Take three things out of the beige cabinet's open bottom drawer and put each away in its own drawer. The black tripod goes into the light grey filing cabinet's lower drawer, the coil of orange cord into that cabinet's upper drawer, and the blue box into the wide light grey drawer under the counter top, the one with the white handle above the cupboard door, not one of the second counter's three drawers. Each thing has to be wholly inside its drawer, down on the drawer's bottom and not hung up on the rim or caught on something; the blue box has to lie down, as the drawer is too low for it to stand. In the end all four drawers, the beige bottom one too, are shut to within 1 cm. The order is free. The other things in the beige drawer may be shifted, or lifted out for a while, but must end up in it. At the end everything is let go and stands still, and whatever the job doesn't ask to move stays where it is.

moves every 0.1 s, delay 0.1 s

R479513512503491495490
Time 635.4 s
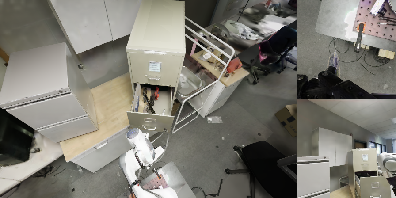C555 R505761306529594483427510433087e531687209

R458526523505483489490
R440538533507475484483
R432546539508472480491
R430548542508472479483
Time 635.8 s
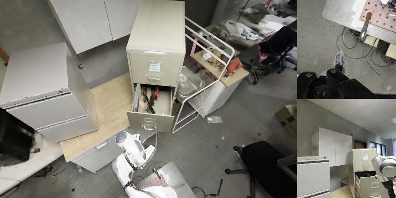C555 R491769312540591497444522420067e527683217

R430548544508472480491
R429547545508473482484
R427545546508473483491
R425546544508473488487
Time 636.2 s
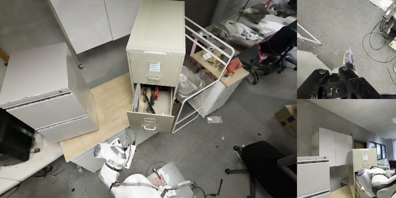C555 R472783323555581520476538411049e513677235

R423549542508473492494
R423553538508473498493
R424556535508474502500
R426559531507474508500
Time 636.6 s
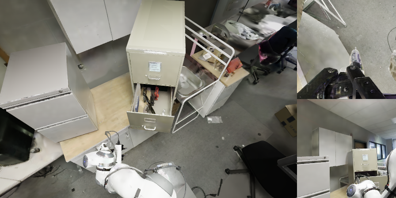C555 R451798334550575543505547412040e498677252

R427561528506473513500
R428563525505473517500
R430564523504473519500
R432566523503473520500
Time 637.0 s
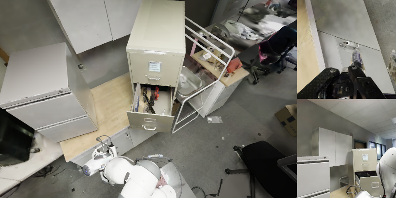C555 R430816340524576560524555420040e488681266

R432567524502473520500
R431569524501473520500
R431569524501474520500
R448553518500482515500
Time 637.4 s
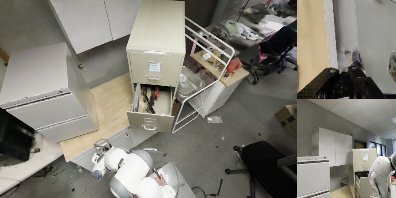C555 R412834346490574566535565432040e479691281

R446554518499482515500
R440555518500479517500
R451540515499483514500
R468529511498491509500
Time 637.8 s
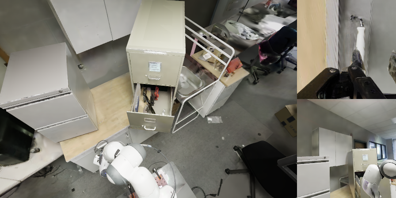C555 R398849349466570563539571442040e471702293

R482514508498497505500
R487502505499499504500
R490496503499499503500
R493495503
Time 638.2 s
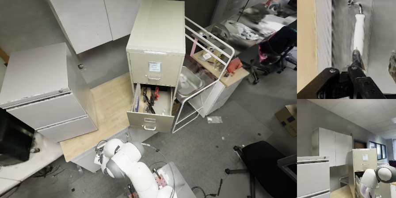C555 R395853351463570561538572442040e470708298

R496496503
R499499502
hold
hold
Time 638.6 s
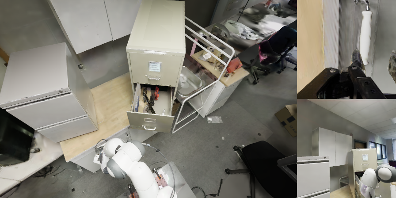C555 R394852352461569561537572442040e470708298

R500501498
hold
hold
hold
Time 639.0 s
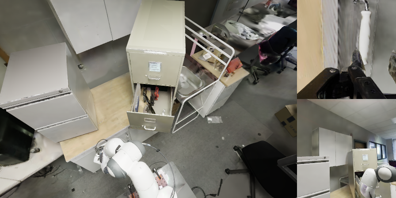C555 R394852351461570560538572441040e470709299

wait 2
R496510508
R492519516
R488526523500499500495
R487532528500499500495
R488533528500499499495
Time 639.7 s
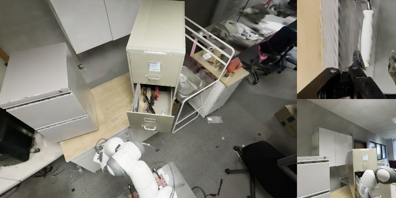C555 R391856355460569560537572441035e469713302

R489531526
R490526522
R490520519
R491516516
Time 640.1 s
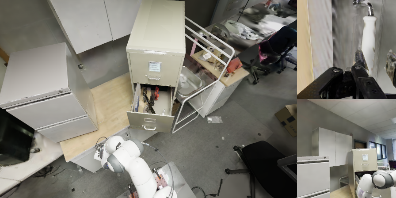C555 R388864361461570560536572440033e467722306

R492513515
R493512514
R493512514
R494512514
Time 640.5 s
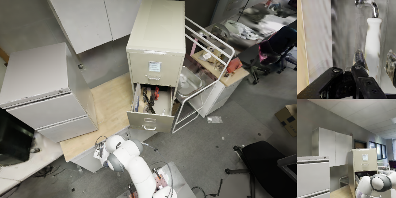C555 R386867364460569560536572440033e466726308

R494512513
R496509510
R498507507
R499504505
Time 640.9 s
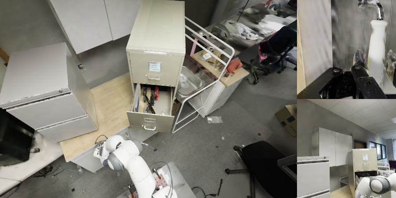C555 R385869366460570560536572440033e466729309

R500502505
R500501506502499498466
R499501506502499498466
R499501505501499498469
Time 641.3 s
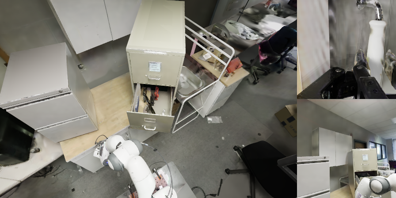C555 R384869367460569560537572441021e466730309

R500502502501500498478e502503502
R499500502501500499487e502502502
R499500502501500499487
R503500496501500500487
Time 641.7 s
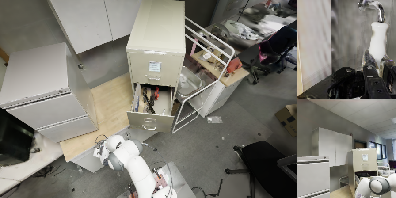C555 R385870367461570559538571441013e466730309

R507499490
R513499481498500498490
R519499472495500496490
R527499460490500493490
R535499449485500490490
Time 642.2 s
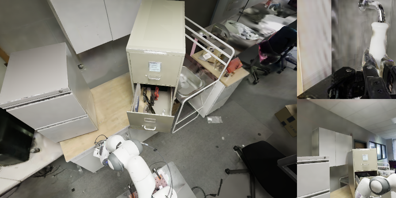C555 R385870367462571559539570440013e466729309

R541499439483500489490
R545499433483499489490
R547499430485499491490
R548499429487499492490
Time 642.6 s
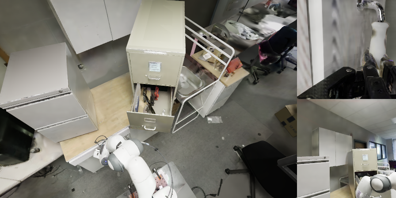C555 R391870357468581549544559432012e467725307

R549499427489500493490
R550499426490500493490
R551499425491500494490e512466486
R551499424491501494490e513467486
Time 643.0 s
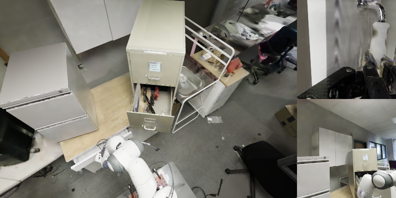C555 R399870344471585543548552429012e468719305

R552498424492501495490
R551498425493502495490
R550498426493502496490
R549498428494501496490
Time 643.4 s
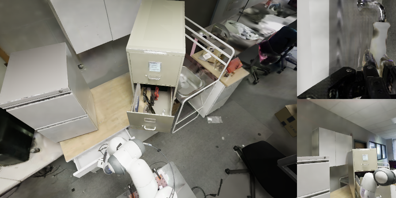C555 R408870331475589539549546426012e470714303

R546498432494501497490
R544498436495501497490
R540498443496501498490
R536498447497501499490
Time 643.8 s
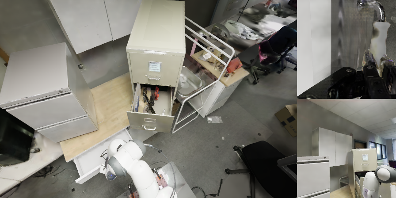C555 R416870319477590536550543425012e471710300

R533498452
R532498455
R522498470
R512498484
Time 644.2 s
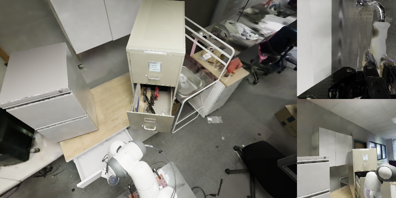C555 R420870313478591536550542424012e472708299

R509497489
R509498489
R509497489e507496502
R509497489
R509498489
R509497489
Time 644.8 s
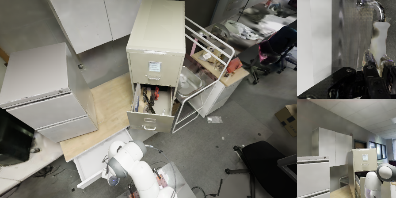C555 R420870312478591535550542424012e472708299

R509497489
R508497490
R508497491
R506497493
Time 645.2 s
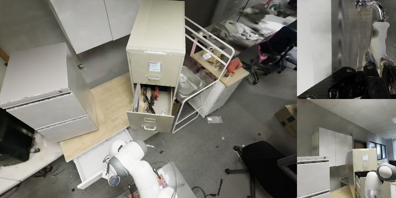C555 R421870311478591534549541423012e474708300

R504497496
R502497499
R500497502
R499497504
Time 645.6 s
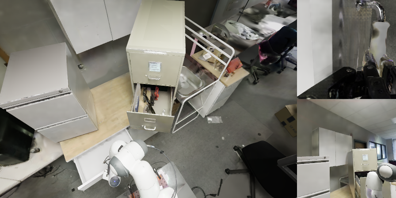C555 R423870308478592533550540423012e474707300

R498497505
R498497505
R498497505
R498497505
R498497505
R498497505
R499497503501500500518
R500497500501500500518
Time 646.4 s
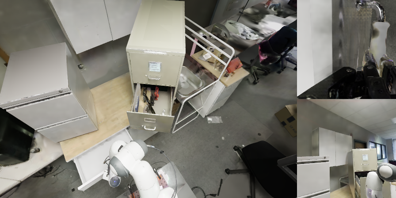C555 R423870308478592533550540423012e474707299

R501495499501500500524
R502495497501500500517
R503486493500500500509
R505476489
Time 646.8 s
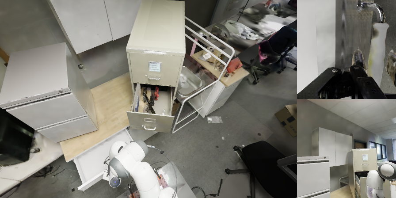C555 R424867308478591534550541424036e475703296

R502458488503501503518
R500443489505502506518
R492429496510503509540
R486420504514504510533
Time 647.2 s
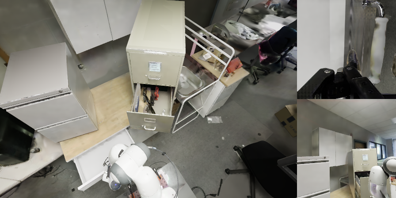C555 R423854306473588539548547426057e480694286

R474421516515505508530
R464425525515506505522
R453432531514505501513
R445439534513504498505
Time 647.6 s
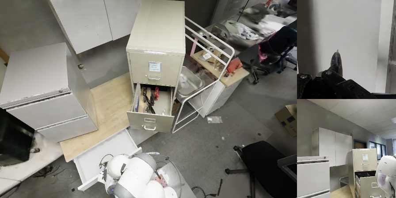C555 R415831312470578554539562432087e486683270

R439445537511503497500
R435449538510503496500
R433453539509503496500
R432455539509503495500
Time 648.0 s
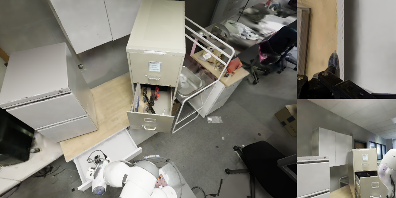C555 R400811323474570567537571440087e489680262

R431456539508503495500
R430459539507503495500
R429463539507503494500
R428466541506503494500
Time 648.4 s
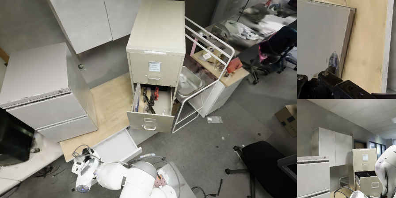C555 R384791334478560577536579450087e486680262

R428470542505504494500
R427471543505504494500
R430475543505504495500
R432480542506504496500
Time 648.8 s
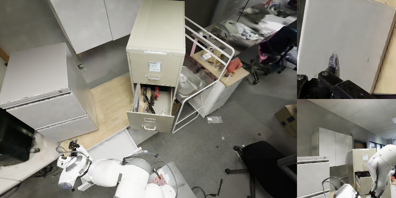C555 R367773345481549585536584459087e480684266

R439487539508504498500
R445492538511502500500
R454500536515500503500
R462505534517500507500
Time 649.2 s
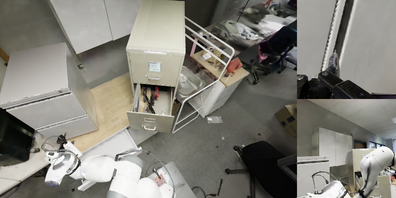C555 R354760352482535592533590472087e473689271

R472512530520499510500
R479516526521498513500
R484519523523497514500
R489522520524496515500
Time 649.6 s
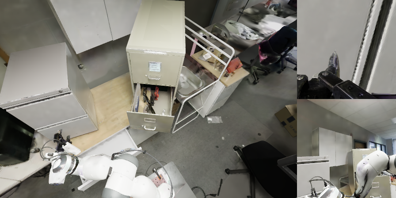C555 R348754358475507597519598498087e467693273

R492524518525496515500
R494525517525496515500
R494525516525496515500
R494526517526496515500
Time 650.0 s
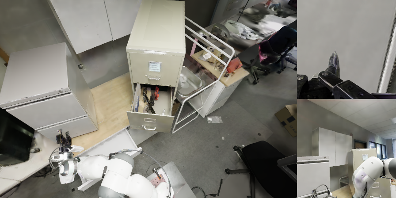C555 R347752361471474592500596527087e461699275

R494526517526496515500
R493527519526496515500
R492529518518499509500
R491531517509501504500e470544508
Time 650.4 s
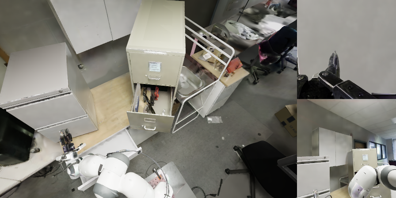C555 R347750362472445579481584552087e454707278

R492531514503503500500e478533504
R492527511501503499500
R495526511500504498500
R497529513499504497500
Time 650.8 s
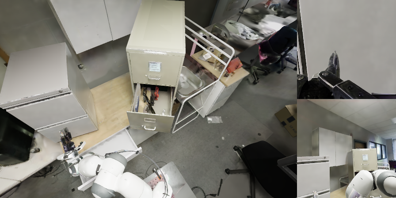C555 R346750362472441576478581554087e450712279

R499530513499505497500
R499528511498504497500
R498522506499503498500
R497513502499502498500
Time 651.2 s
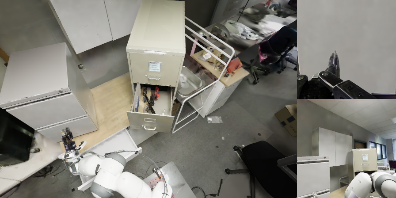C555 R346756366474442577480582554087e448716280

R498505499
hold
R501496499
R502497500
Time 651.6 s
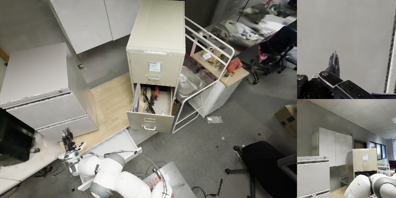C555 R345758366474443578482582554087e447718280

R503498500
R503498500
R503498500
R503499500
R503499500
R503499500
R503500499
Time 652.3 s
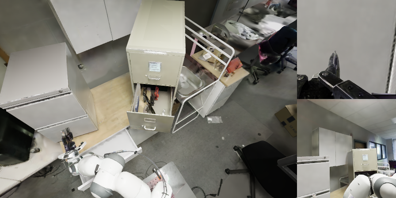C555 R345758366474442578482582555087e447718280

R502500499
R502501499
hold
hold
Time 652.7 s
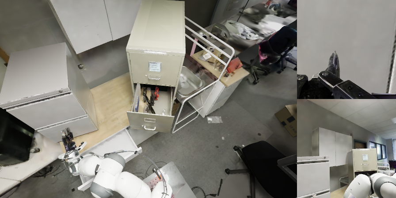C555 R345757365474443578482582555087e447717280

hold
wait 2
R497496508
R494493516
R492492520
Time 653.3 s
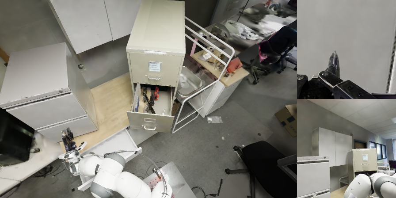C555 R346757366474443578483582555087e448717280

R489494521
R487496519e494509499
R485498517e492511498
R484500516
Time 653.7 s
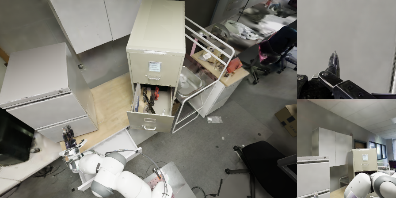C555 R346755372475443578483582554087e448717281

R484501514
R484502512
R484504510
R485505507
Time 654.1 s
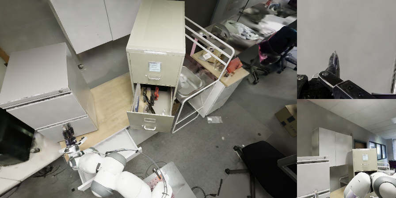C555 R345753375474444578483583554087e448717281

R486506505e488515495
R487501504e490511493
R487494502
R487489501
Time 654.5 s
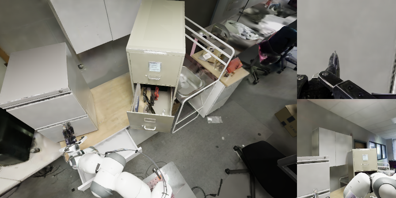C555 R345753376474443578483582554087e447717281

R488485501
R489488501
R490491501
R491492501
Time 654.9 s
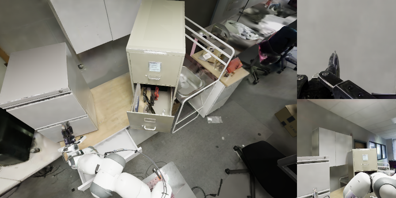C555 R344751375475443578482582554087e447717280

R491492502
R491495502
R492497502
R493499502
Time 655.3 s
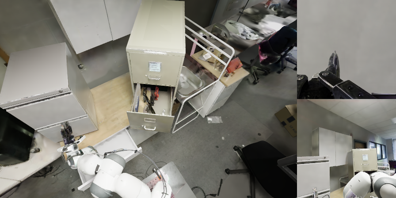C555 R343750375474443578482582554087e447716279

R494499503
R495500503
R496500503
R496500503
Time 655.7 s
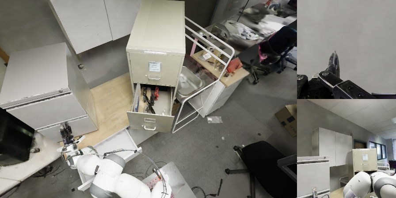C555 R343749375474443578482582554087e447716279

R497500504
R497500504
R498501504
R498501504
R498501504
R498501504
R498501504
R498501504
R499499501
R499498499
R501497495
R502496492
R505496486
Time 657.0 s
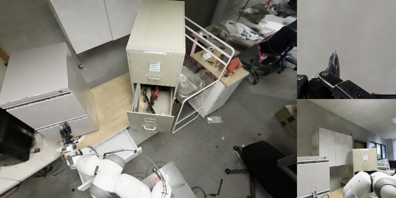C555 R342749375474443578482582554087e447716278

R508497480
R511498472
R515500466
R520500460
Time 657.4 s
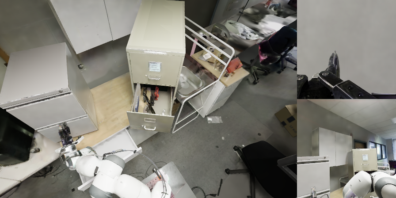C555 R341748371474443578481582553087e447715277

R523500457
R525500455
R526499454e512473479
R527499454500500499500e513473479
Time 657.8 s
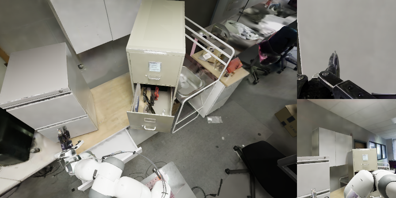C555 R344748363474444578481583553087e448711273

R527498453
R528497454
R528497455
R528498456
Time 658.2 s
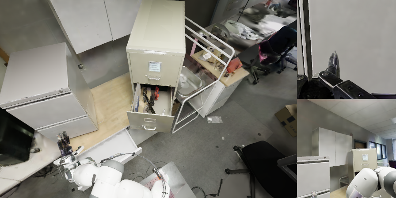C555 R347748352473445579482583552087e450706268

R528498456
R528498455
R528498455500500500500
R528497455
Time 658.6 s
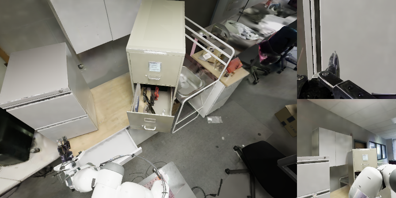C555 R350748343473445579483584552087e452703264

R528496454
R528496454
R528496455
R528496455
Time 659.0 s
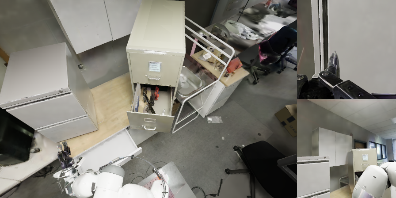C555 R354748333473446580482584551087e454699260

R528495456
R527495456
R527494456
R527494456502500500500
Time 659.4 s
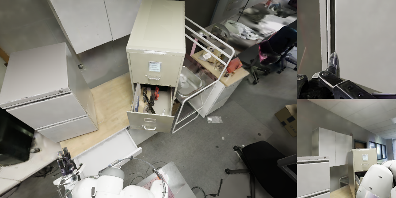C555 R357749323473447580482585550087e455697257

R527494457
R527495459501500499500
R526495462
R525495465501500498500
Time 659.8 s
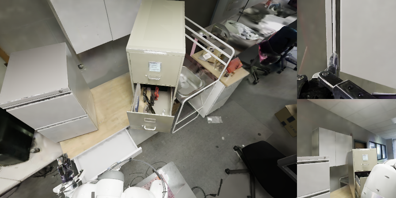C555 R360750314473448581482586548087e457695254

R525495467501501498500
R521498477499501498500
R518500485498501497500
R514504496496501497500
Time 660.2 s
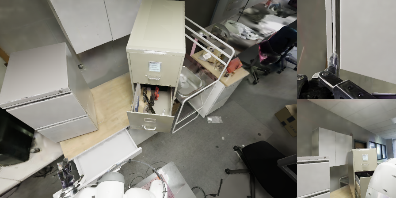C555 R362751308473451583483587545087e458694252

R510508503495500496500
R507510508493500495500
R506511511493500495500
R508506507495500496500
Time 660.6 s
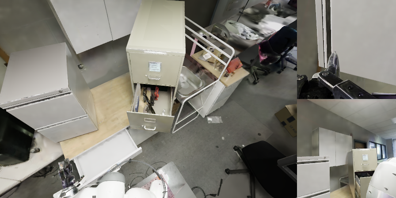C555 R362755311471458586485591539087e459693252

R509501502497500497500
R509498497
R509497495
R510497494
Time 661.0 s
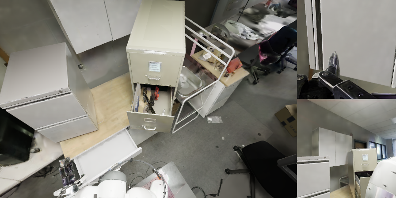C555 R361756313471461588486592536087e461692253

R510497494
R510498495
R508497496
R506497498
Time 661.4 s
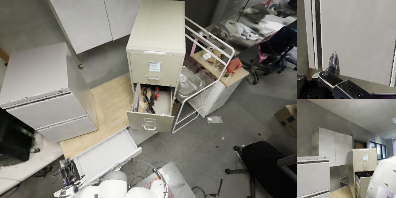C555 R363756312470462588487593536087e462691253

R504497499
R502498500
hold
hold
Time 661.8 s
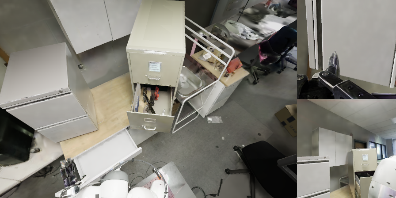C555 R364755312470462588488593536087e463690253

hold
hold
R498501499
R498502500
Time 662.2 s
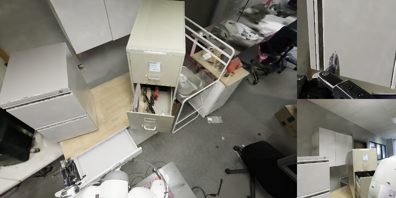C555 R364755312470462587488592536087e462691254

R498502500
R498502500
R498502500
R490502523503500501500
R482502546506500502500
R474502568508500503500
R469504582509500504500
R466507585509500505500
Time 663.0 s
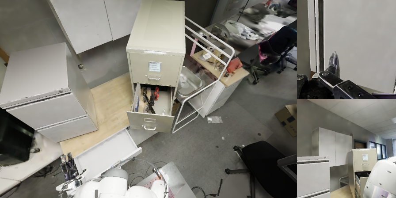C555 R361753326472455584487589544087e459695258

R463509583508499505500
R461509579507498504500
R460508576506498504500
R462505567505498504500
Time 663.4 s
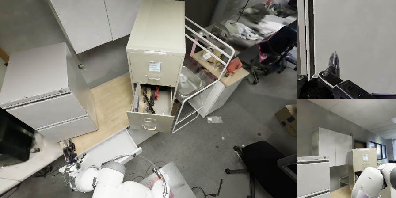C555 R355755350474446580485584552087e451705268

R465504560504498503500
R468502549502497502500
R471501541501497501500
R475500533500497501500
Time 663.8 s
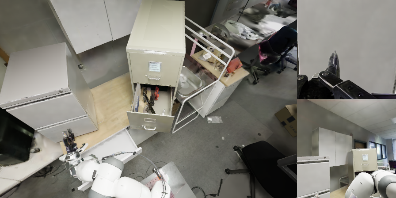C555 R349756365476443578484582555087e447714274

R478499527499497501500
R480500522499497500500
R482500519499497500500
R483499518500497499500
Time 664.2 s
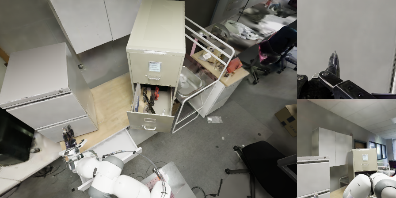C555 R346755372477443578483582555087e445718277

R483499518500497499500
R484499516500497499500
R485500514500497499500
R486500510500497499500
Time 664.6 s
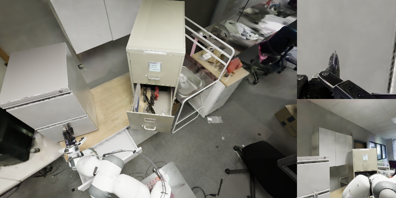C555 R345755375477442578482582555087e445720278

R487500507500497498500
R488495505500497498500
R488489504499497498500
R489484503499497498500
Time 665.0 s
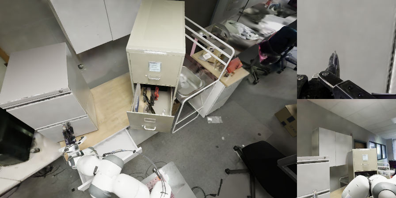C555 R344754376477442578482581555087e445720279

R490480502499497498500
R491482502499497497500
R491486502499497497500
R492487501500497498500e501492493
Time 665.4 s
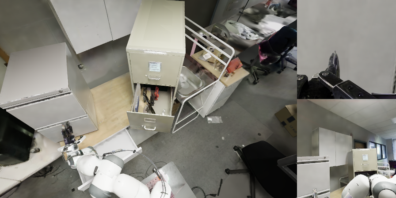C555 R344753377477442578482582555087e445720279

R493487500500497498500
R493488500500497498500
R493488500
R494489499
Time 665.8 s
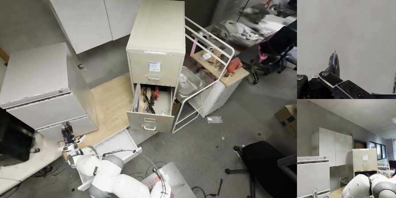C555 R343752378475443578483582555087e445719278

R495490498
R497491496
R498491496
R498491495
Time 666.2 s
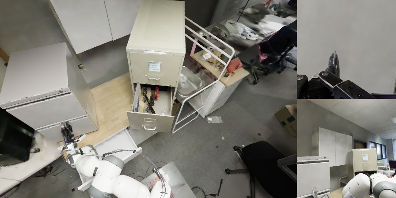C555 R342752378473444578483583554087e445719278

R498492495
R498492495
R498492495
R498492495
R498492495
R498492495
R498492495
R498492495
R499491493
R500489490
R501488486
R502487483
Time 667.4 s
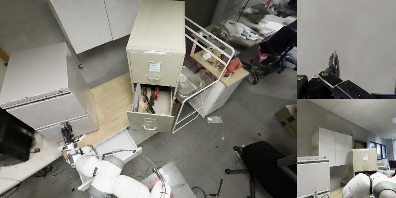C555 R342751378473444578482583553087e445718277

R504486478
R506486474
R508485468
R509485463503500501500
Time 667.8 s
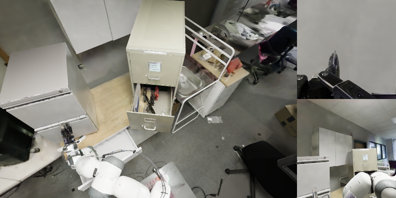C555 R343751375473446579483584552087e446715275

R511485458503501501500
R512485455503501502500
R513485453503500502500
R513485453503500502500
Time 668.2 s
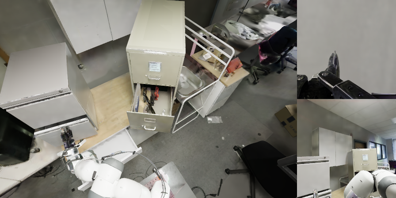C555 R346751366473446580483584551087e447711272

R513485453503500502500
R513485453503500501500
R513485452503500501500
R513485452503500501500
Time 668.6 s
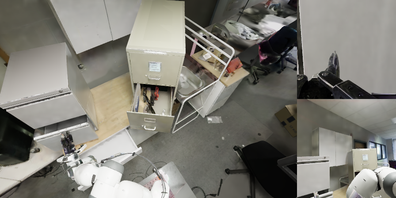C555 R349751357473446580483584551087e449707268

R513484452503500502500
R513484453503500502500
R512484453503500502500
R512484453503500501500
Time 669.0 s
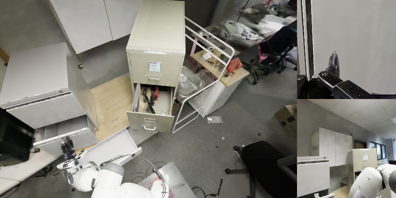C555 R353751347473447580483585551087e451703264

R512484453503500501500
R512484453503500501500
R512484452503500501500
R512484452503501501500
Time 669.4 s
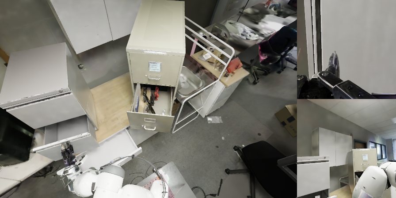C555 R356751337472447580483585550087e454700260

R512484452503501501500
R512484452503501501500
R512484453503501501500
R512484453503500501500
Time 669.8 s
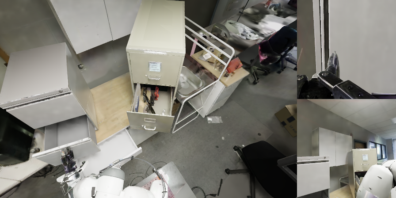C555 R360751327473448581483585549087e456697257

R511484453503500500500
R511484454503500500500
R510485456503501500500
R510485458
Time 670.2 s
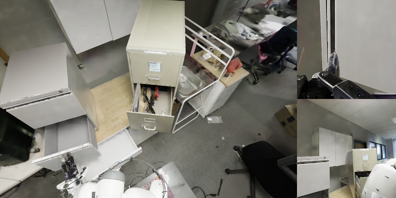C555 R363751318472449581483586548087e458695253

R509486460502501500500
R508487462501501499500
R504491473499501498500
R501495482498501497500
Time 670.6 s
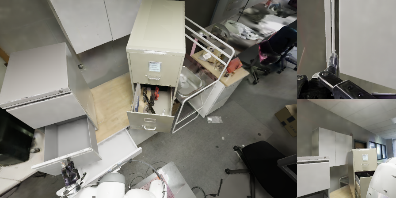C555 R365751311472451582482587546087e459693251

R497500493496501497500
R494505502494501496500
R492509507492501495500
R491514512491501494500
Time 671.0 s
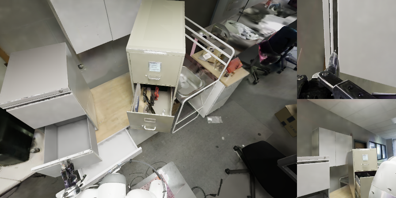C555 R365751310472454584482589543087e461691250

R493514511492502494500
R495515510494502494500
R496515509496502495500
R496515509497502495500
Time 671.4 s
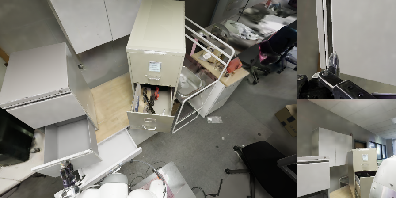C555 R364751310471457586483590539087e463690250

R496515509497502496500
R496515509497502496500
R497515509497502496500
R498514509498502496500
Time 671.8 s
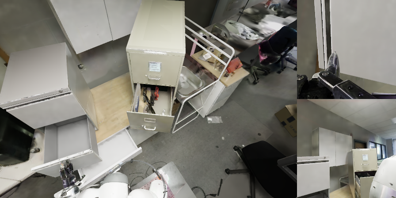C555 R364752311470459586485591538087e463690251

R499513509498502497500
R500511508
R500509507
R500508505
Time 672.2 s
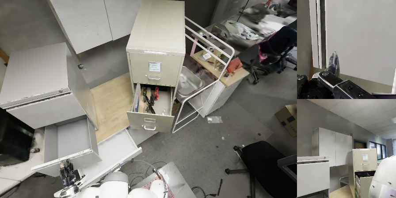C555 R363753312470461587487592537087e463690252

R501508504
R501507502
R502507501
R502507500
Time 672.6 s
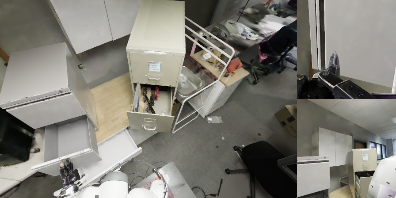C555 R363753313471461587487592537087e462691252

R502507500
R502507500
R502507500
R502507500
R502507500
R502507500
R504508494
R506508488501500500500
R508509482
R511509476
R513509468
R516508461
R517494459
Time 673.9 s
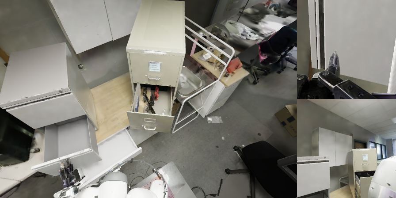C555 R364756309470463588489593536087e462691251

R518475460501500500500
R515446473499499499500
R514422484497499497500
R509412505498498497500
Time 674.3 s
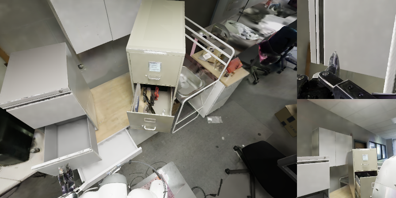C555 R363751303470465589491594534087e467688249

R507411521500498498500
R503419537504497499500
R497429546507496500500
R491435550508496501500
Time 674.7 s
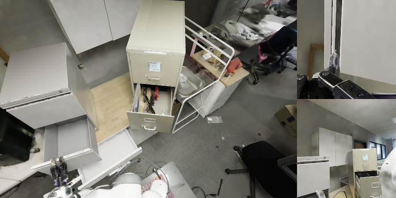C555 R362727314468465588492594534087e479681250

R485438550508497502500
R481437548508497502500
R478435546508497502500
R476436547508497503500
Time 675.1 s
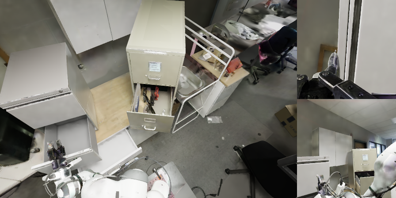C555 R358711333467458585490591541087e482680254

R474438549509498504500
R471443551509499505500
R469446553509501506500
R466449555509501507500
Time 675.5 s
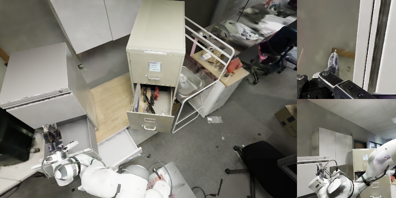C555 R354694352469451581487587548087e479683259

R464449556509502508500
R469462536507500507500
R474475515505499505500
R479486497503498503500
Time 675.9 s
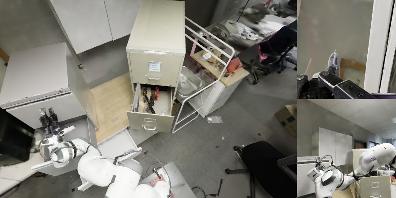C555 R349684369474445579485583553087e471688266

R484489487502497503500
R488489484502497502500
R490488483501497502500
R492490484501498502500
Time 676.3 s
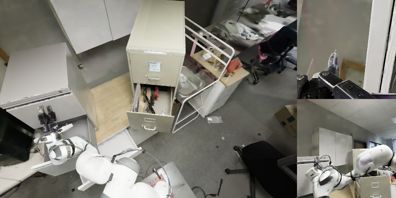C555 R347683368474443578483582554087e468690267

R495494489
R500498495
R503500501
R505500503
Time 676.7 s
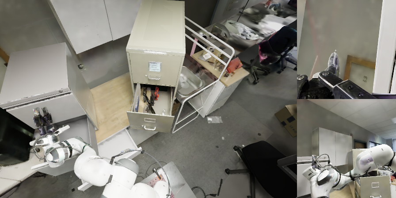C555 R344681365473443578482582554087e468690266

R504501502
R503501500
R502501499
R501501498
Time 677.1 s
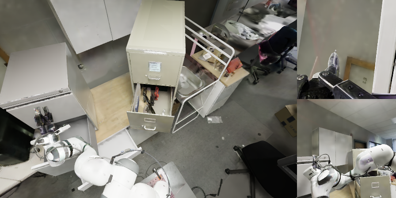C555 R345681366474443578482582554087e468690266

R502501499
R502501499
R502501500
R502501500
R499498509
R496495518
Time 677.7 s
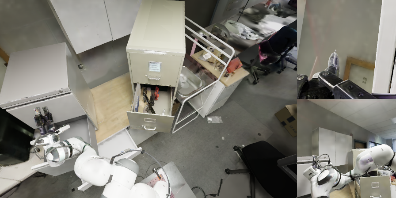C555 R345681366474443578482582554087e468690266

R494494522
R490494525
R487497524
R485499523
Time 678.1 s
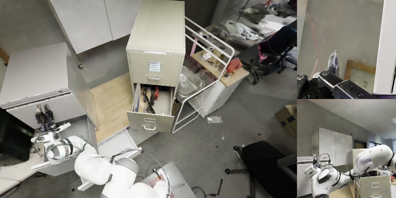C555 R346679370476442578482582555087e467691268

R485500522
R485499521
R486499519
R487499518
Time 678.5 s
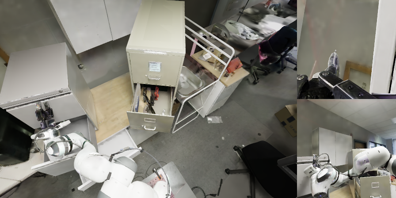C555 R344679374476442578482582555087e465693270

R488499514
R489499512
R490494509
R491489508
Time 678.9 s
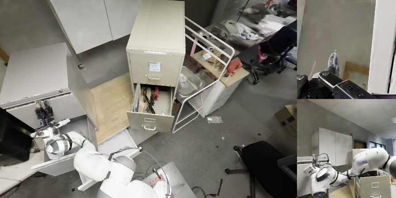C555 R343679376476442578482582555087e463694271

R492484507
R493481507
R494486507
R494491507
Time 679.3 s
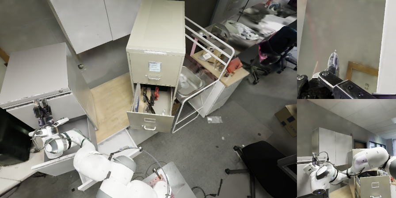C555 R343676376476442578481582555087e463695271

R495491507
R495491507
R495491507
R495491507
R496491507
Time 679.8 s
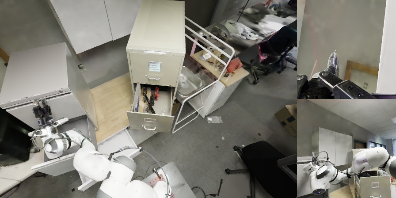C555 R342676376475443578482582554087e463694271

R500500500
hold
R500505500
R500505500
R500508502
R500511504
R499514506
R499517508
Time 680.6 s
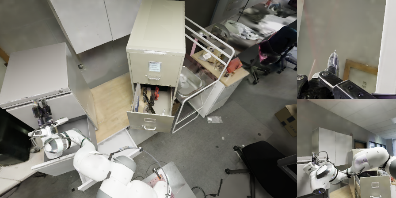C555 R342676376474443578482582554087e463695271

R499516507
R498513505
R498509503
R498509503
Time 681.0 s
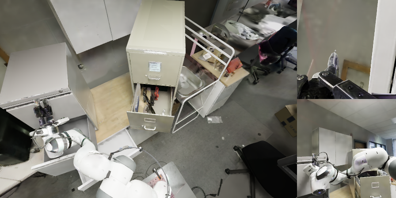C555 R342678377475443578483582554087e463695271

R498503503
R498498502
R498493502
R498488501
R498491501
R497494500
R498495499
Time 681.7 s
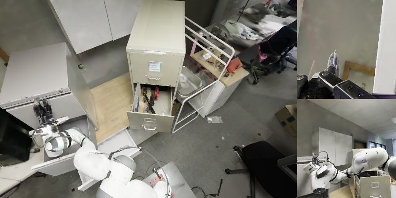C555 R342676378475443578482582554087e463695272

R498495499
R498495499
R498495499
R498495499
R498496498
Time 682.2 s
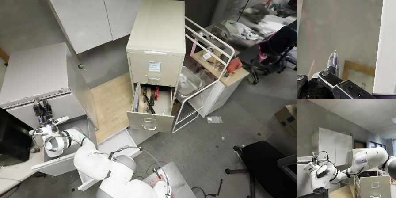C555 R342676378474443578482582554087e463695272

R498496498
R498496498
R498496498
R498496498
R499496498
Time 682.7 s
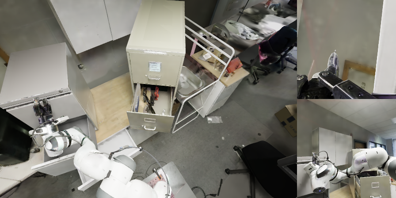C555 R342676378474443578482582554087e463695272

R499497497
R499497497
R499497497
R499497497
R500495495
R501494493
R502493489
R503492485
R506491479
R508491473
R511490464
R513490456
R516490448
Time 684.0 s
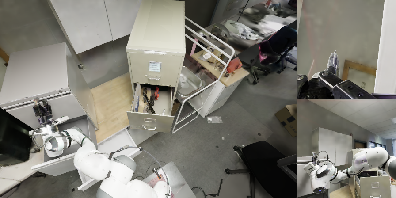C555 R342676377474443578482582554087e464694271

R518490443
R519490440
R520490439
R520490438500499500500
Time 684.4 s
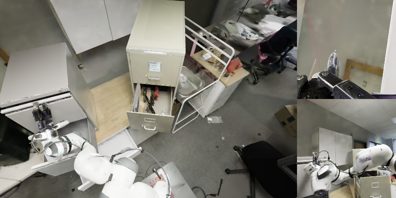C555 R345676368475443579483583554087e468690267

R520490438
R520490438
R520490438
R520490438
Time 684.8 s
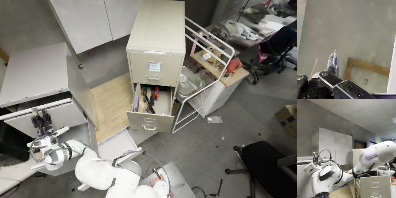C555 R348676359474444579483583553087e473686262

R520489438
R520489438500499500500
R520489438
R520489438
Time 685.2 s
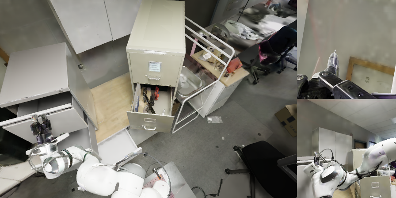C555 R352676349475446580484584552087e478683258

R520489438
R520489438
R520489438
R520489438
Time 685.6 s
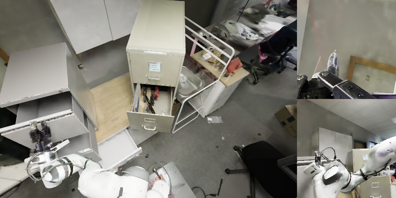C555 R355676339475446580484584551087e483680254

R520489438
R520489438
R519489439502498500500
R519489439
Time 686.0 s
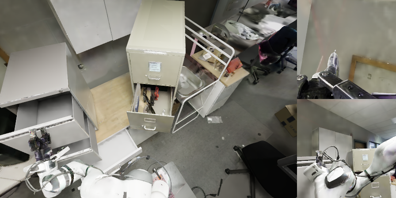C555 R358676329475447581484585551087e488678251

R519489440501498500500
R518490442
R518491445501498500500
R517492448501498499500
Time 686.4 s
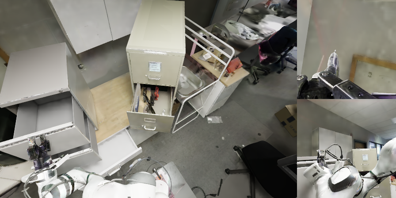C555 R361676320475448582484585549087e492677248

R516493450500498499500
R513497461498498498500
R510501471497498498500
R506505483495498497500
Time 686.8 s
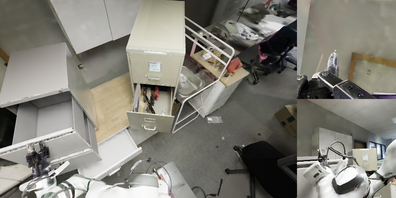C555 R363675313474451583484587547087e495677247

R503510492493498496500
R501515498491498495500
R500519504490499495500
R502519504492500495500
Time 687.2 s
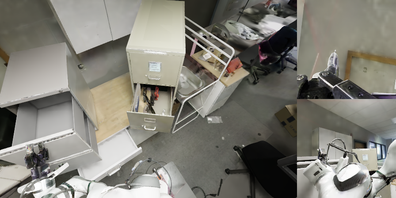C555 R362676312472455585484589542087e497676246

R504519504493501496500
R506519504495501496500
R507519504495501496500
R507519504496501496500
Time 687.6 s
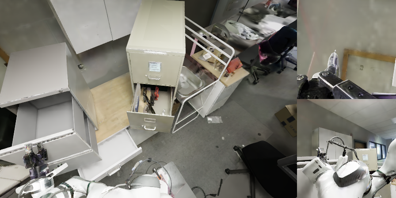C555 R361676312471457585484590540087e497676246

R508519504496501497500
R509518505496502497500
R509516505497502498500
R508512503
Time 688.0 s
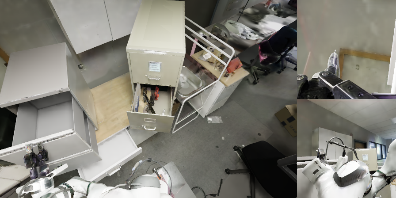C555 R361678312471459587486591538087e497676246

R507511504
R506510504
R504508505
R502507505
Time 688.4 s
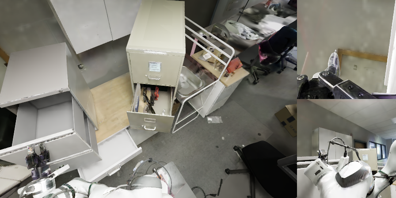C555 R363679312470461587487592537087e499676246

R500505505
R499504505
R499503505
R499502505
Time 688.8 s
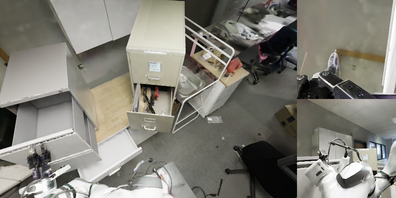C555 R364680313471461587488592537087e499676245

R498502504
R498502504
R498501504
R498501503
R498501503
R497501502
R497500502
R497500502
R497500502
R497500501
R497500501
R497500501
R497500500
R497499500
R499500493
R502500485501500500500
R505501477502500501500
R508501470
R515498462501501501500
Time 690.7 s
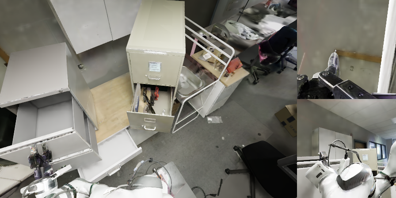C555 R364683312471462588489592536087e499676245

R521492456500501502500
R544494469492507503500
R567497486484513503500
R586500504478519503500
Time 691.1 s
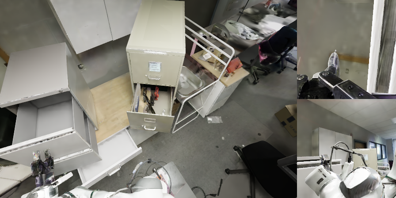C555 R372688307478470593489595528087e503676244

R595501514475521503500
R595503522475523506500
R592506528475523507500
R586509536476525510495
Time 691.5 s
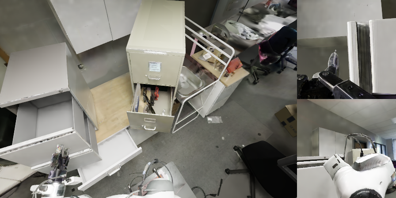C555 R398694316503498600486599503087e513675243

R581511541476526511495
R578511545477526513494
R574510546478527514500
R571508547478528515500e504501499
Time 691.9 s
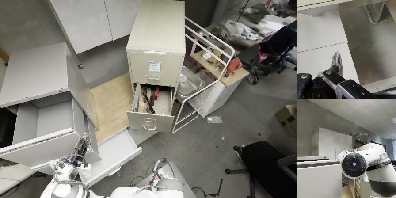C555 R423703331530526592472595483080e519676244

R570508546478528516500e499500500
R568508546478528516495
R566508547478528516495
R563509548477527515494
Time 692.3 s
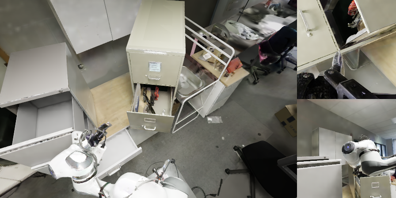C555 R447710347549552570450582474075e519676245

R560509550477526515500
R558510551479525517500
R556510552481524518500
R553510554484522522500
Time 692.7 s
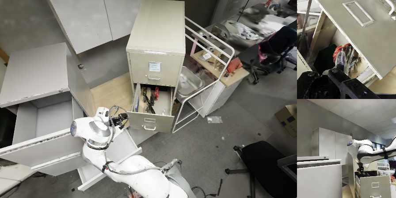C555 R470719362554575539428565475072e517676250

R551511556487521524500
R550511558492520528500
R550511559495519529500
R550512559498518530500
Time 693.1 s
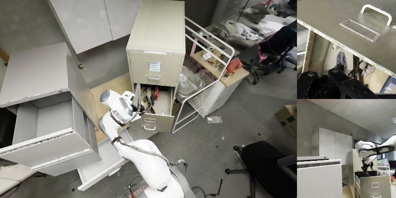C555 R489727377536592516408538491072e513676258

R550513559499517530500
R542519553500515526500
R534524547500512522500
R518534533499506513500
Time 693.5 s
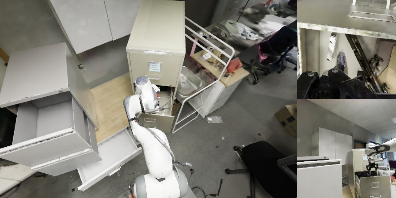C555 R507736390507599509401506512072e510678265

R505542521498502507500
R495541509498498503500
R489540500498496501500
R489527492499495501500
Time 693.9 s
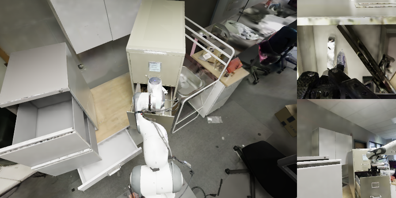C555 R510750394503600504402502518072e507679270

R489515487501495502500
R488503483502495502500
R487495479503495502500
R486490476503495502500
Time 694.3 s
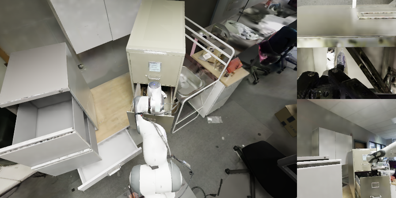C555 R511757391503600502402502517072e508679270

R484489474503495502500
R484489472503495502500
R484490470503495501500
R484491464503495501500
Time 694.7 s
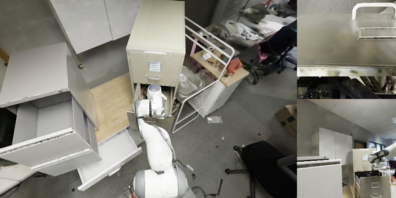C555 R510757387502600504401501517072e512677264

R482492452501496501500
R481492442500496502500
R480492435499496503500e542499443
R479492432499496504500e542501440
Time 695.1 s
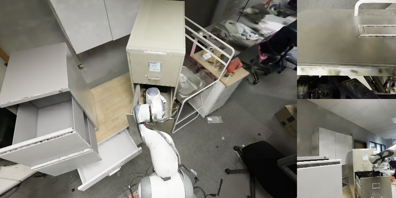C555 R509757380504600505401503516072e518677257

R479492431499496503500
R480492431499496502500
R481492431499497502500
R481492431499497501500
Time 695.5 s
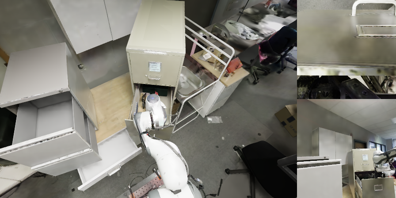C555 R507756368502600506401501516072e526677247

R483493430499497501500
R484493432499497500500
R485494435499497500500
R487494440499497500500
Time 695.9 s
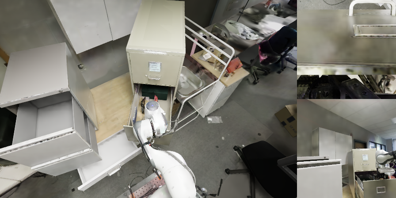C555 R504756357500600506401499516072e532679236

R488494445499497499500
R491494458499497499500
R493494470499498498500
R497493495499498498500
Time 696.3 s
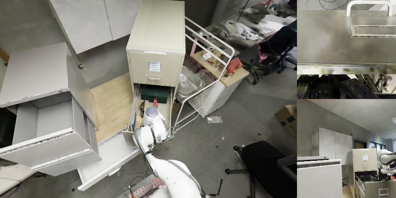C555 R503756349499600506401498515072e535681230

R500492516500498497500
R504493540501498497500
R507493563503498497500
R508495587505497497500
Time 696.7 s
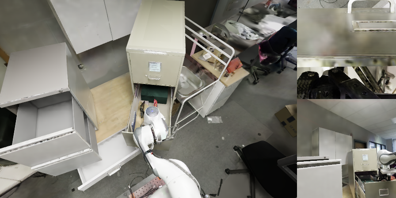C555 R504756354499600506401498517072e533680235

R509498601507497497500
R510500610508497496500
R510501615508496495500
R510501617509496494500
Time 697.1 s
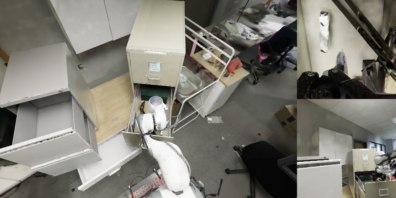C555 R509759381498599513402496520072e521677254

R510501619509496493500
R509502620509496492500
R510503620509495492500
R506502590506495493500
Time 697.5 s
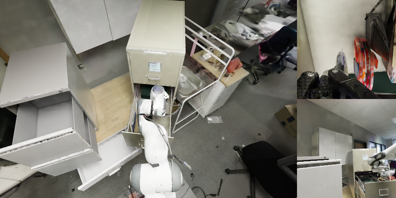C555 R514761411501598522402496522072e504682276

R501500559504494494500
R493496532502494496500
R488489517501493499500
R487485510501493501500
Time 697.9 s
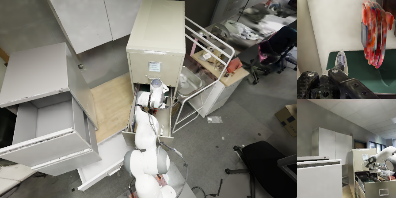C555 R518765424507597524402501522072e497689290

R488485506501494501500
R490489502500495501500
R492495499499497501500
R495499498
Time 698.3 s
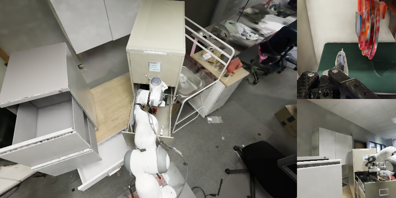C555 R515761426505597526401501517072e497690291

R498501497
R500501498
R500501498
hold
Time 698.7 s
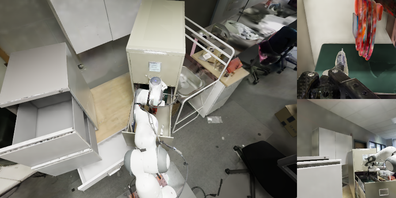C555 R515762426504597525401500516072e497690291

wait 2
R500516501
R501531503
R503544505
R505552509500500499500
R506551512
R506546513
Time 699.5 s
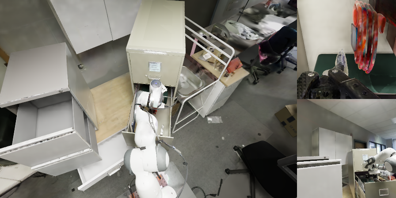C555 R514774426502598522401499516072e496692294

R506537513502500498500
R505530513503500498500
R505524512503500499500
R505521511503500499500
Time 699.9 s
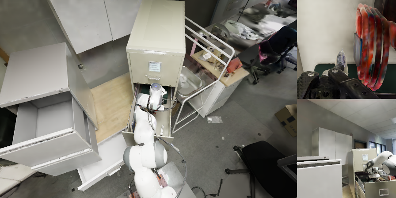C555 R515783428503598521401499517072e495695298

R505515509503500499500
R504509508503500498500
R504506508503500498460
R503504507503500498460
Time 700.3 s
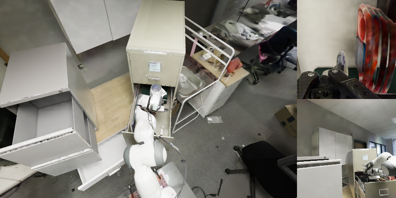C555 R515786428503598521401499517069e494697299

R503504507503500498460
R503504507503500498460
R503504507503500498460
R503504505503500498460
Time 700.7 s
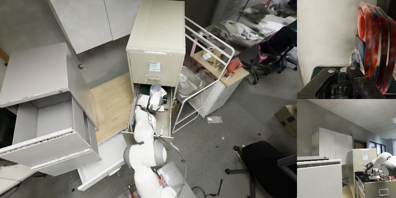C555 R515786429503597522401499517033e494697299

R502493500502500499466
R501482496501500499474
R500468491500500499475
R499453487500500499475
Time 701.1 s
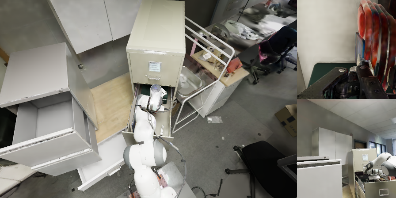C555 R516786430504597524401500516024e495696298

R498436482
R497424477
R497418474
R498417474
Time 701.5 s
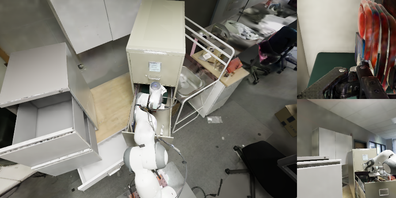C555 R515771428504597525401500515024e496692294

R499438478
R501460484
R502479488498502499490
R503489491498503499490
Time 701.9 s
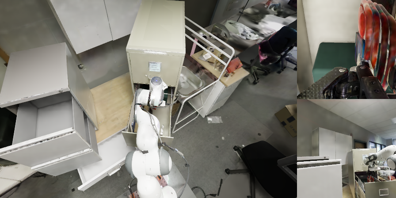C555 R514758424502597526401498514024e499688288

R503491492498503498490
R503491492498503498490
R502490493
R500490495
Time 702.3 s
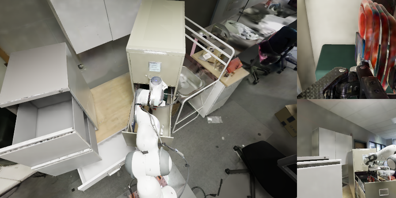C555 R515758423504597524401500516024e499688288

R500491497
R500494499
R500497500
hold
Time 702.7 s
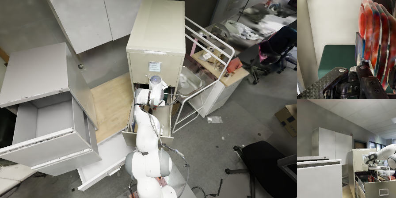C555 R515755422504597524401500517024e499687287

hold
R500502501
R500502501
R500502501
R500502501
R500502501
R500502501
R500502501
R497476492496493501490
R493449482493486503490
R488425475492480504490
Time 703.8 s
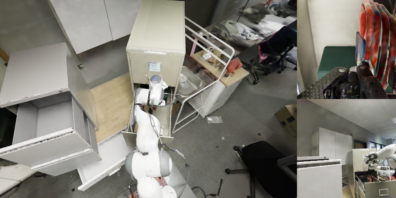C555 R514752420503598520401501513024e499687286

R485411472493476506490
R474413470496475508490
R463421471499474509490
R448434472503474509490
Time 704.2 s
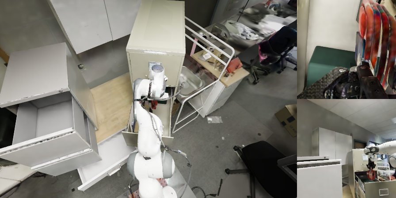C555 R508727410496599513400497491024e502685284

R436443472507474509490
R428450470509474510490
R423452466510473510490
R422454462510473511490
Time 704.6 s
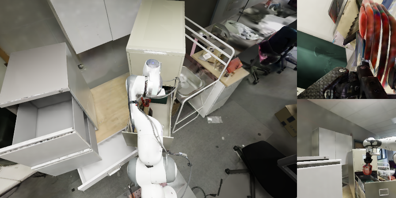C555 R489710403485597518406492468024e503682278

R423455460511473511490
R425456460511473511490
R425457462512473511490
R424457465512474512490
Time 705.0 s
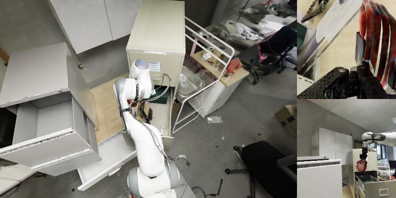C555 R467696392474594522418490444024e504679269

R422457467513474513490
R422456468513474513490
R422455469513474512490
R422453469513474512490
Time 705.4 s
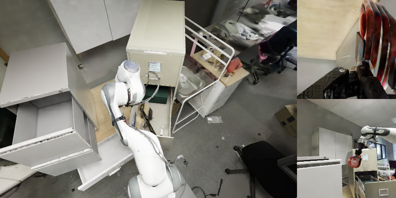C555 R445684381460589522435489425024e505678265

R421450471514475512490
R419452473514475513490
R418455475514476513490
R415463479515477515490
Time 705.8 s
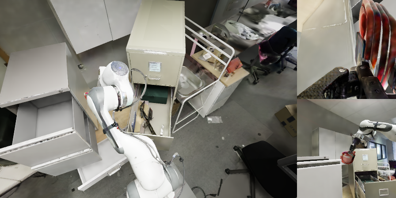C555 R422671369446582520456493410024e503677263

R412470482515478516490
R409480484515480517490
R407487484514481519490
R408498484513482520490
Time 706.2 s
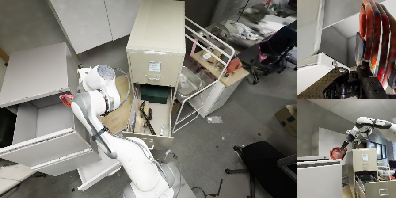C555 R397664361432571517477501403024e499678264

R411507484512482520490
R420518486510483516490
R428524488509483512490
R439533491506484507490
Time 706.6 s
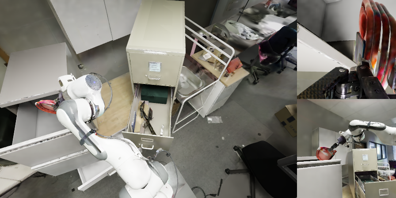C555 R372669355420560509495508400024e493679265

R446538494505484502490
R455547498502485496490
R462551500501484491490
R468555501499485487490
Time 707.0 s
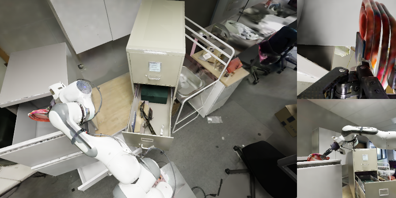C555 R359685351424565497512509401024e485683269

R472556503499485484490
R479556507499491481490
R484555508500496479490
R491551508501505478490e467530523
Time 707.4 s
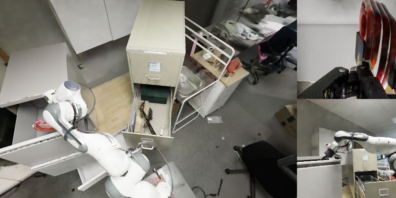C555 R354704349440579486525502403024e474690276

R496548506502512476490
R499540502503514479490
R501534500503515481490
R500527500502512487490
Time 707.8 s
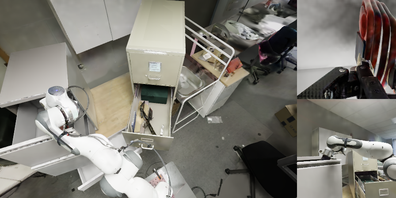C555 R355720350461592494514499401024e467696279

R500523501501509491490
R500518504501505496490
R500517505500503498490
R500511504
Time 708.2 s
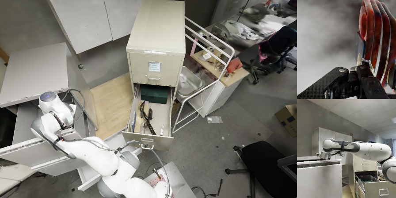C555 R355727349469595497507499400024e465697278

R499506503
R498503502
R498501502
R498501501
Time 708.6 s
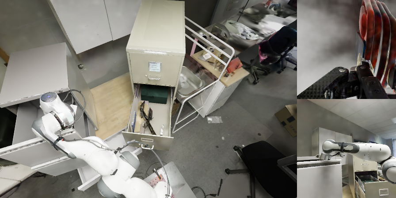C555 R356728350470595497507499400024e464697278

R498501501
R497500501
R497499500
R499498499
R500498499
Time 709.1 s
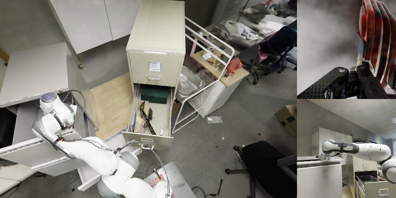C555 R355729350469595498506500400024e464697278

R501498498
R501498498
R500499498
hold
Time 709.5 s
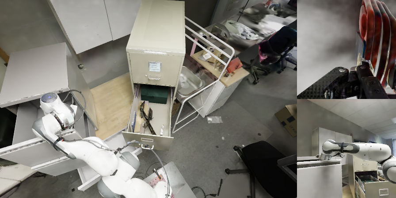C555 R355728350468595498506500400024e465696277

hold
hold
hold
hold
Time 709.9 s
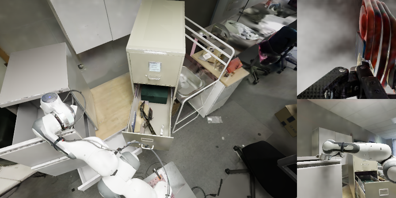C555 R355728350468595497506499400024e465696277

hold
R500499501501500500530
R500499501501500500530
R500499501501500500530
R501500500500500500522
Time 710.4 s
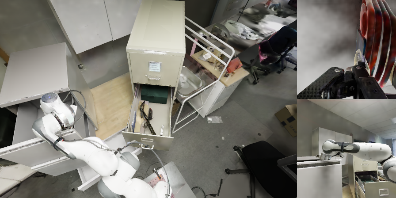C555 R355727350467594498506500400040e465696277

R506485501495499506512
R511470502490499513500
R513447506490494519487
R516431510492489523489
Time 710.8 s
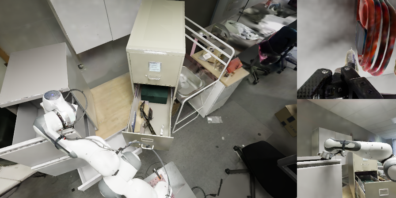C555 R355720350457590492506495400049e468694278

R516423505496487523479
R514421498499486521487
R518428482503493513479
R522436468506499507489
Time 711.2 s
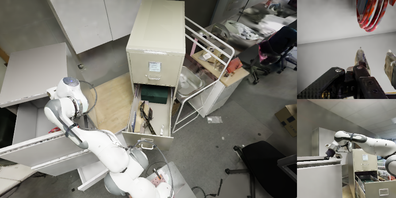C555 R360695353438577487515496401028e476690278

R529446450508508499483
R536454438510515494490
R541463431511521490485
R544470428511523490493
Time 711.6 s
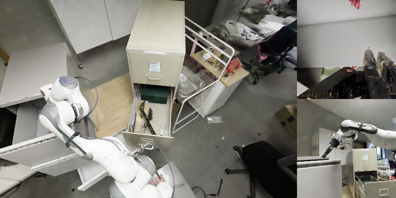C555 R368676339439579503503506400010e487682267

R542487435512524490490
R538503445513525489500
R530527460516527489500
R523543471518528489500
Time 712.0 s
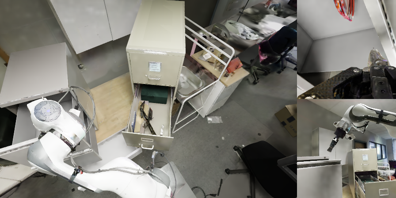C555 R380670321451583527479520404000e502676252

R517557481518527489500
R515563487518526489500
R512562494513521491499
R510557501509517492499
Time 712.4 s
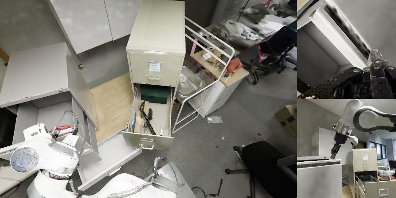C555 R384687313471581550460537416000e509675245

R508545509505512494499
R506533515502509496499
R502518520502506498499
R498507522502504499499
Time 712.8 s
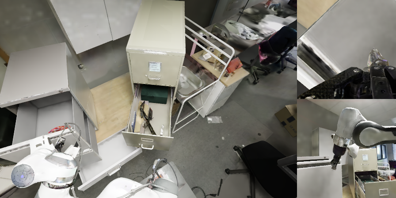C555 R386700314480582553454540421000e510675243

R494501523503503499499
R491499524503502499499
R488498527503501499499
R486497531503501499499
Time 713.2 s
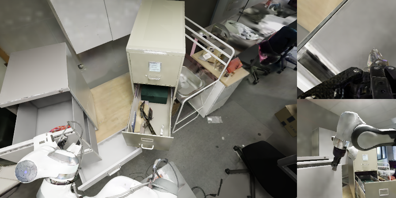C555 R386701318480582554453540421000e509675244

R483496540504500499499
R480495548506499499499
R475494560508498499499
R471494573510498499499
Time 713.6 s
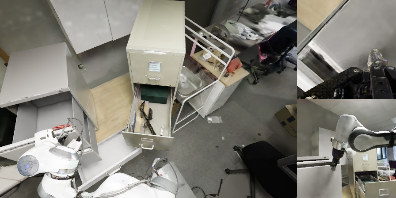C555 R384701324480581555453541422000e506675246

R468494581511498499499
R466494586511498498499
R466493587511498498499
R466493586511498498499
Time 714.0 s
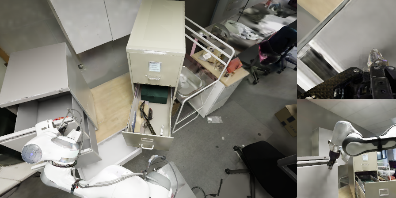C555 R378701341478577560454547424000e499676251

R467493585511498499499
R467493584511497499499
R469493579511497499499
R470493575510498499499
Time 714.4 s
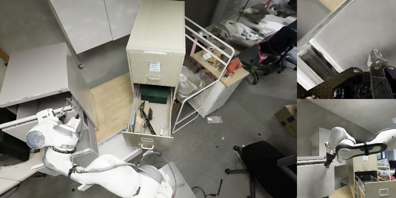C555 R372702359477572565456552427000e490679259

R473493567509499499499
R475492560508499499499
R478492552506499499499
R480492546505499499499
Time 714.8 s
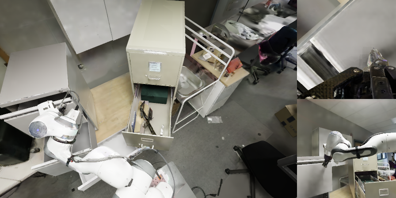C555 R368702371477570568457555429000e483682265

R482493541505499499499
R483493537504499499499
R485494534503499499499
R487495532
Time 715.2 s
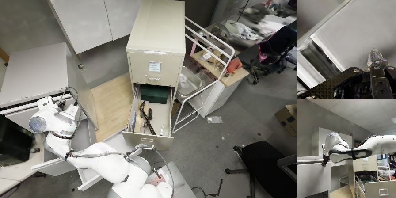C555 R365701377476568569457557430000e479685269

R488496530
R489497529
R491497525
R493498522
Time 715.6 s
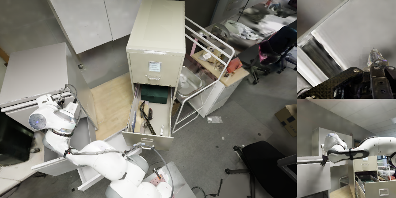C555 R364700381476568570457557430000e476687271

R494498519
R495498517
R496499516
R496499516
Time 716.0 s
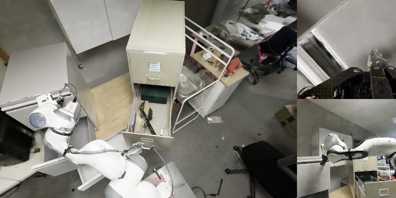C555 R363700382476567570458557430000e475688272

R496499515
R497499512
R498497508
R499494503
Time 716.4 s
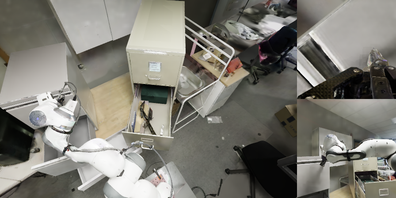C555 R362702385477568570459558430000e473690274

R500492501
R500492501
R500492501
R500492501
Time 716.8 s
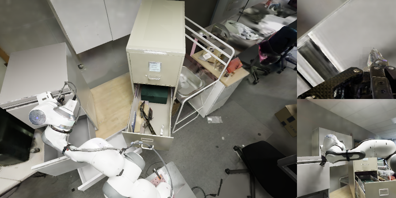C555 R362702385477568570459558430000e473690274

R500492501
R500492501
R500492501
R500492501
R500492501
R506493488
R511493474
R529499471496504504514
R546503468491508505510
R569510473484513508523
R587516480479517509515
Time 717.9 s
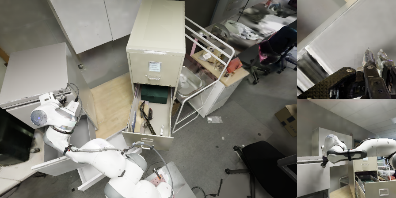C555 R368704383479572566454552428013e477687272

R599521486476520510529
R602524487474521510521
R600527486474521510527
R597528485475520510519
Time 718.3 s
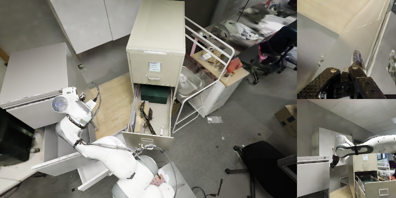C555 R395712386483585549436529429046e488682269

R594529485477516510522
R592530485479513509513
R591531486483508509516
R589532486485504508510
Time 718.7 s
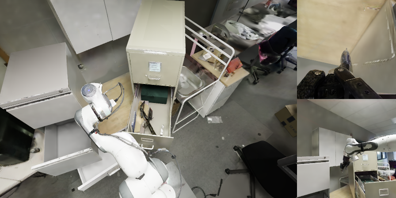C555 R422721390482593533424508435069e496679267

R587534487489500508505
R585535487491497508500
R583535488493495509500
R581535490495493509500
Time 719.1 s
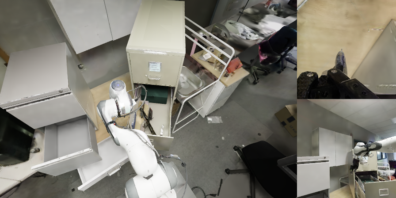C555 R448732393476594522425496434074e503678265

R579535492497493510500
R577535493497492510500
R576534495498492510500
R575534496497492509500
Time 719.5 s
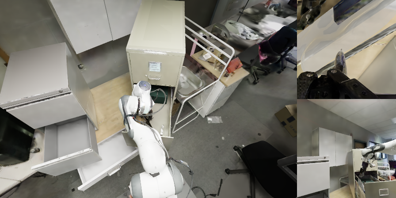C555 R474743396467593517431488428074e508678266

R570537498497493507500
R565539501496493506500
R540528498497495504500
R518515495497497503500
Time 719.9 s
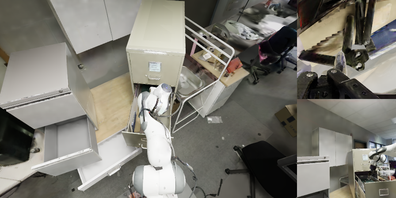C555 R496755398461591513437483424074e510679271

R501502494498498502500
R493493492498499502500
R493491490
R493492489498500503500
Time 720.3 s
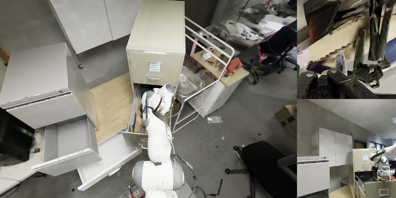C555 R498757399461591511439483423074e509680274

R495494490
R496496491
R498497493
R499498494
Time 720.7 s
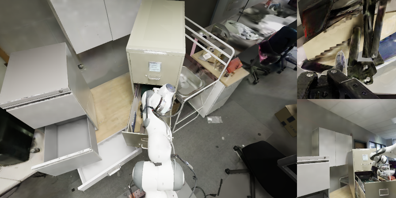C555 R497755398459591510439481423074e509680273

R499500495
R500502496
R500503497
R501503499
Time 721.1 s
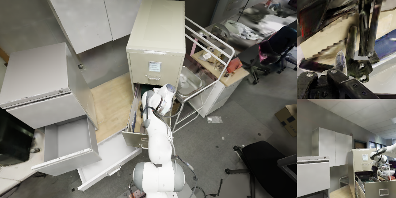C555 R496755397458590510439480423074e510680272

R501502501
R501501502
R501500502
R501500503
R501500503
R501500503
R501500503
R501500502
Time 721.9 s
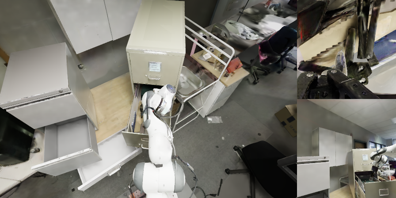C555 R496755396458590510439480424074e510679272

hold
hold
hold
R494513500
R489525500
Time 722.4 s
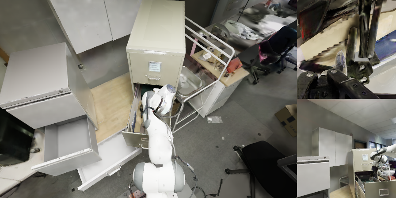C555 R496755397458590510439480424074e510680272

R484534500
R482538501
R483536502
R485532503
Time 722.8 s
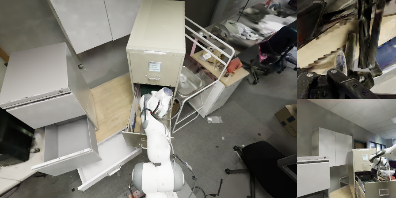C555 R492764396459591510438480424074e508680273

R488526504
R490522505
R492518505
R492517505
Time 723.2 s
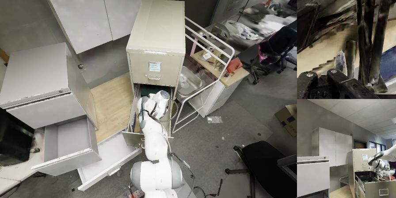C555 R489771397459591510437480425074e507680274

R494513504
R496509504
R497506504501498500460
R497505504501498500460
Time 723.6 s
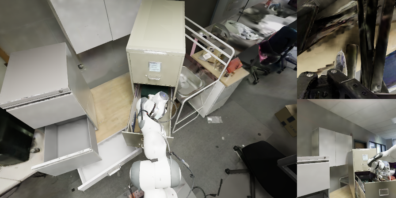C555 R488773397459591510437480425071e506681275

R497504504501498501460
R497504503501498501460
R498505503501498501460
R498505503501498500460
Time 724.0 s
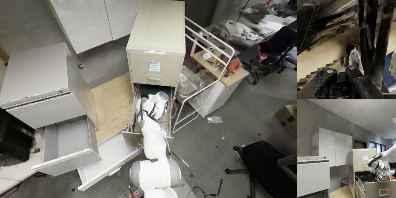C555 R488773397459591510438480424035e506681275

R500497502501499500464
R501489500500499500474
R501478498500498500475
R501468497500498500475
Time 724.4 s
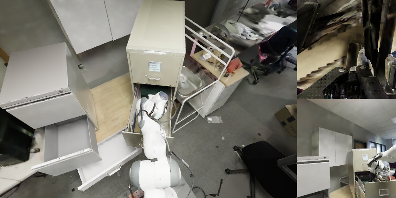C555 R488773398459591511438481424024e506681275

R501452495499496499475
R501439492499495497490
R501430490498494496490
R500427488498494496490
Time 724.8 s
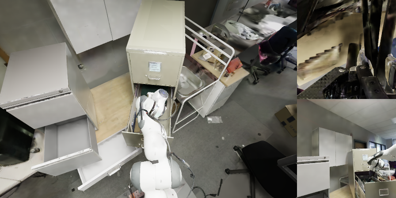C555 R487763397460591510442483421024e507680273

R498428485497493495490
R496430484496492494490
R494432483495491493490
R493434483495490493490
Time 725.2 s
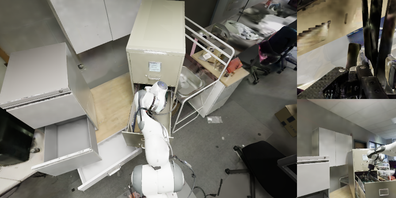C555 R485745394462592505449484415025e508679271

R493435482495490492490
R493436483495490492490
R498453489496494493490
R502470496497497493490
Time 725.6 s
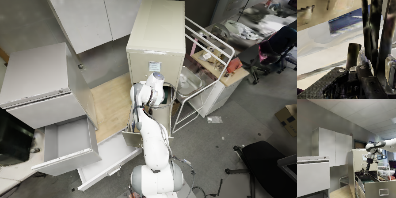C555 R480728388464593498459483410025e508679271

R506486500497500494490
R507494500497501495490
R508495500497502495490
R508493499497502496490
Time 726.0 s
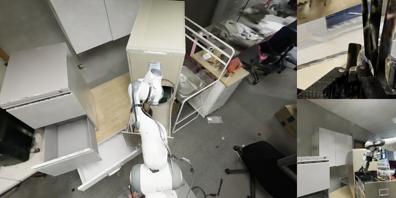C555 R480727388466594497460483410025e507680273

R507491499498502497490
R506491500
R505494500
R503497500
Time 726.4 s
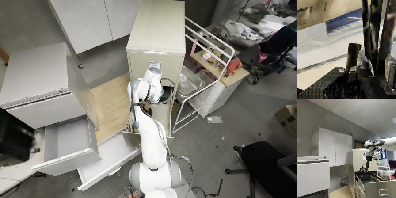C555 R482724388469595496458482411025e506680274

hold
R499502500
R499502500
hold
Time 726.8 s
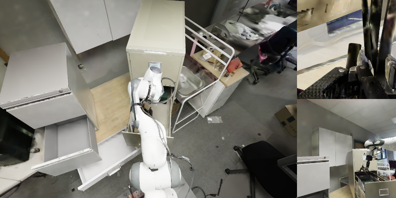C555 R482724388469595496458482411025e506680274

hold
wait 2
R480489500507492504490
R461478500513485507490
R441471488517478508490
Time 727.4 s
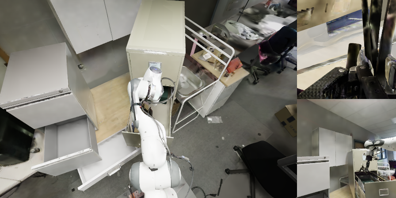C555 R480723389468595497462484409025e506680273

R428468475518474507490
R423471459518471504490
R424476449517470502490
R428480444517469500490
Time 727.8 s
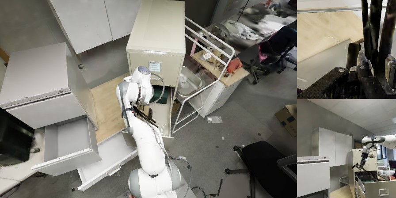C555 R458713382465593503488498401025e506678267

R430482443517469499490
R432484444518469499490
R432485445518469499490
R432485446518469499490
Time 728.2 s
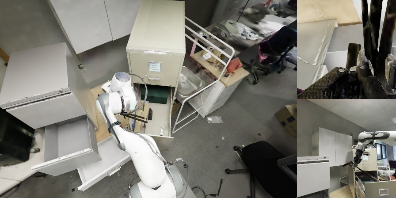C555 R435706366465594505518512402025e507676259

R432485447518469498490
R432485449517469499490
R432486451517469500490
R432491455514469502490
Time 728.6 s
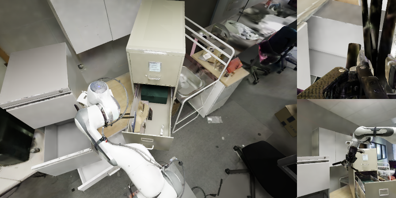C555 R414700349465593508546525415025e506676254

R432496460512470504490
R432504467508471508490
R430512472504472512490
R428523478498472516490
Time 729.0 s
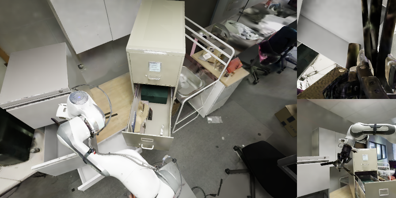C555 R395700336459591504567533434025e503676254

R429532481494473519490
R430541484490474521490
R432545486488475522490
R437548490490477521490
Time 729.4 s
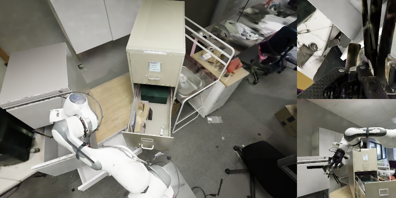C555 R375710330445582481576540449025e496678260

R441549493492478519490
R450552497497481515490
R457552500500483512490
R466553506506487507490
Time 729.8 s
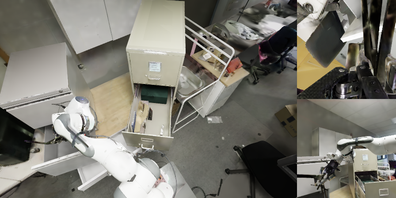C555 R361727327441572463580547462025e486682267

R472554509511489504490
R481557513516491500490
R488560515521493497490
R495564517524494494490
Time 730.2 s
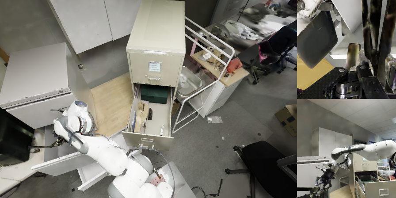C555 R356745331445576465584549476025e479686271

R500567516525494493490
R503569514525494493490
R505570514525494492490
R507568513523493491490
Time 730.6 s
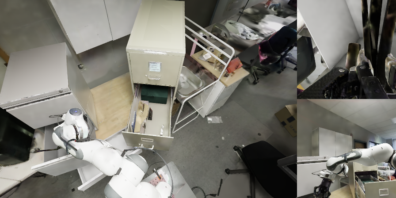C555 R355765337454587482589545492025e474688272

R508567512521493489490
R508563511518491487490
R507559511515491484490e478516507
R505555509511490482490e473523510
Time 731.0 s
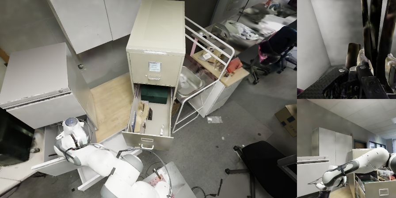C555 R358785341469595494595531506025e468692273

R502551508508491480490
R497545506504491480490
R495541505501492480490
R493536506499494483490
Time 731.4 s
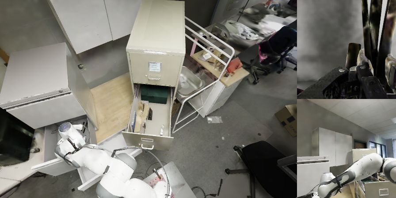C555 R361801342490599497598511516024e460700276

R493533508498496485490
R492528509497498490490
R491524508496500493490
R491520508495501496490
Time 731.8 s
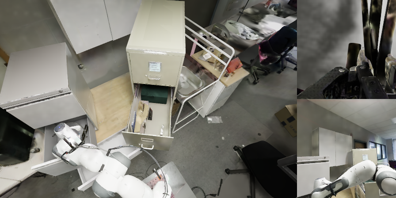C555 R360810344502600494598499519025e453710280

R492518506494502498490
R492518505493503500490
R491519503491504501490
R492514499492503501490
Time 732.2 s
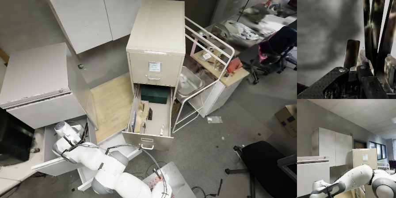C555 R359815347504599490599497516024e449717284

R492509497494502501490
R493504495496500501490
R493500492497500501490
R493499491497500502490
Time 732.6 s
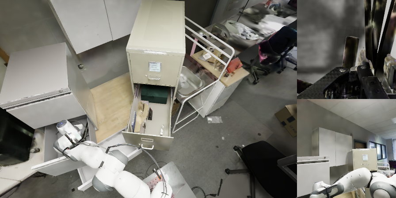C555 R359818348505599487599497515023e448721286

R494498491497500502490
R496499493497500501490
R498500496
R500501498
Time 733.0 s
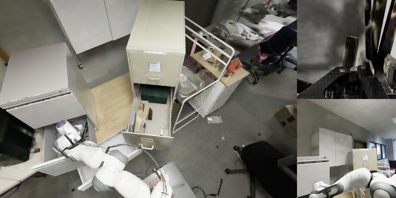C555 R357817346503599485599499515023e448721286

hold
R500502500
R501502500
hold
hold
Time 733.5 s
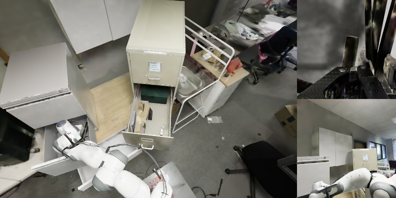C555 R357817346503599484599499515023e448722286

hold
hold
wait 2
R500499500500500500516
R500499500500500500516
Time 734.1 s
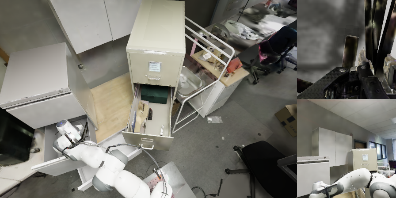C555 R357818346503599484599499515023e448722287

R500499500500500500516
R500499500500500500515
R502485495501499500507
R504471490
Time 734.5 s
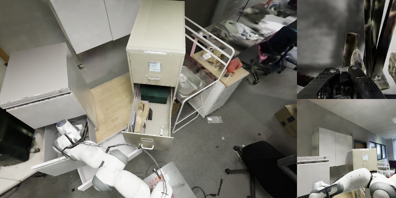C555 R357817346503599484599499515039e449721286

R506454486503501500500
R508441484505502500500
R509430484513506500500
R513424485519509499500
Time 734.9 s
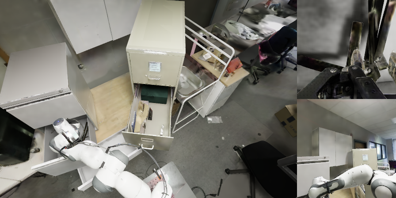C555 R355802344500599487599502514039e451714282

R515418487526512499492
R514415490531514501492
R515418489531516503490
R517424487530518506500
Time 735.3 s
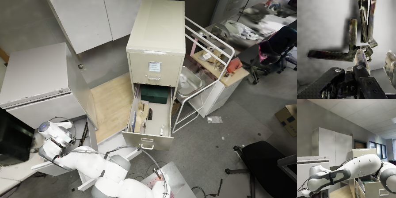C555 R355776342501599513600499502031e457701272

R521436483525520509490
R524446480521521512495
R528459473515522516489
R530467468511522519494
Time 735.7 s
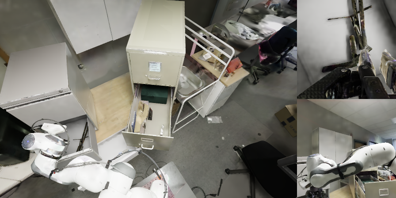C555 R357755337498593535598509482021e467689261

R534478461507523522487
R537485456503524525492
R538496454501525526488
R538504454499525526495
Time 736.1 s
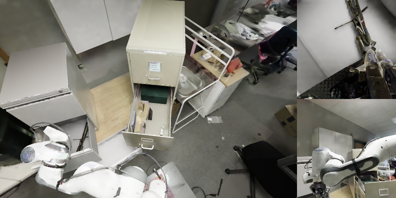C555 R363746327489590543586531459006e481681255

R535517458498527524494
R531526462498528522500
R526539467497529519500
R521547472496530517500
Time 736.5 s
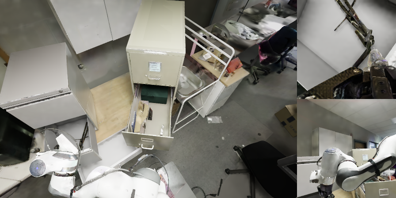C555 R371750318484588546562545435000e493677253

R518553477497529516500
R515555480498527515500
R514553482503519514500
R512552484507511513500
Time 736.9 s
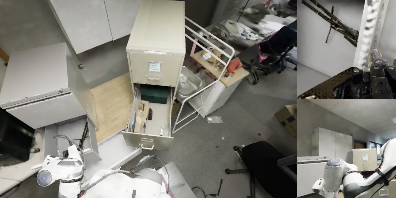C555 R375764313488587548534549420000e495677252

R508542490508504510500
R506534494506500508500
R502521502504499506500
R498512507502498504500
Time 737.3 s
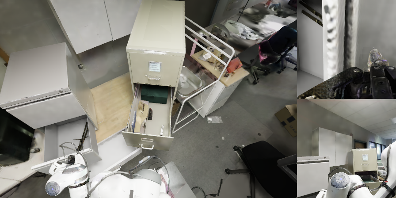C555 R377774312485582556526558422000e495677252

R496508510501497503500
R494507511500497503500
R491507516501497503500
R488506523502496502500
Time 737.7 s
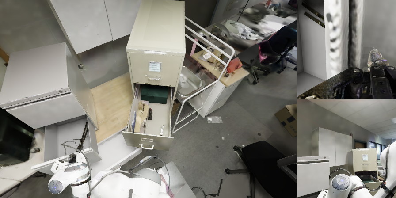C555 R377774315484581556524558422000e494677253

R483506537503496502500
R479506549505496502500
R475506561507496503500
R472506568508496503500
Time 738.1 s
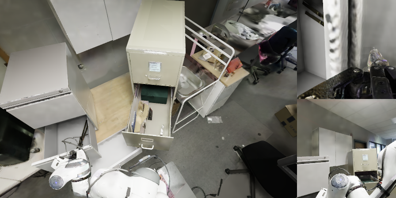C555 R374774323483580557523560423000e490678254

R471506572509496503500
R471505573509496502500
R471505572509497502500
R471505572509497502500
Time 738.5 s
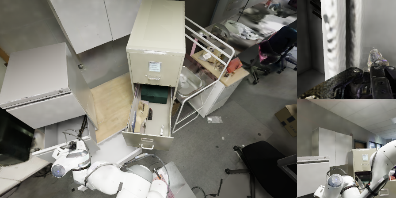C555 R368774341481576562521565427000e481682259

R472505571509496502500e462524528
R472505571510496502500e463526529
R473505567509496502500
R475505562508496501500
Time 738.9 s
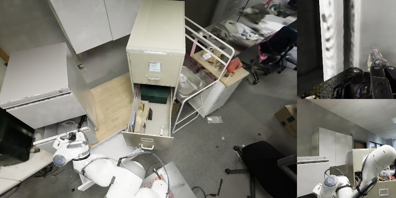C555 R362774359479571567520570431000e472687264

R477504554506496501500
R479504546505496500500
R482504538504496500500
R484504531503496500500
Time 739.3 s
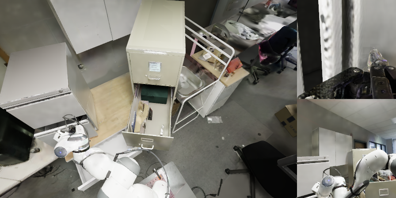C555 R358774372479568570520573435000e466692270

R486504526502496501500
R487504522501496501500
R489504519501496501500
R489504517501496501500
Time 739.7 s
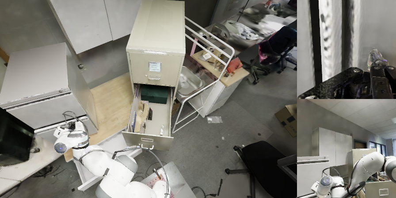C555 R356774378479567571520574435000e463696273

R490504515501496501500
R490504514500496500500
R491504511500496500500
R492504509501496500500
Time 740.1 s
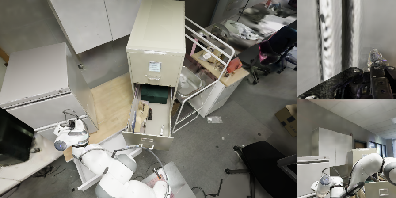C555 R355774380479568571520574435000e462697274

R493504506501497500500
R494504504501497501500
R494504503501497500500
R494504503501497500500
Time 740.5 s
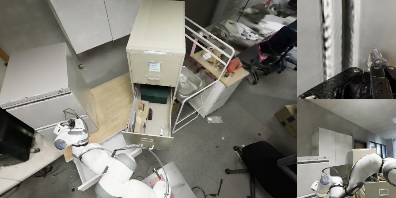C555 R355774381479568571520574435000e461698275

R494504503501497500500
R495504502500497501500
R496503501
R497501500
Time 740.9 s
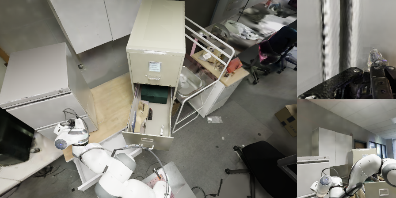C555 R354775382478567570521574436000e461699276

hold
R500500500500500500500
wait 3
R506500486
R511499473
R528491466495505502514
R545483460490510505507
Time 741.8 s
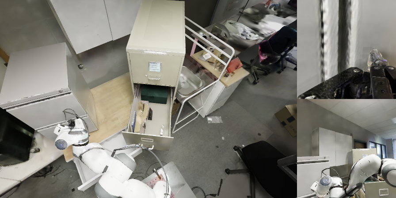C555 R354776381477567570521574436002e463697275

R568470461483517507515
R586460463478523509507
R597457464475525509518
R602458463474525509510
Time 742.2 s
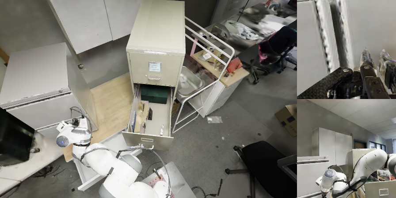C555 R369766378483576563499564423018e473689271

R602463462473524509516
R601469461473524509507
R599474461473524510510
R597478463474525510500
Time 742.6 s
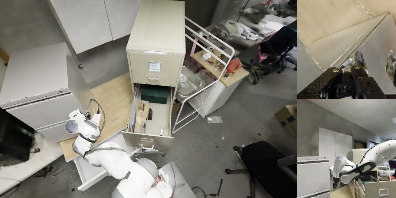C555 R395752376487587547471542414034e490680265

R597482465474525511500
R597485467474525511500
R596486468474525511500
R594487468474526512500
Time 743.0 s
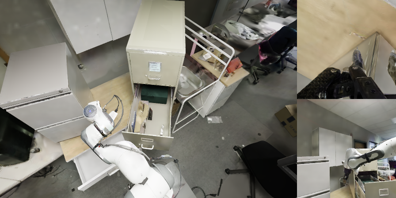C555 R422744374487594530445518419038e503677259

R591487468475526512500
R588487468474527512500
R586487468474527513500
R583486469474527513500
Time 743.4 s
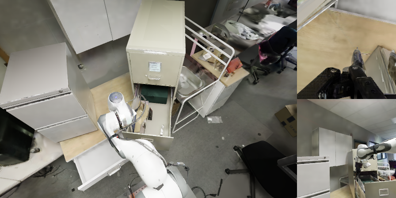C555 R450737372480597514424494435038e514676255

R575491473473527513500
R566496476473526513500
R550510480471524513500
R537522483471523513500
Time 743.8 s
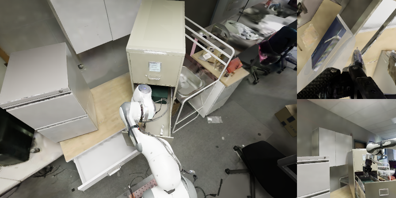C555 R474734370468595500413470461038e519676254

R519540488469521513500
R507554493468520513500
R498564496467519513500
R495569498467518513500
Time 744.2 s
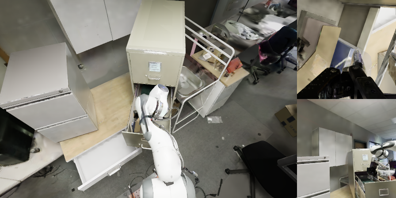C555 R480745370451586485414449490038e515677261

R494551495475512509500
R495530492483506505500
R495509488490502503500
R494495485493500503500
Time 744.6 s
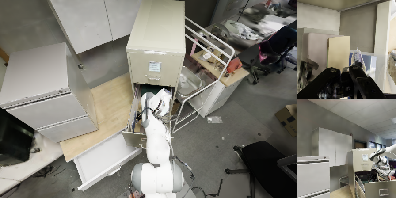C555 R480760373444580477417445508038e508679272

R495490483494500503500
R495491482494500503500
R496495484494500502500
R496497488496501502500
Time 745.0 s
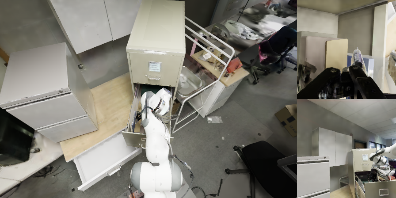C555 R480758371443578474418443509038e507680273

R497499492
R497500495
R497501496
R498502496
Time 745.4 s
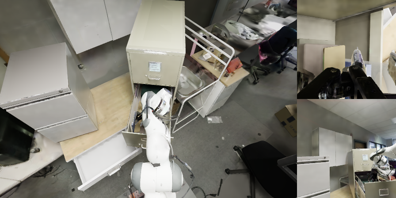C555 R479757370442577473419443511038e508680272

R499502498
R500502499
R500502501
R500501502
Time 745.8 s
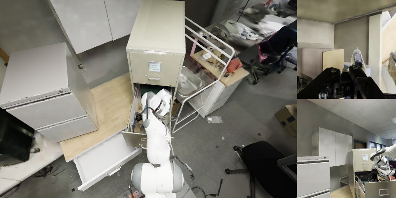C555 R479757368442576472419442511038e508679271

R500501503
R500501503
R501501503
R501501502
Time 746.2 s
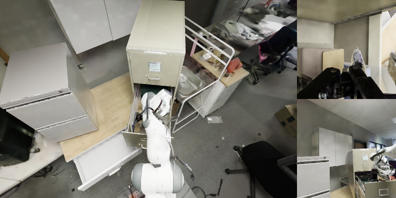C555 R479757369442577473419442511038e508679271

hold
hold
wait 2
R494510499
R488520498
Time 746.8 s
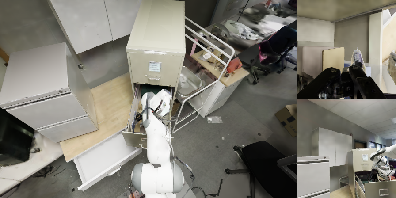C555 R479758369442577473419443511038e508679271

R482529497
R478533496
R477533496
R479532498500498500500
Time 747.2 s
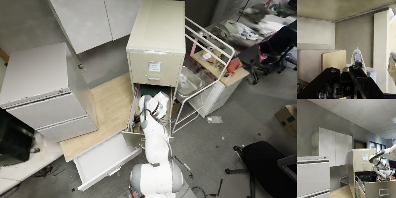C555 R473766368442577473419443512038e507679271

R482528500
R485525502
R487522504
R489520505
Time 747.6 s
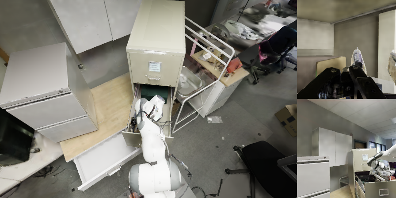C555 R468773367443577473418444512038e505680272

R493514505
R496510505
R498506505
R498505505
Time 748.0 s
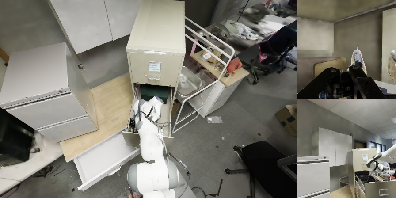C555 R467775367443577473418444512038e504680273

R498504504
R498504504
R499504504
R500503504
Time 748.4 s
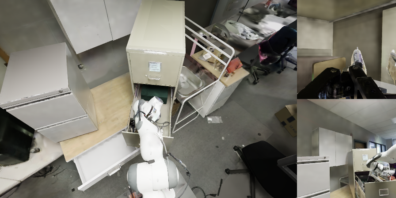C555 R466776367443577473418443511038e503680274

R501502503
R502500503
R502498503
R501497503
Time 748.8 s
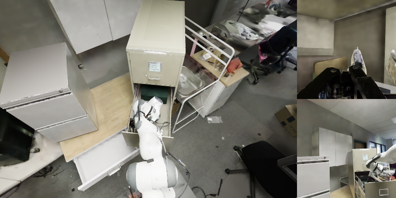C555 R467777367443577473418443510038e503681274

R500497502
hold
hold
R500500498
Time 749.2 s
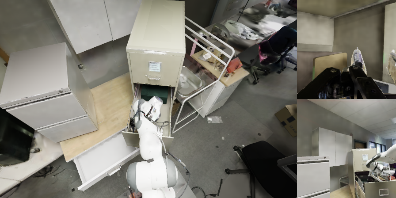C555 R467776368443578473418443510038e503681275

R500500498
R500500498
R500499498
R500499498
R500499498
R500499498
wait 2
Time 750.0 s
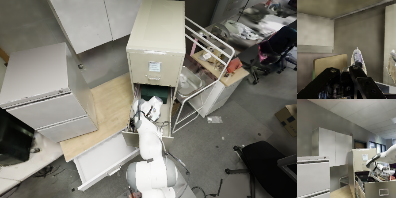C555 R467776368443577472418443510038e502681275

hold
R501499505
R502499511
R502500516
R503501520
R503503522
R503504522
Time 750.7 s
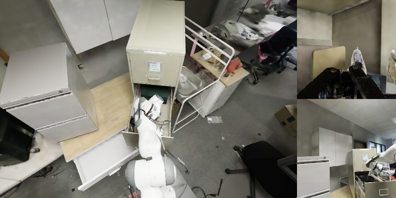C555 R467775372442577473419443511038e501682278

R503504522
R503504522
R506505519502500496500
R509506515503501493500
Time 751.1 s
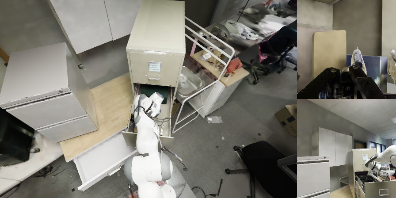C555 R468776377442577473418443512038e498685282

R512507510505502490500
R515507508507503486500
R517508506509505482500
R516507503510505480500
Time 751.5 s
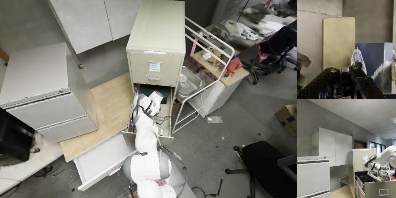C555 R472778381450583477414451511038e498685282

R516508499511506479492
R517510496511506479492
R514509494508504485494
R510507492506503491500
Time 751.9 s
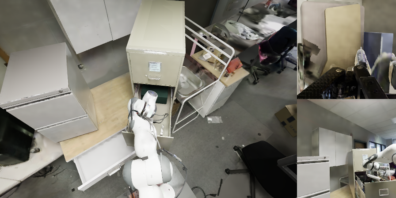C555 R475779382467593486406468512030e498682277

R508507492504502496470
R508507493503501497470
R508507493502501498473
R509508493502500497482
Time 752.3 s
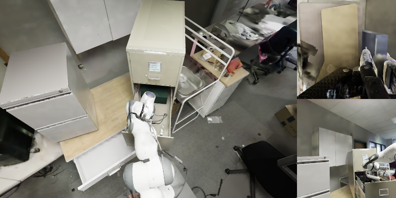C555 R475779382469594488405470512014e500681275

R506507494502500498485
R506507494501500498486
R507499494500500499486
R509490494
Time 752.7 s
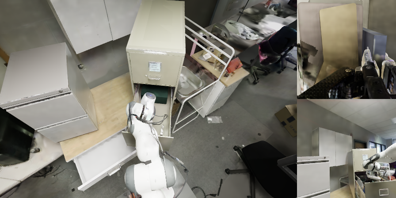C555 R476779382469595491405470512014e501680273

R511479495
R513468496
R515452497
R517440497
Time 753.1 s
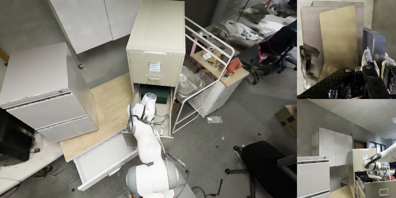C555 R479776380471595491405472511014e504679270

R518429499
R519424500
R518423501
R517423501
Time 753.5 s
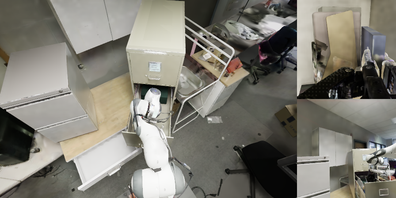C555 R485759379470595491405471512014e510678266

R510442502
R504461502
R498477503
R495485502
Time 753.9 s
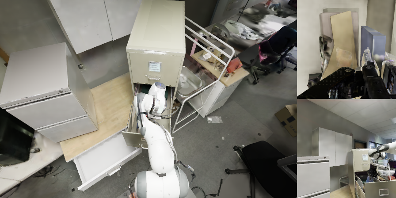C555 R489748379469595492405470512014e512677265

R494486502
R494486503
R494486504
R494488506
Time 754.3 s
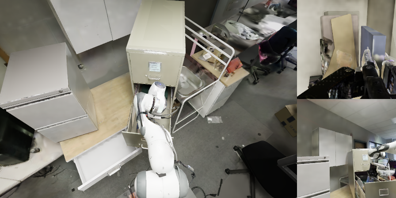C555 R489747378470595489405471512014e512678265

R495491506
R497494505
R499497503
hold
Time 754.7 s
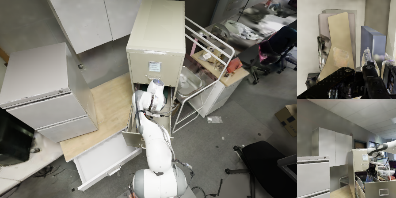C555 R488744379471595490405472512014e510678267

hold
hold
hold
R499500498
R499500498
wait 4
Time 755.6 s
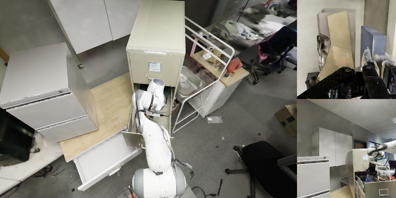C555 R488744380470595490405471512014e510678267

R499470493502500500490
R498440488503500499490
R497413483505501498490
R498397481506502497490
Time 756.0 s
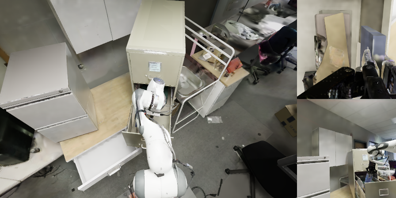C555 R486734377469595491405470510014e512678265

R495403479508500495490
R491414479509497494490
R482437480511493492490
R475455481512489490490
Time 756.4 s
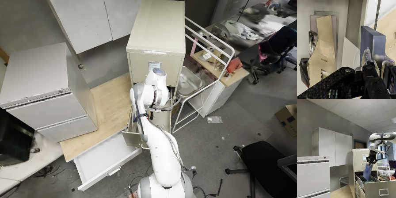C555 R484705370470596499405470502014e516677259

R465477480514483489490
R459492478516479488490
R453505477519474488490
R449515477521470488490
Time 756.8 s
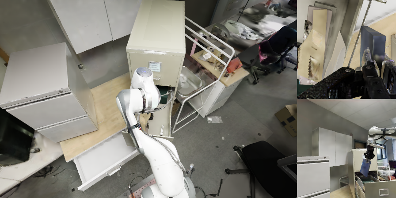C555 R472697363481598508404483480014e520676253

R448521476522467489490
R448524475523466490490
R448524474523465490490
R449523474523465490490e527506474
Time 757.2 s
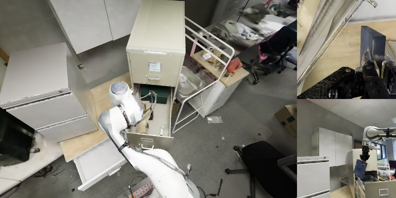C555 R455702355488597522415501448014e525677246

R448522473523465490490e524506477
R448522474523465490490
R449525476523465490490
R449527476522466490490
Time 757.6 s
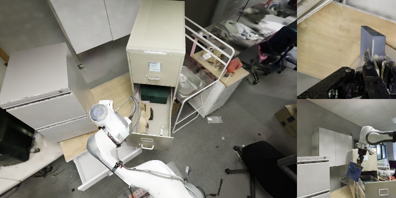C555 R439707346488592537438523425014e529678241

R452537478520468490490
R454545478518469490490
R458559480515472490490
R461569481513474491490
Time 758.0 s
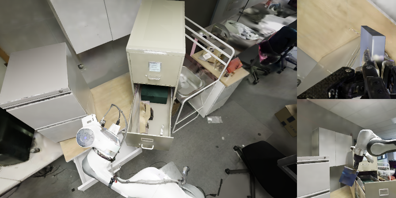C555 R425718339486586548466542416014e531678239

R464581483511477491490
R466589484510479491490
R465595484509480491490
R464598484508481491490
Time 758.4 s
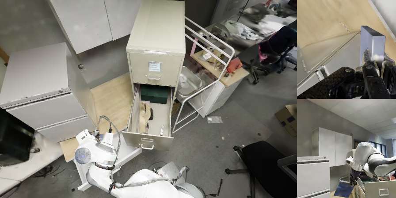C555 R416742334485583553489552415014e528678241

R463599483507482491490
R462600483506483491490
R462600484506483492490
R461600485505484492490
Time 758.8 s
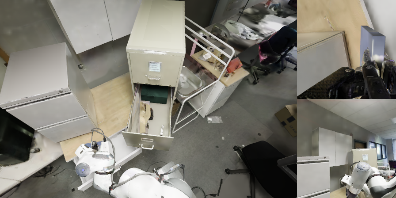C555 R407771329485581557510558419014e515676246

R461601484504484492490
R460602483504484492490
R458602484504483492490
R455602485503483492490
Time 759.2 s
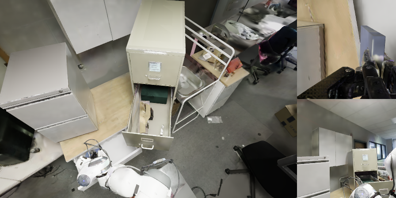C555 R400799324485579560529561426014e495678255

R452601489503484494490
R450600492504485495490
R445587512507489503490
R443574532510494510490e427560538
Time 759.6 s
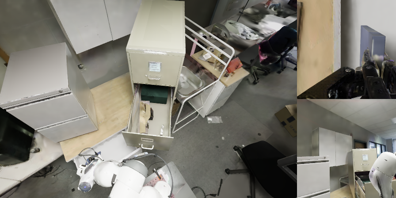C555 R390826323482577562543563435014e473688266

R448563542509497510490e440559537
R455557543505498507490
R462553536501498504490
R466549532500498503490
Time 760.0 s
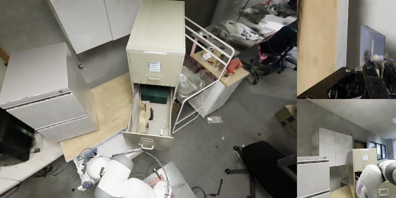C555 R379841336476570568539571441014e458702275

R471543524
R475538518498498502490
R479532512498498501490
R482528508497498501490
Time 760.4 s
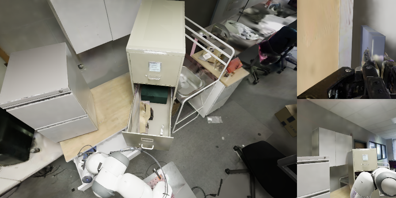C555 R373850344476568569538572442014e451712281

R486522503497497501490
R490518499497497500490
R494520494496496500514
R497522489496496499511
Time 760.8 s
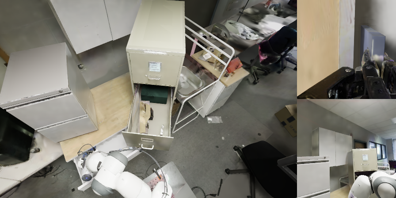C555 R370853347476568569537572442014e449717283

R500527485494496498527
R503531483493496498526
R504534481492497497524
R505536481491497496515
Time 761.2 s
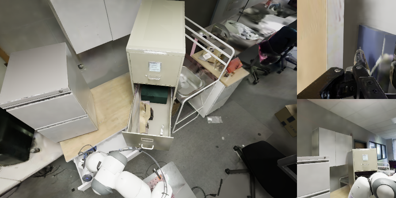C555 R371858345476570567538570440040e448719284

R505535481491497496507
R505534481490497495500
R505532482490497496500
R505530482490496496500
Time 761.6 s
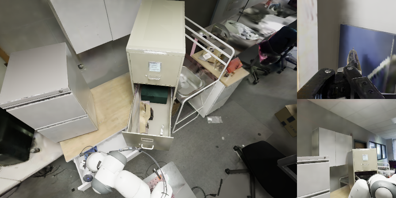C555 R373865342479575563540566436047e447722285

R505527481488495497500
R506523479487494499500
R508517477486493500500
R509511476485491501500
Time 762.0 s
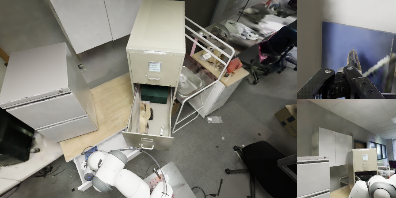C555 R375870338478580556542559431047e448723287

R512498473485491500500
R515487471485492499500
R521469464487494497494
R527455456488496495494
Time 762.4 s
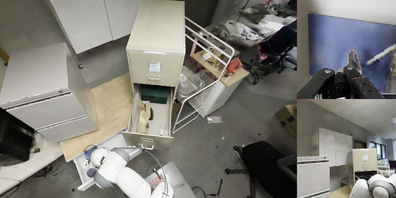C555 R376868334474586544545551427045e451720289

R538443443491497495477
R548437432493497496481e542425464
R557433422496497496461e550421454
R564431416497498497471
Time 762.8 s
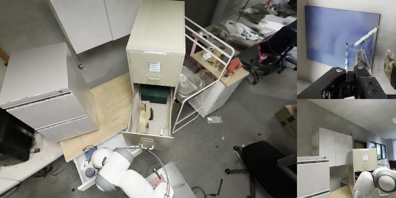C555 R382853321475589537547545424020e459706283

R555449437499498497480
R543467460500499497489
R531485479501500497500
R521497488500500497500
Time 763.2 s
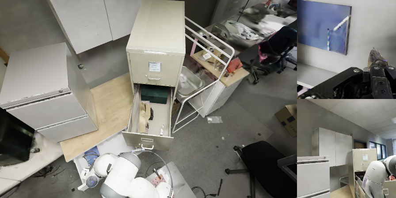C555 R391839308475590536548544424000e469692274

R514502490500499497500
R511503491
R508501493
R505499495
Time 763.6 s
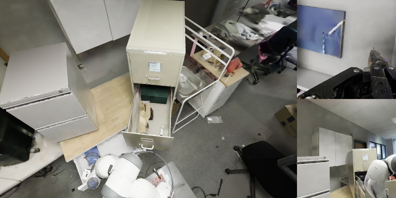C555 R395841306477590536549543424000e470691273

R502497498
R500497500
R500498502
R500499502
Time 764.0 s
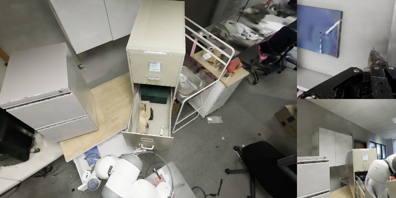C555 R395840305477590536550543425000e471690272

hold
hold
hold
hold
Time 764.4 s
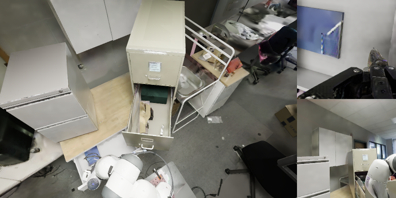C555 R395839305477590536550543425000e471690272

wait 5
R510506484
R520511468
R526519459501501501500
R527524457502501502500
R520533468503501503500
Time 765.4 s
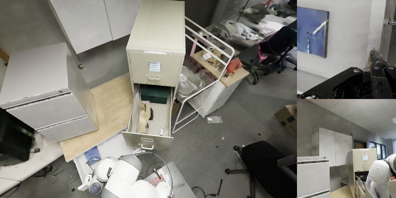C555 R402845296478591536551542425000e469691271

R512543478503501504500
R503554490503501504500
R497562496503501504500
R488558502502501505500
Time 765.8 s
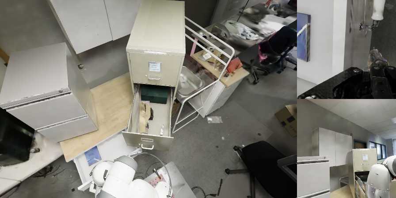C555 R408856291477588541550547427000e463695272

R481553506502501506500
R477538509501501505500
R475526511500501505500
R475515513500500505500
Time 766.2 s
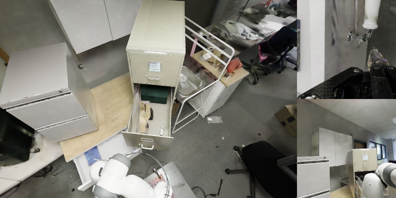C555 R406867294475586544549550429000e456703276

R476509515500500505500
R476507521501501505500
R476508526501501505500
R472509534503500506500e496519522
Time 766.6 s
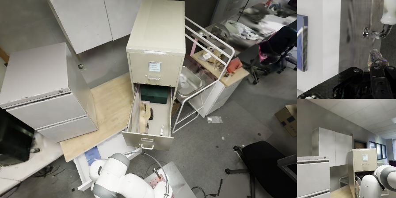C555 R401867299473584546547554430000e454706278

R468510540504500506500
R460510552507500508500
R454509560508500509500
R451509565509500509500
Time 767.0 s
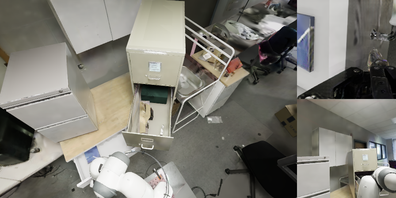C555 R395868308470581550546559433000e453710281

R450509567509500509500
R449509567510500509500
R449509567510500509500
R450510566510500509500
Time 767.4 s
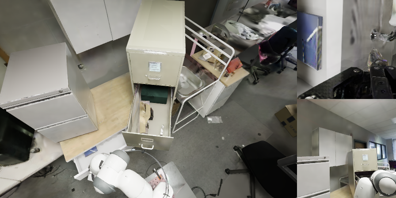C555 R385868324465574558541567439000e452715285

R451510565510499509500e493542527
R453510562509499509500e494542526
R455510558508499508500
R460510551507499507500
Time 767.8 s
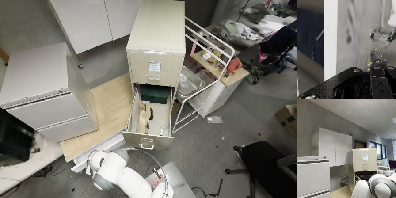C555 R375868339461566564537575445000e450722289

R464510545506499506500
R469510538504499505500
R472510533503499505500
R475509529503499504500
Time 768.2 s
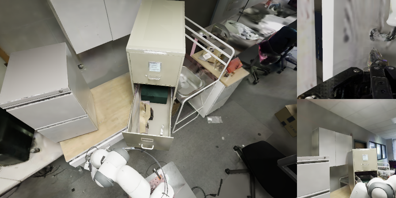C555 R368868349459561567534579449000e449728292

R478509526502499504500
R480508523501499503500
R482508521501499503500
R483508519
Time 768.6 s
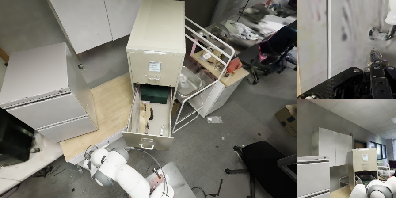C555 R365868353458559569533581451000e448732293

R484508518
R486508515
R488508512
R490508509498498502500
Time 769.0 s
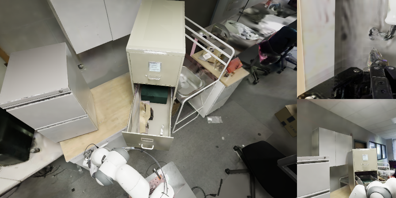C555 R363869356458558570532582452000e448734294

R491508507498498501500
R492508507498498501500
R492507507
R494504507
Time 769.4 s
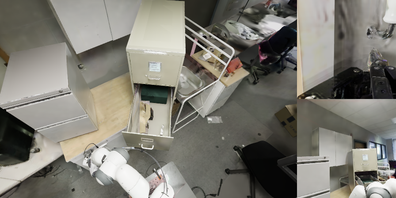C555 R362870357457559569533581451000e448735294

R495502505
R496501504
R496500504
R496499504
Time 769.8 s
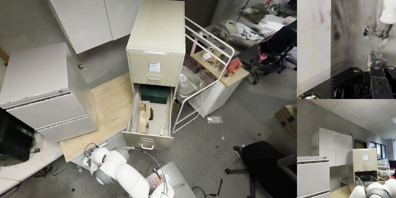C555 R362871357457559568533580451000e448736295

R496499504
R496498504
R496498504
R496497504
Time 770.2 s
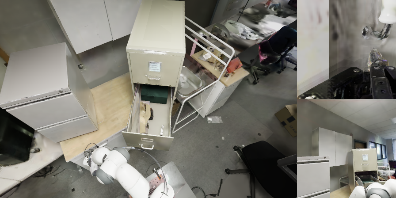C555 R362871357457560567533580450000e448736295

R496497504
R496497504
R496497504
R507492489498500500500
R517487473496500498500
R529478460494502496500
R542469448492505494500
R556454446492511493500
R566441448493515492500
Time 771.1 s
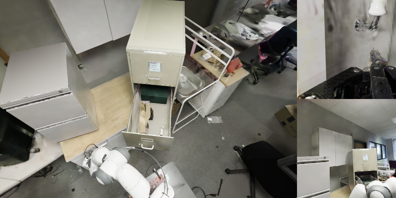C555 R365868349460564565533576445000e450728293

R574429452495519492500
R580423455496522492500
R585420457497524491500
R589419460498525491500
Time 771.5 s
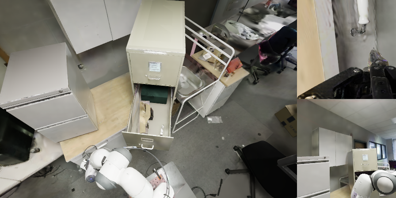C555 R378850340476571566525570433000e457710285

R591422462498526491500
R592425463497527492500
R591430465496528494500
R590433467494529495500
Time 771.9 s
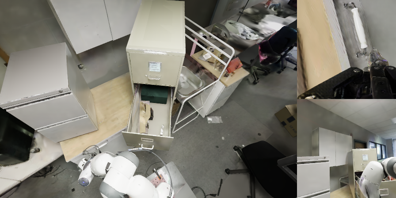C555 R393829333496576565509565425000e470692274

R588438471492530498500
R587441473491531499500
R585445476489531501500
R584449476488532503500
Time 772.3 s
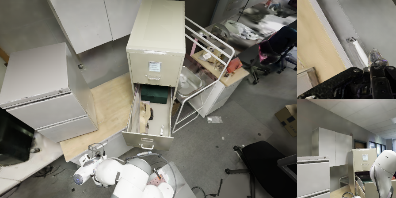C555 R408811330511582556484557420000e485681262

R582452476487533504500
R581454475486533505500
R579456474486533505500
R577458473485533506500
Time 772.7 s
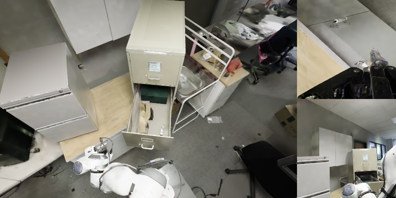C555 R423795328520589541455545423000e500676251

R575460471484533506500
R573461469484533506500
R571462468483532507500
R567463467482532507500
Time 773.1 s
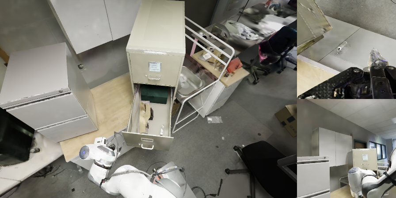C555 R439780327521595523428531438000e512676242

R563464468483531508500e541508462
R559465470483531508500e535510464
R556470473486528508500
R553475476489526508500
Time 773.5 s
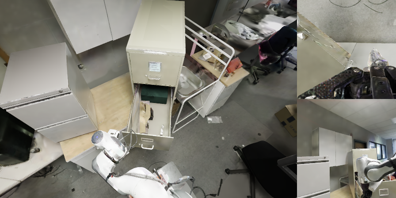C555 R454766326516599506411517459000e522677233

R551482480493523508500
R549488483496521507500
R547495487501517507500
R545502489504514506500
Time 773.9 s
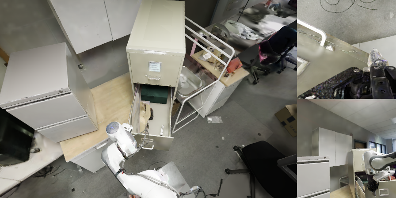C555 R467756330508600505403509477000e527680226

R546508493507512505500
R545513497510511505500
R544516500512510506500
R543518501513509506500
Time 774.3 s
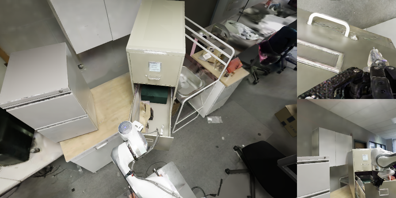C555 R480752336505598517401507487000e531683218

R531520493508507505500
R517522484503504503500
R506523479499502502500
R501524479498501502500
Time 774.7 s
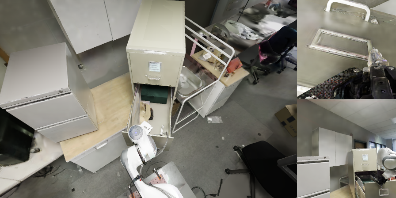C555 R488751339503596526400505492000e533687211

R500524480497502501500
R500524481496502501500
R500522482497501501500
R499518485497501501500
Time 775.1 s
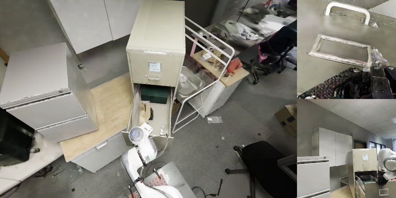C555 R488754337503597525400505494000e534688210

R499512490
R498506495
R498501498
R498499501
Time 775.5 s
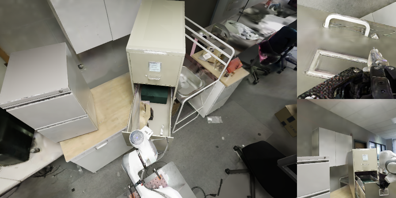C555 R488758334503597524400504494000e535689208

R498498501
R499499502
R499498502
R499498502
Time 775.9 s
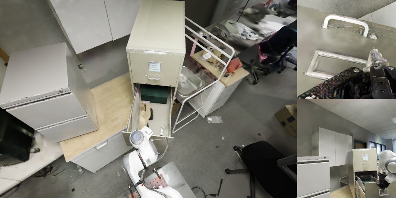C555 R488758334502597524400504494000e536689208

R499498502
R499498502
R499499502
hold
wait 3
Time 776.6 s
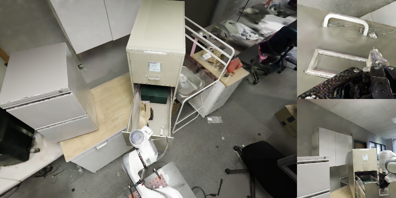C555 R488757334502597524400504494000e535689209

hold
hold
hold
hold
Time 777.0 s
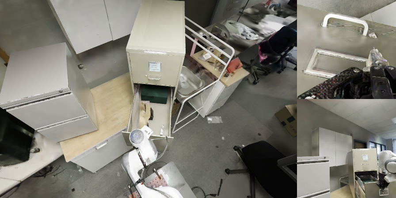C555 R488757335502597524400504494000e535688209

hold
R501499505
R502499511501501500500
R503499516
R504500521502502500500
R504501523
R505502525502502500500
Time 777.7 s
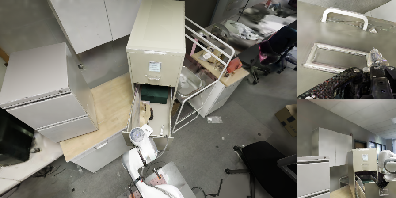C555 R487757338501597524400503495000e534687212

R507502525502502499500
R508501526502502499500
R509500530504502499500
R510499536505503499500
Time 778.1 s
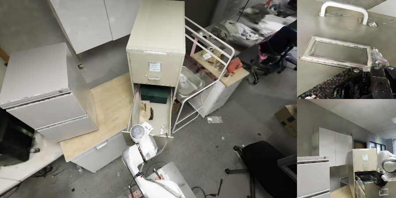C555 R487757341501597524400502496000e533685215

R511499546508502499500
R512499554511502498500
R513499563514501497500
R514499568516501496500
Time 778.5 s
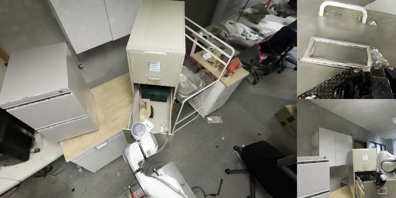C555 R488757349500596528400501498000e531683219

R514499571516500496500
R514498571517500496500
R514498571516500496500
R514498570516500496500
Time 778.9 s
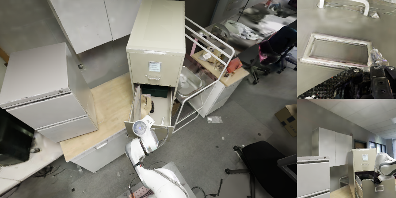C555 R490758363502591540400503498000e527680225

R513497569515500496500
R513497568514500497500
R513497568512500497500
R513496568512500497500
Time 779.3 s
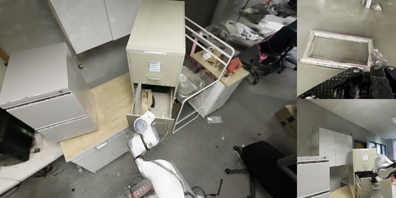C555 R492758377502587550400503499000e522677234

R513496569511499496500
R513496569510499496500
R513496570509499496500
R513496570509499495500
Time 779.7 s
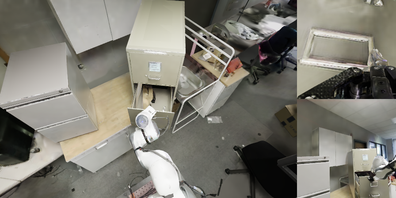C555 R494758391503583555400504500000e518676245

R513496570509498495500
R512496570509498496500
R512496570509497496500
R512495570509497496500
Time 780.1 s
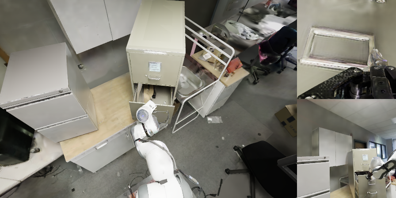C555 R496758405504580560400505501000e513676257

R512495570509498496500
R512495570509498496500
R512495570509498496500
R512495571509498496500
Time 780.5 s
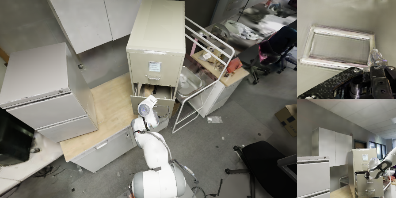C555 R498758418505577563400506500000e508678268

R511495569509498496500
R511495567509498496500
R510495563509498497500
R510495559508498497500
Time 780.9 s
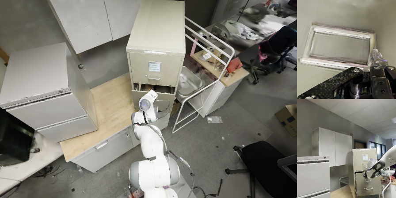C555 R500758432506574567400507501000e505682278

R509495554507498497500
R508495550506498497500
R507495545505498498500
R507495541505498498500
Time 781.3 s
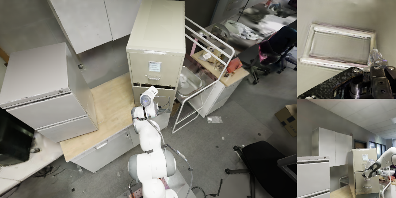C555 R501758442506572569400508501000e503686286

R506495538504498498500
R506495536504498498500
R506495535503498498500
R506495535503498498500
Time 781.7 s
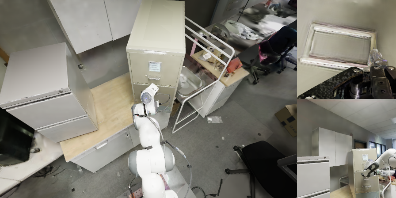C555 R502758448506571570400508501000e502689291

R505496529502498498500
R500500500500500500500
R500500500
hold
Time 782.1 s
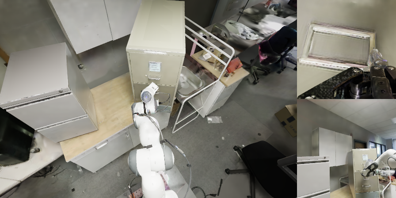C555 R502758449506572569400508500000e502690292

hold
hold
R502499500
R502498500
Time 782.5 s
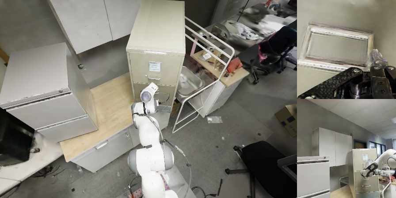C555 R501759449506572569400507500000e502690292

R502498500
R502499500
R502499500
R501497486
R500494471
R499489454498500500521
R496485439494499501521
R493479427491499501540
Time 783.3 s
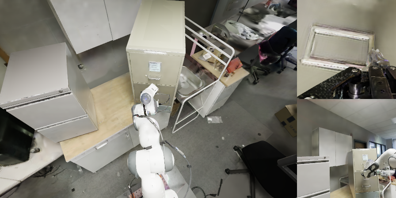C555 R501756444507571570400508501011e503687287

R492477419487499502540
R492476414485499502540
R492476412484499502540
R494485431488499501540
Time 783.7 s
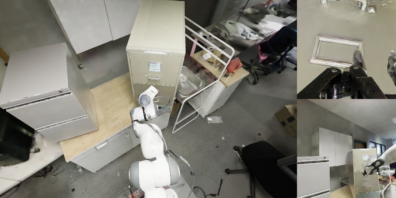C555 R499748427505577563400507500045e506680273

R496494451492499500540
R497502469495499500533
R498508480495499499525
R498508485496500499516
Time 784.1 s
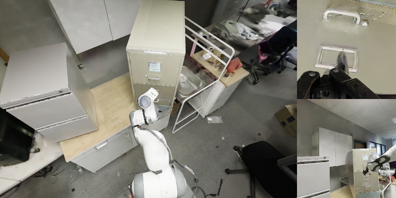C555 R499745418504580560400505499079e510677264

R497505487496500499508
R497502489
R498499491
R500498494
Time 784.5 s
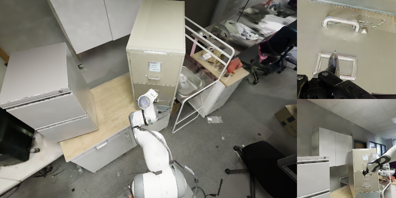C555 R498747415505582557400506499087e510677263

R501498497
hold
hold
R501501502
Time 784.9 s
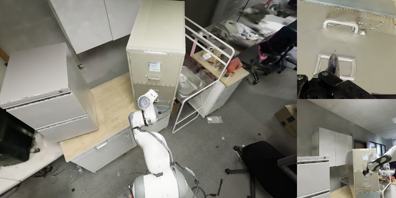C555 R498746414504582557400506499087e511677262

R501501502
R501501502
R501501502
R501501502
R501501502
R500500502
R500501502
R500500502
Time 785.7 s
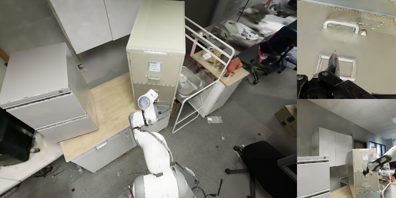C555 R498747414505582557400506499087e511677262

R500500502
R500500502
R500500502
R500500502
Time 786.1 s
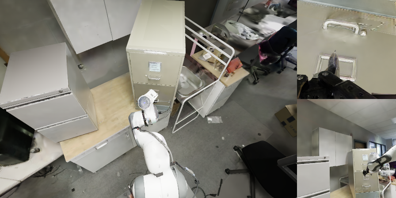C555 R498747414505582557400506499087e511677262

R500500502
R500499502
R499499502
R499499502
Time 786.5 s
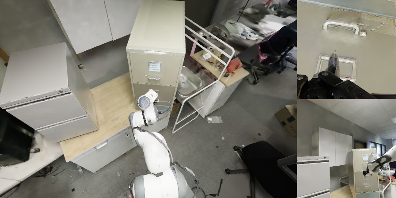C555 R498747414505582557400506499087e510677262

R499499502
R500499502
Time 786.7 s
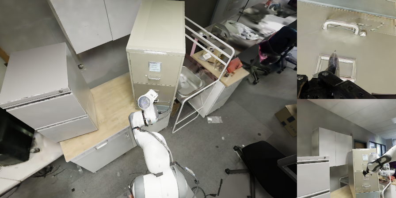C555 R498747414505582557400506499087e510677262

done
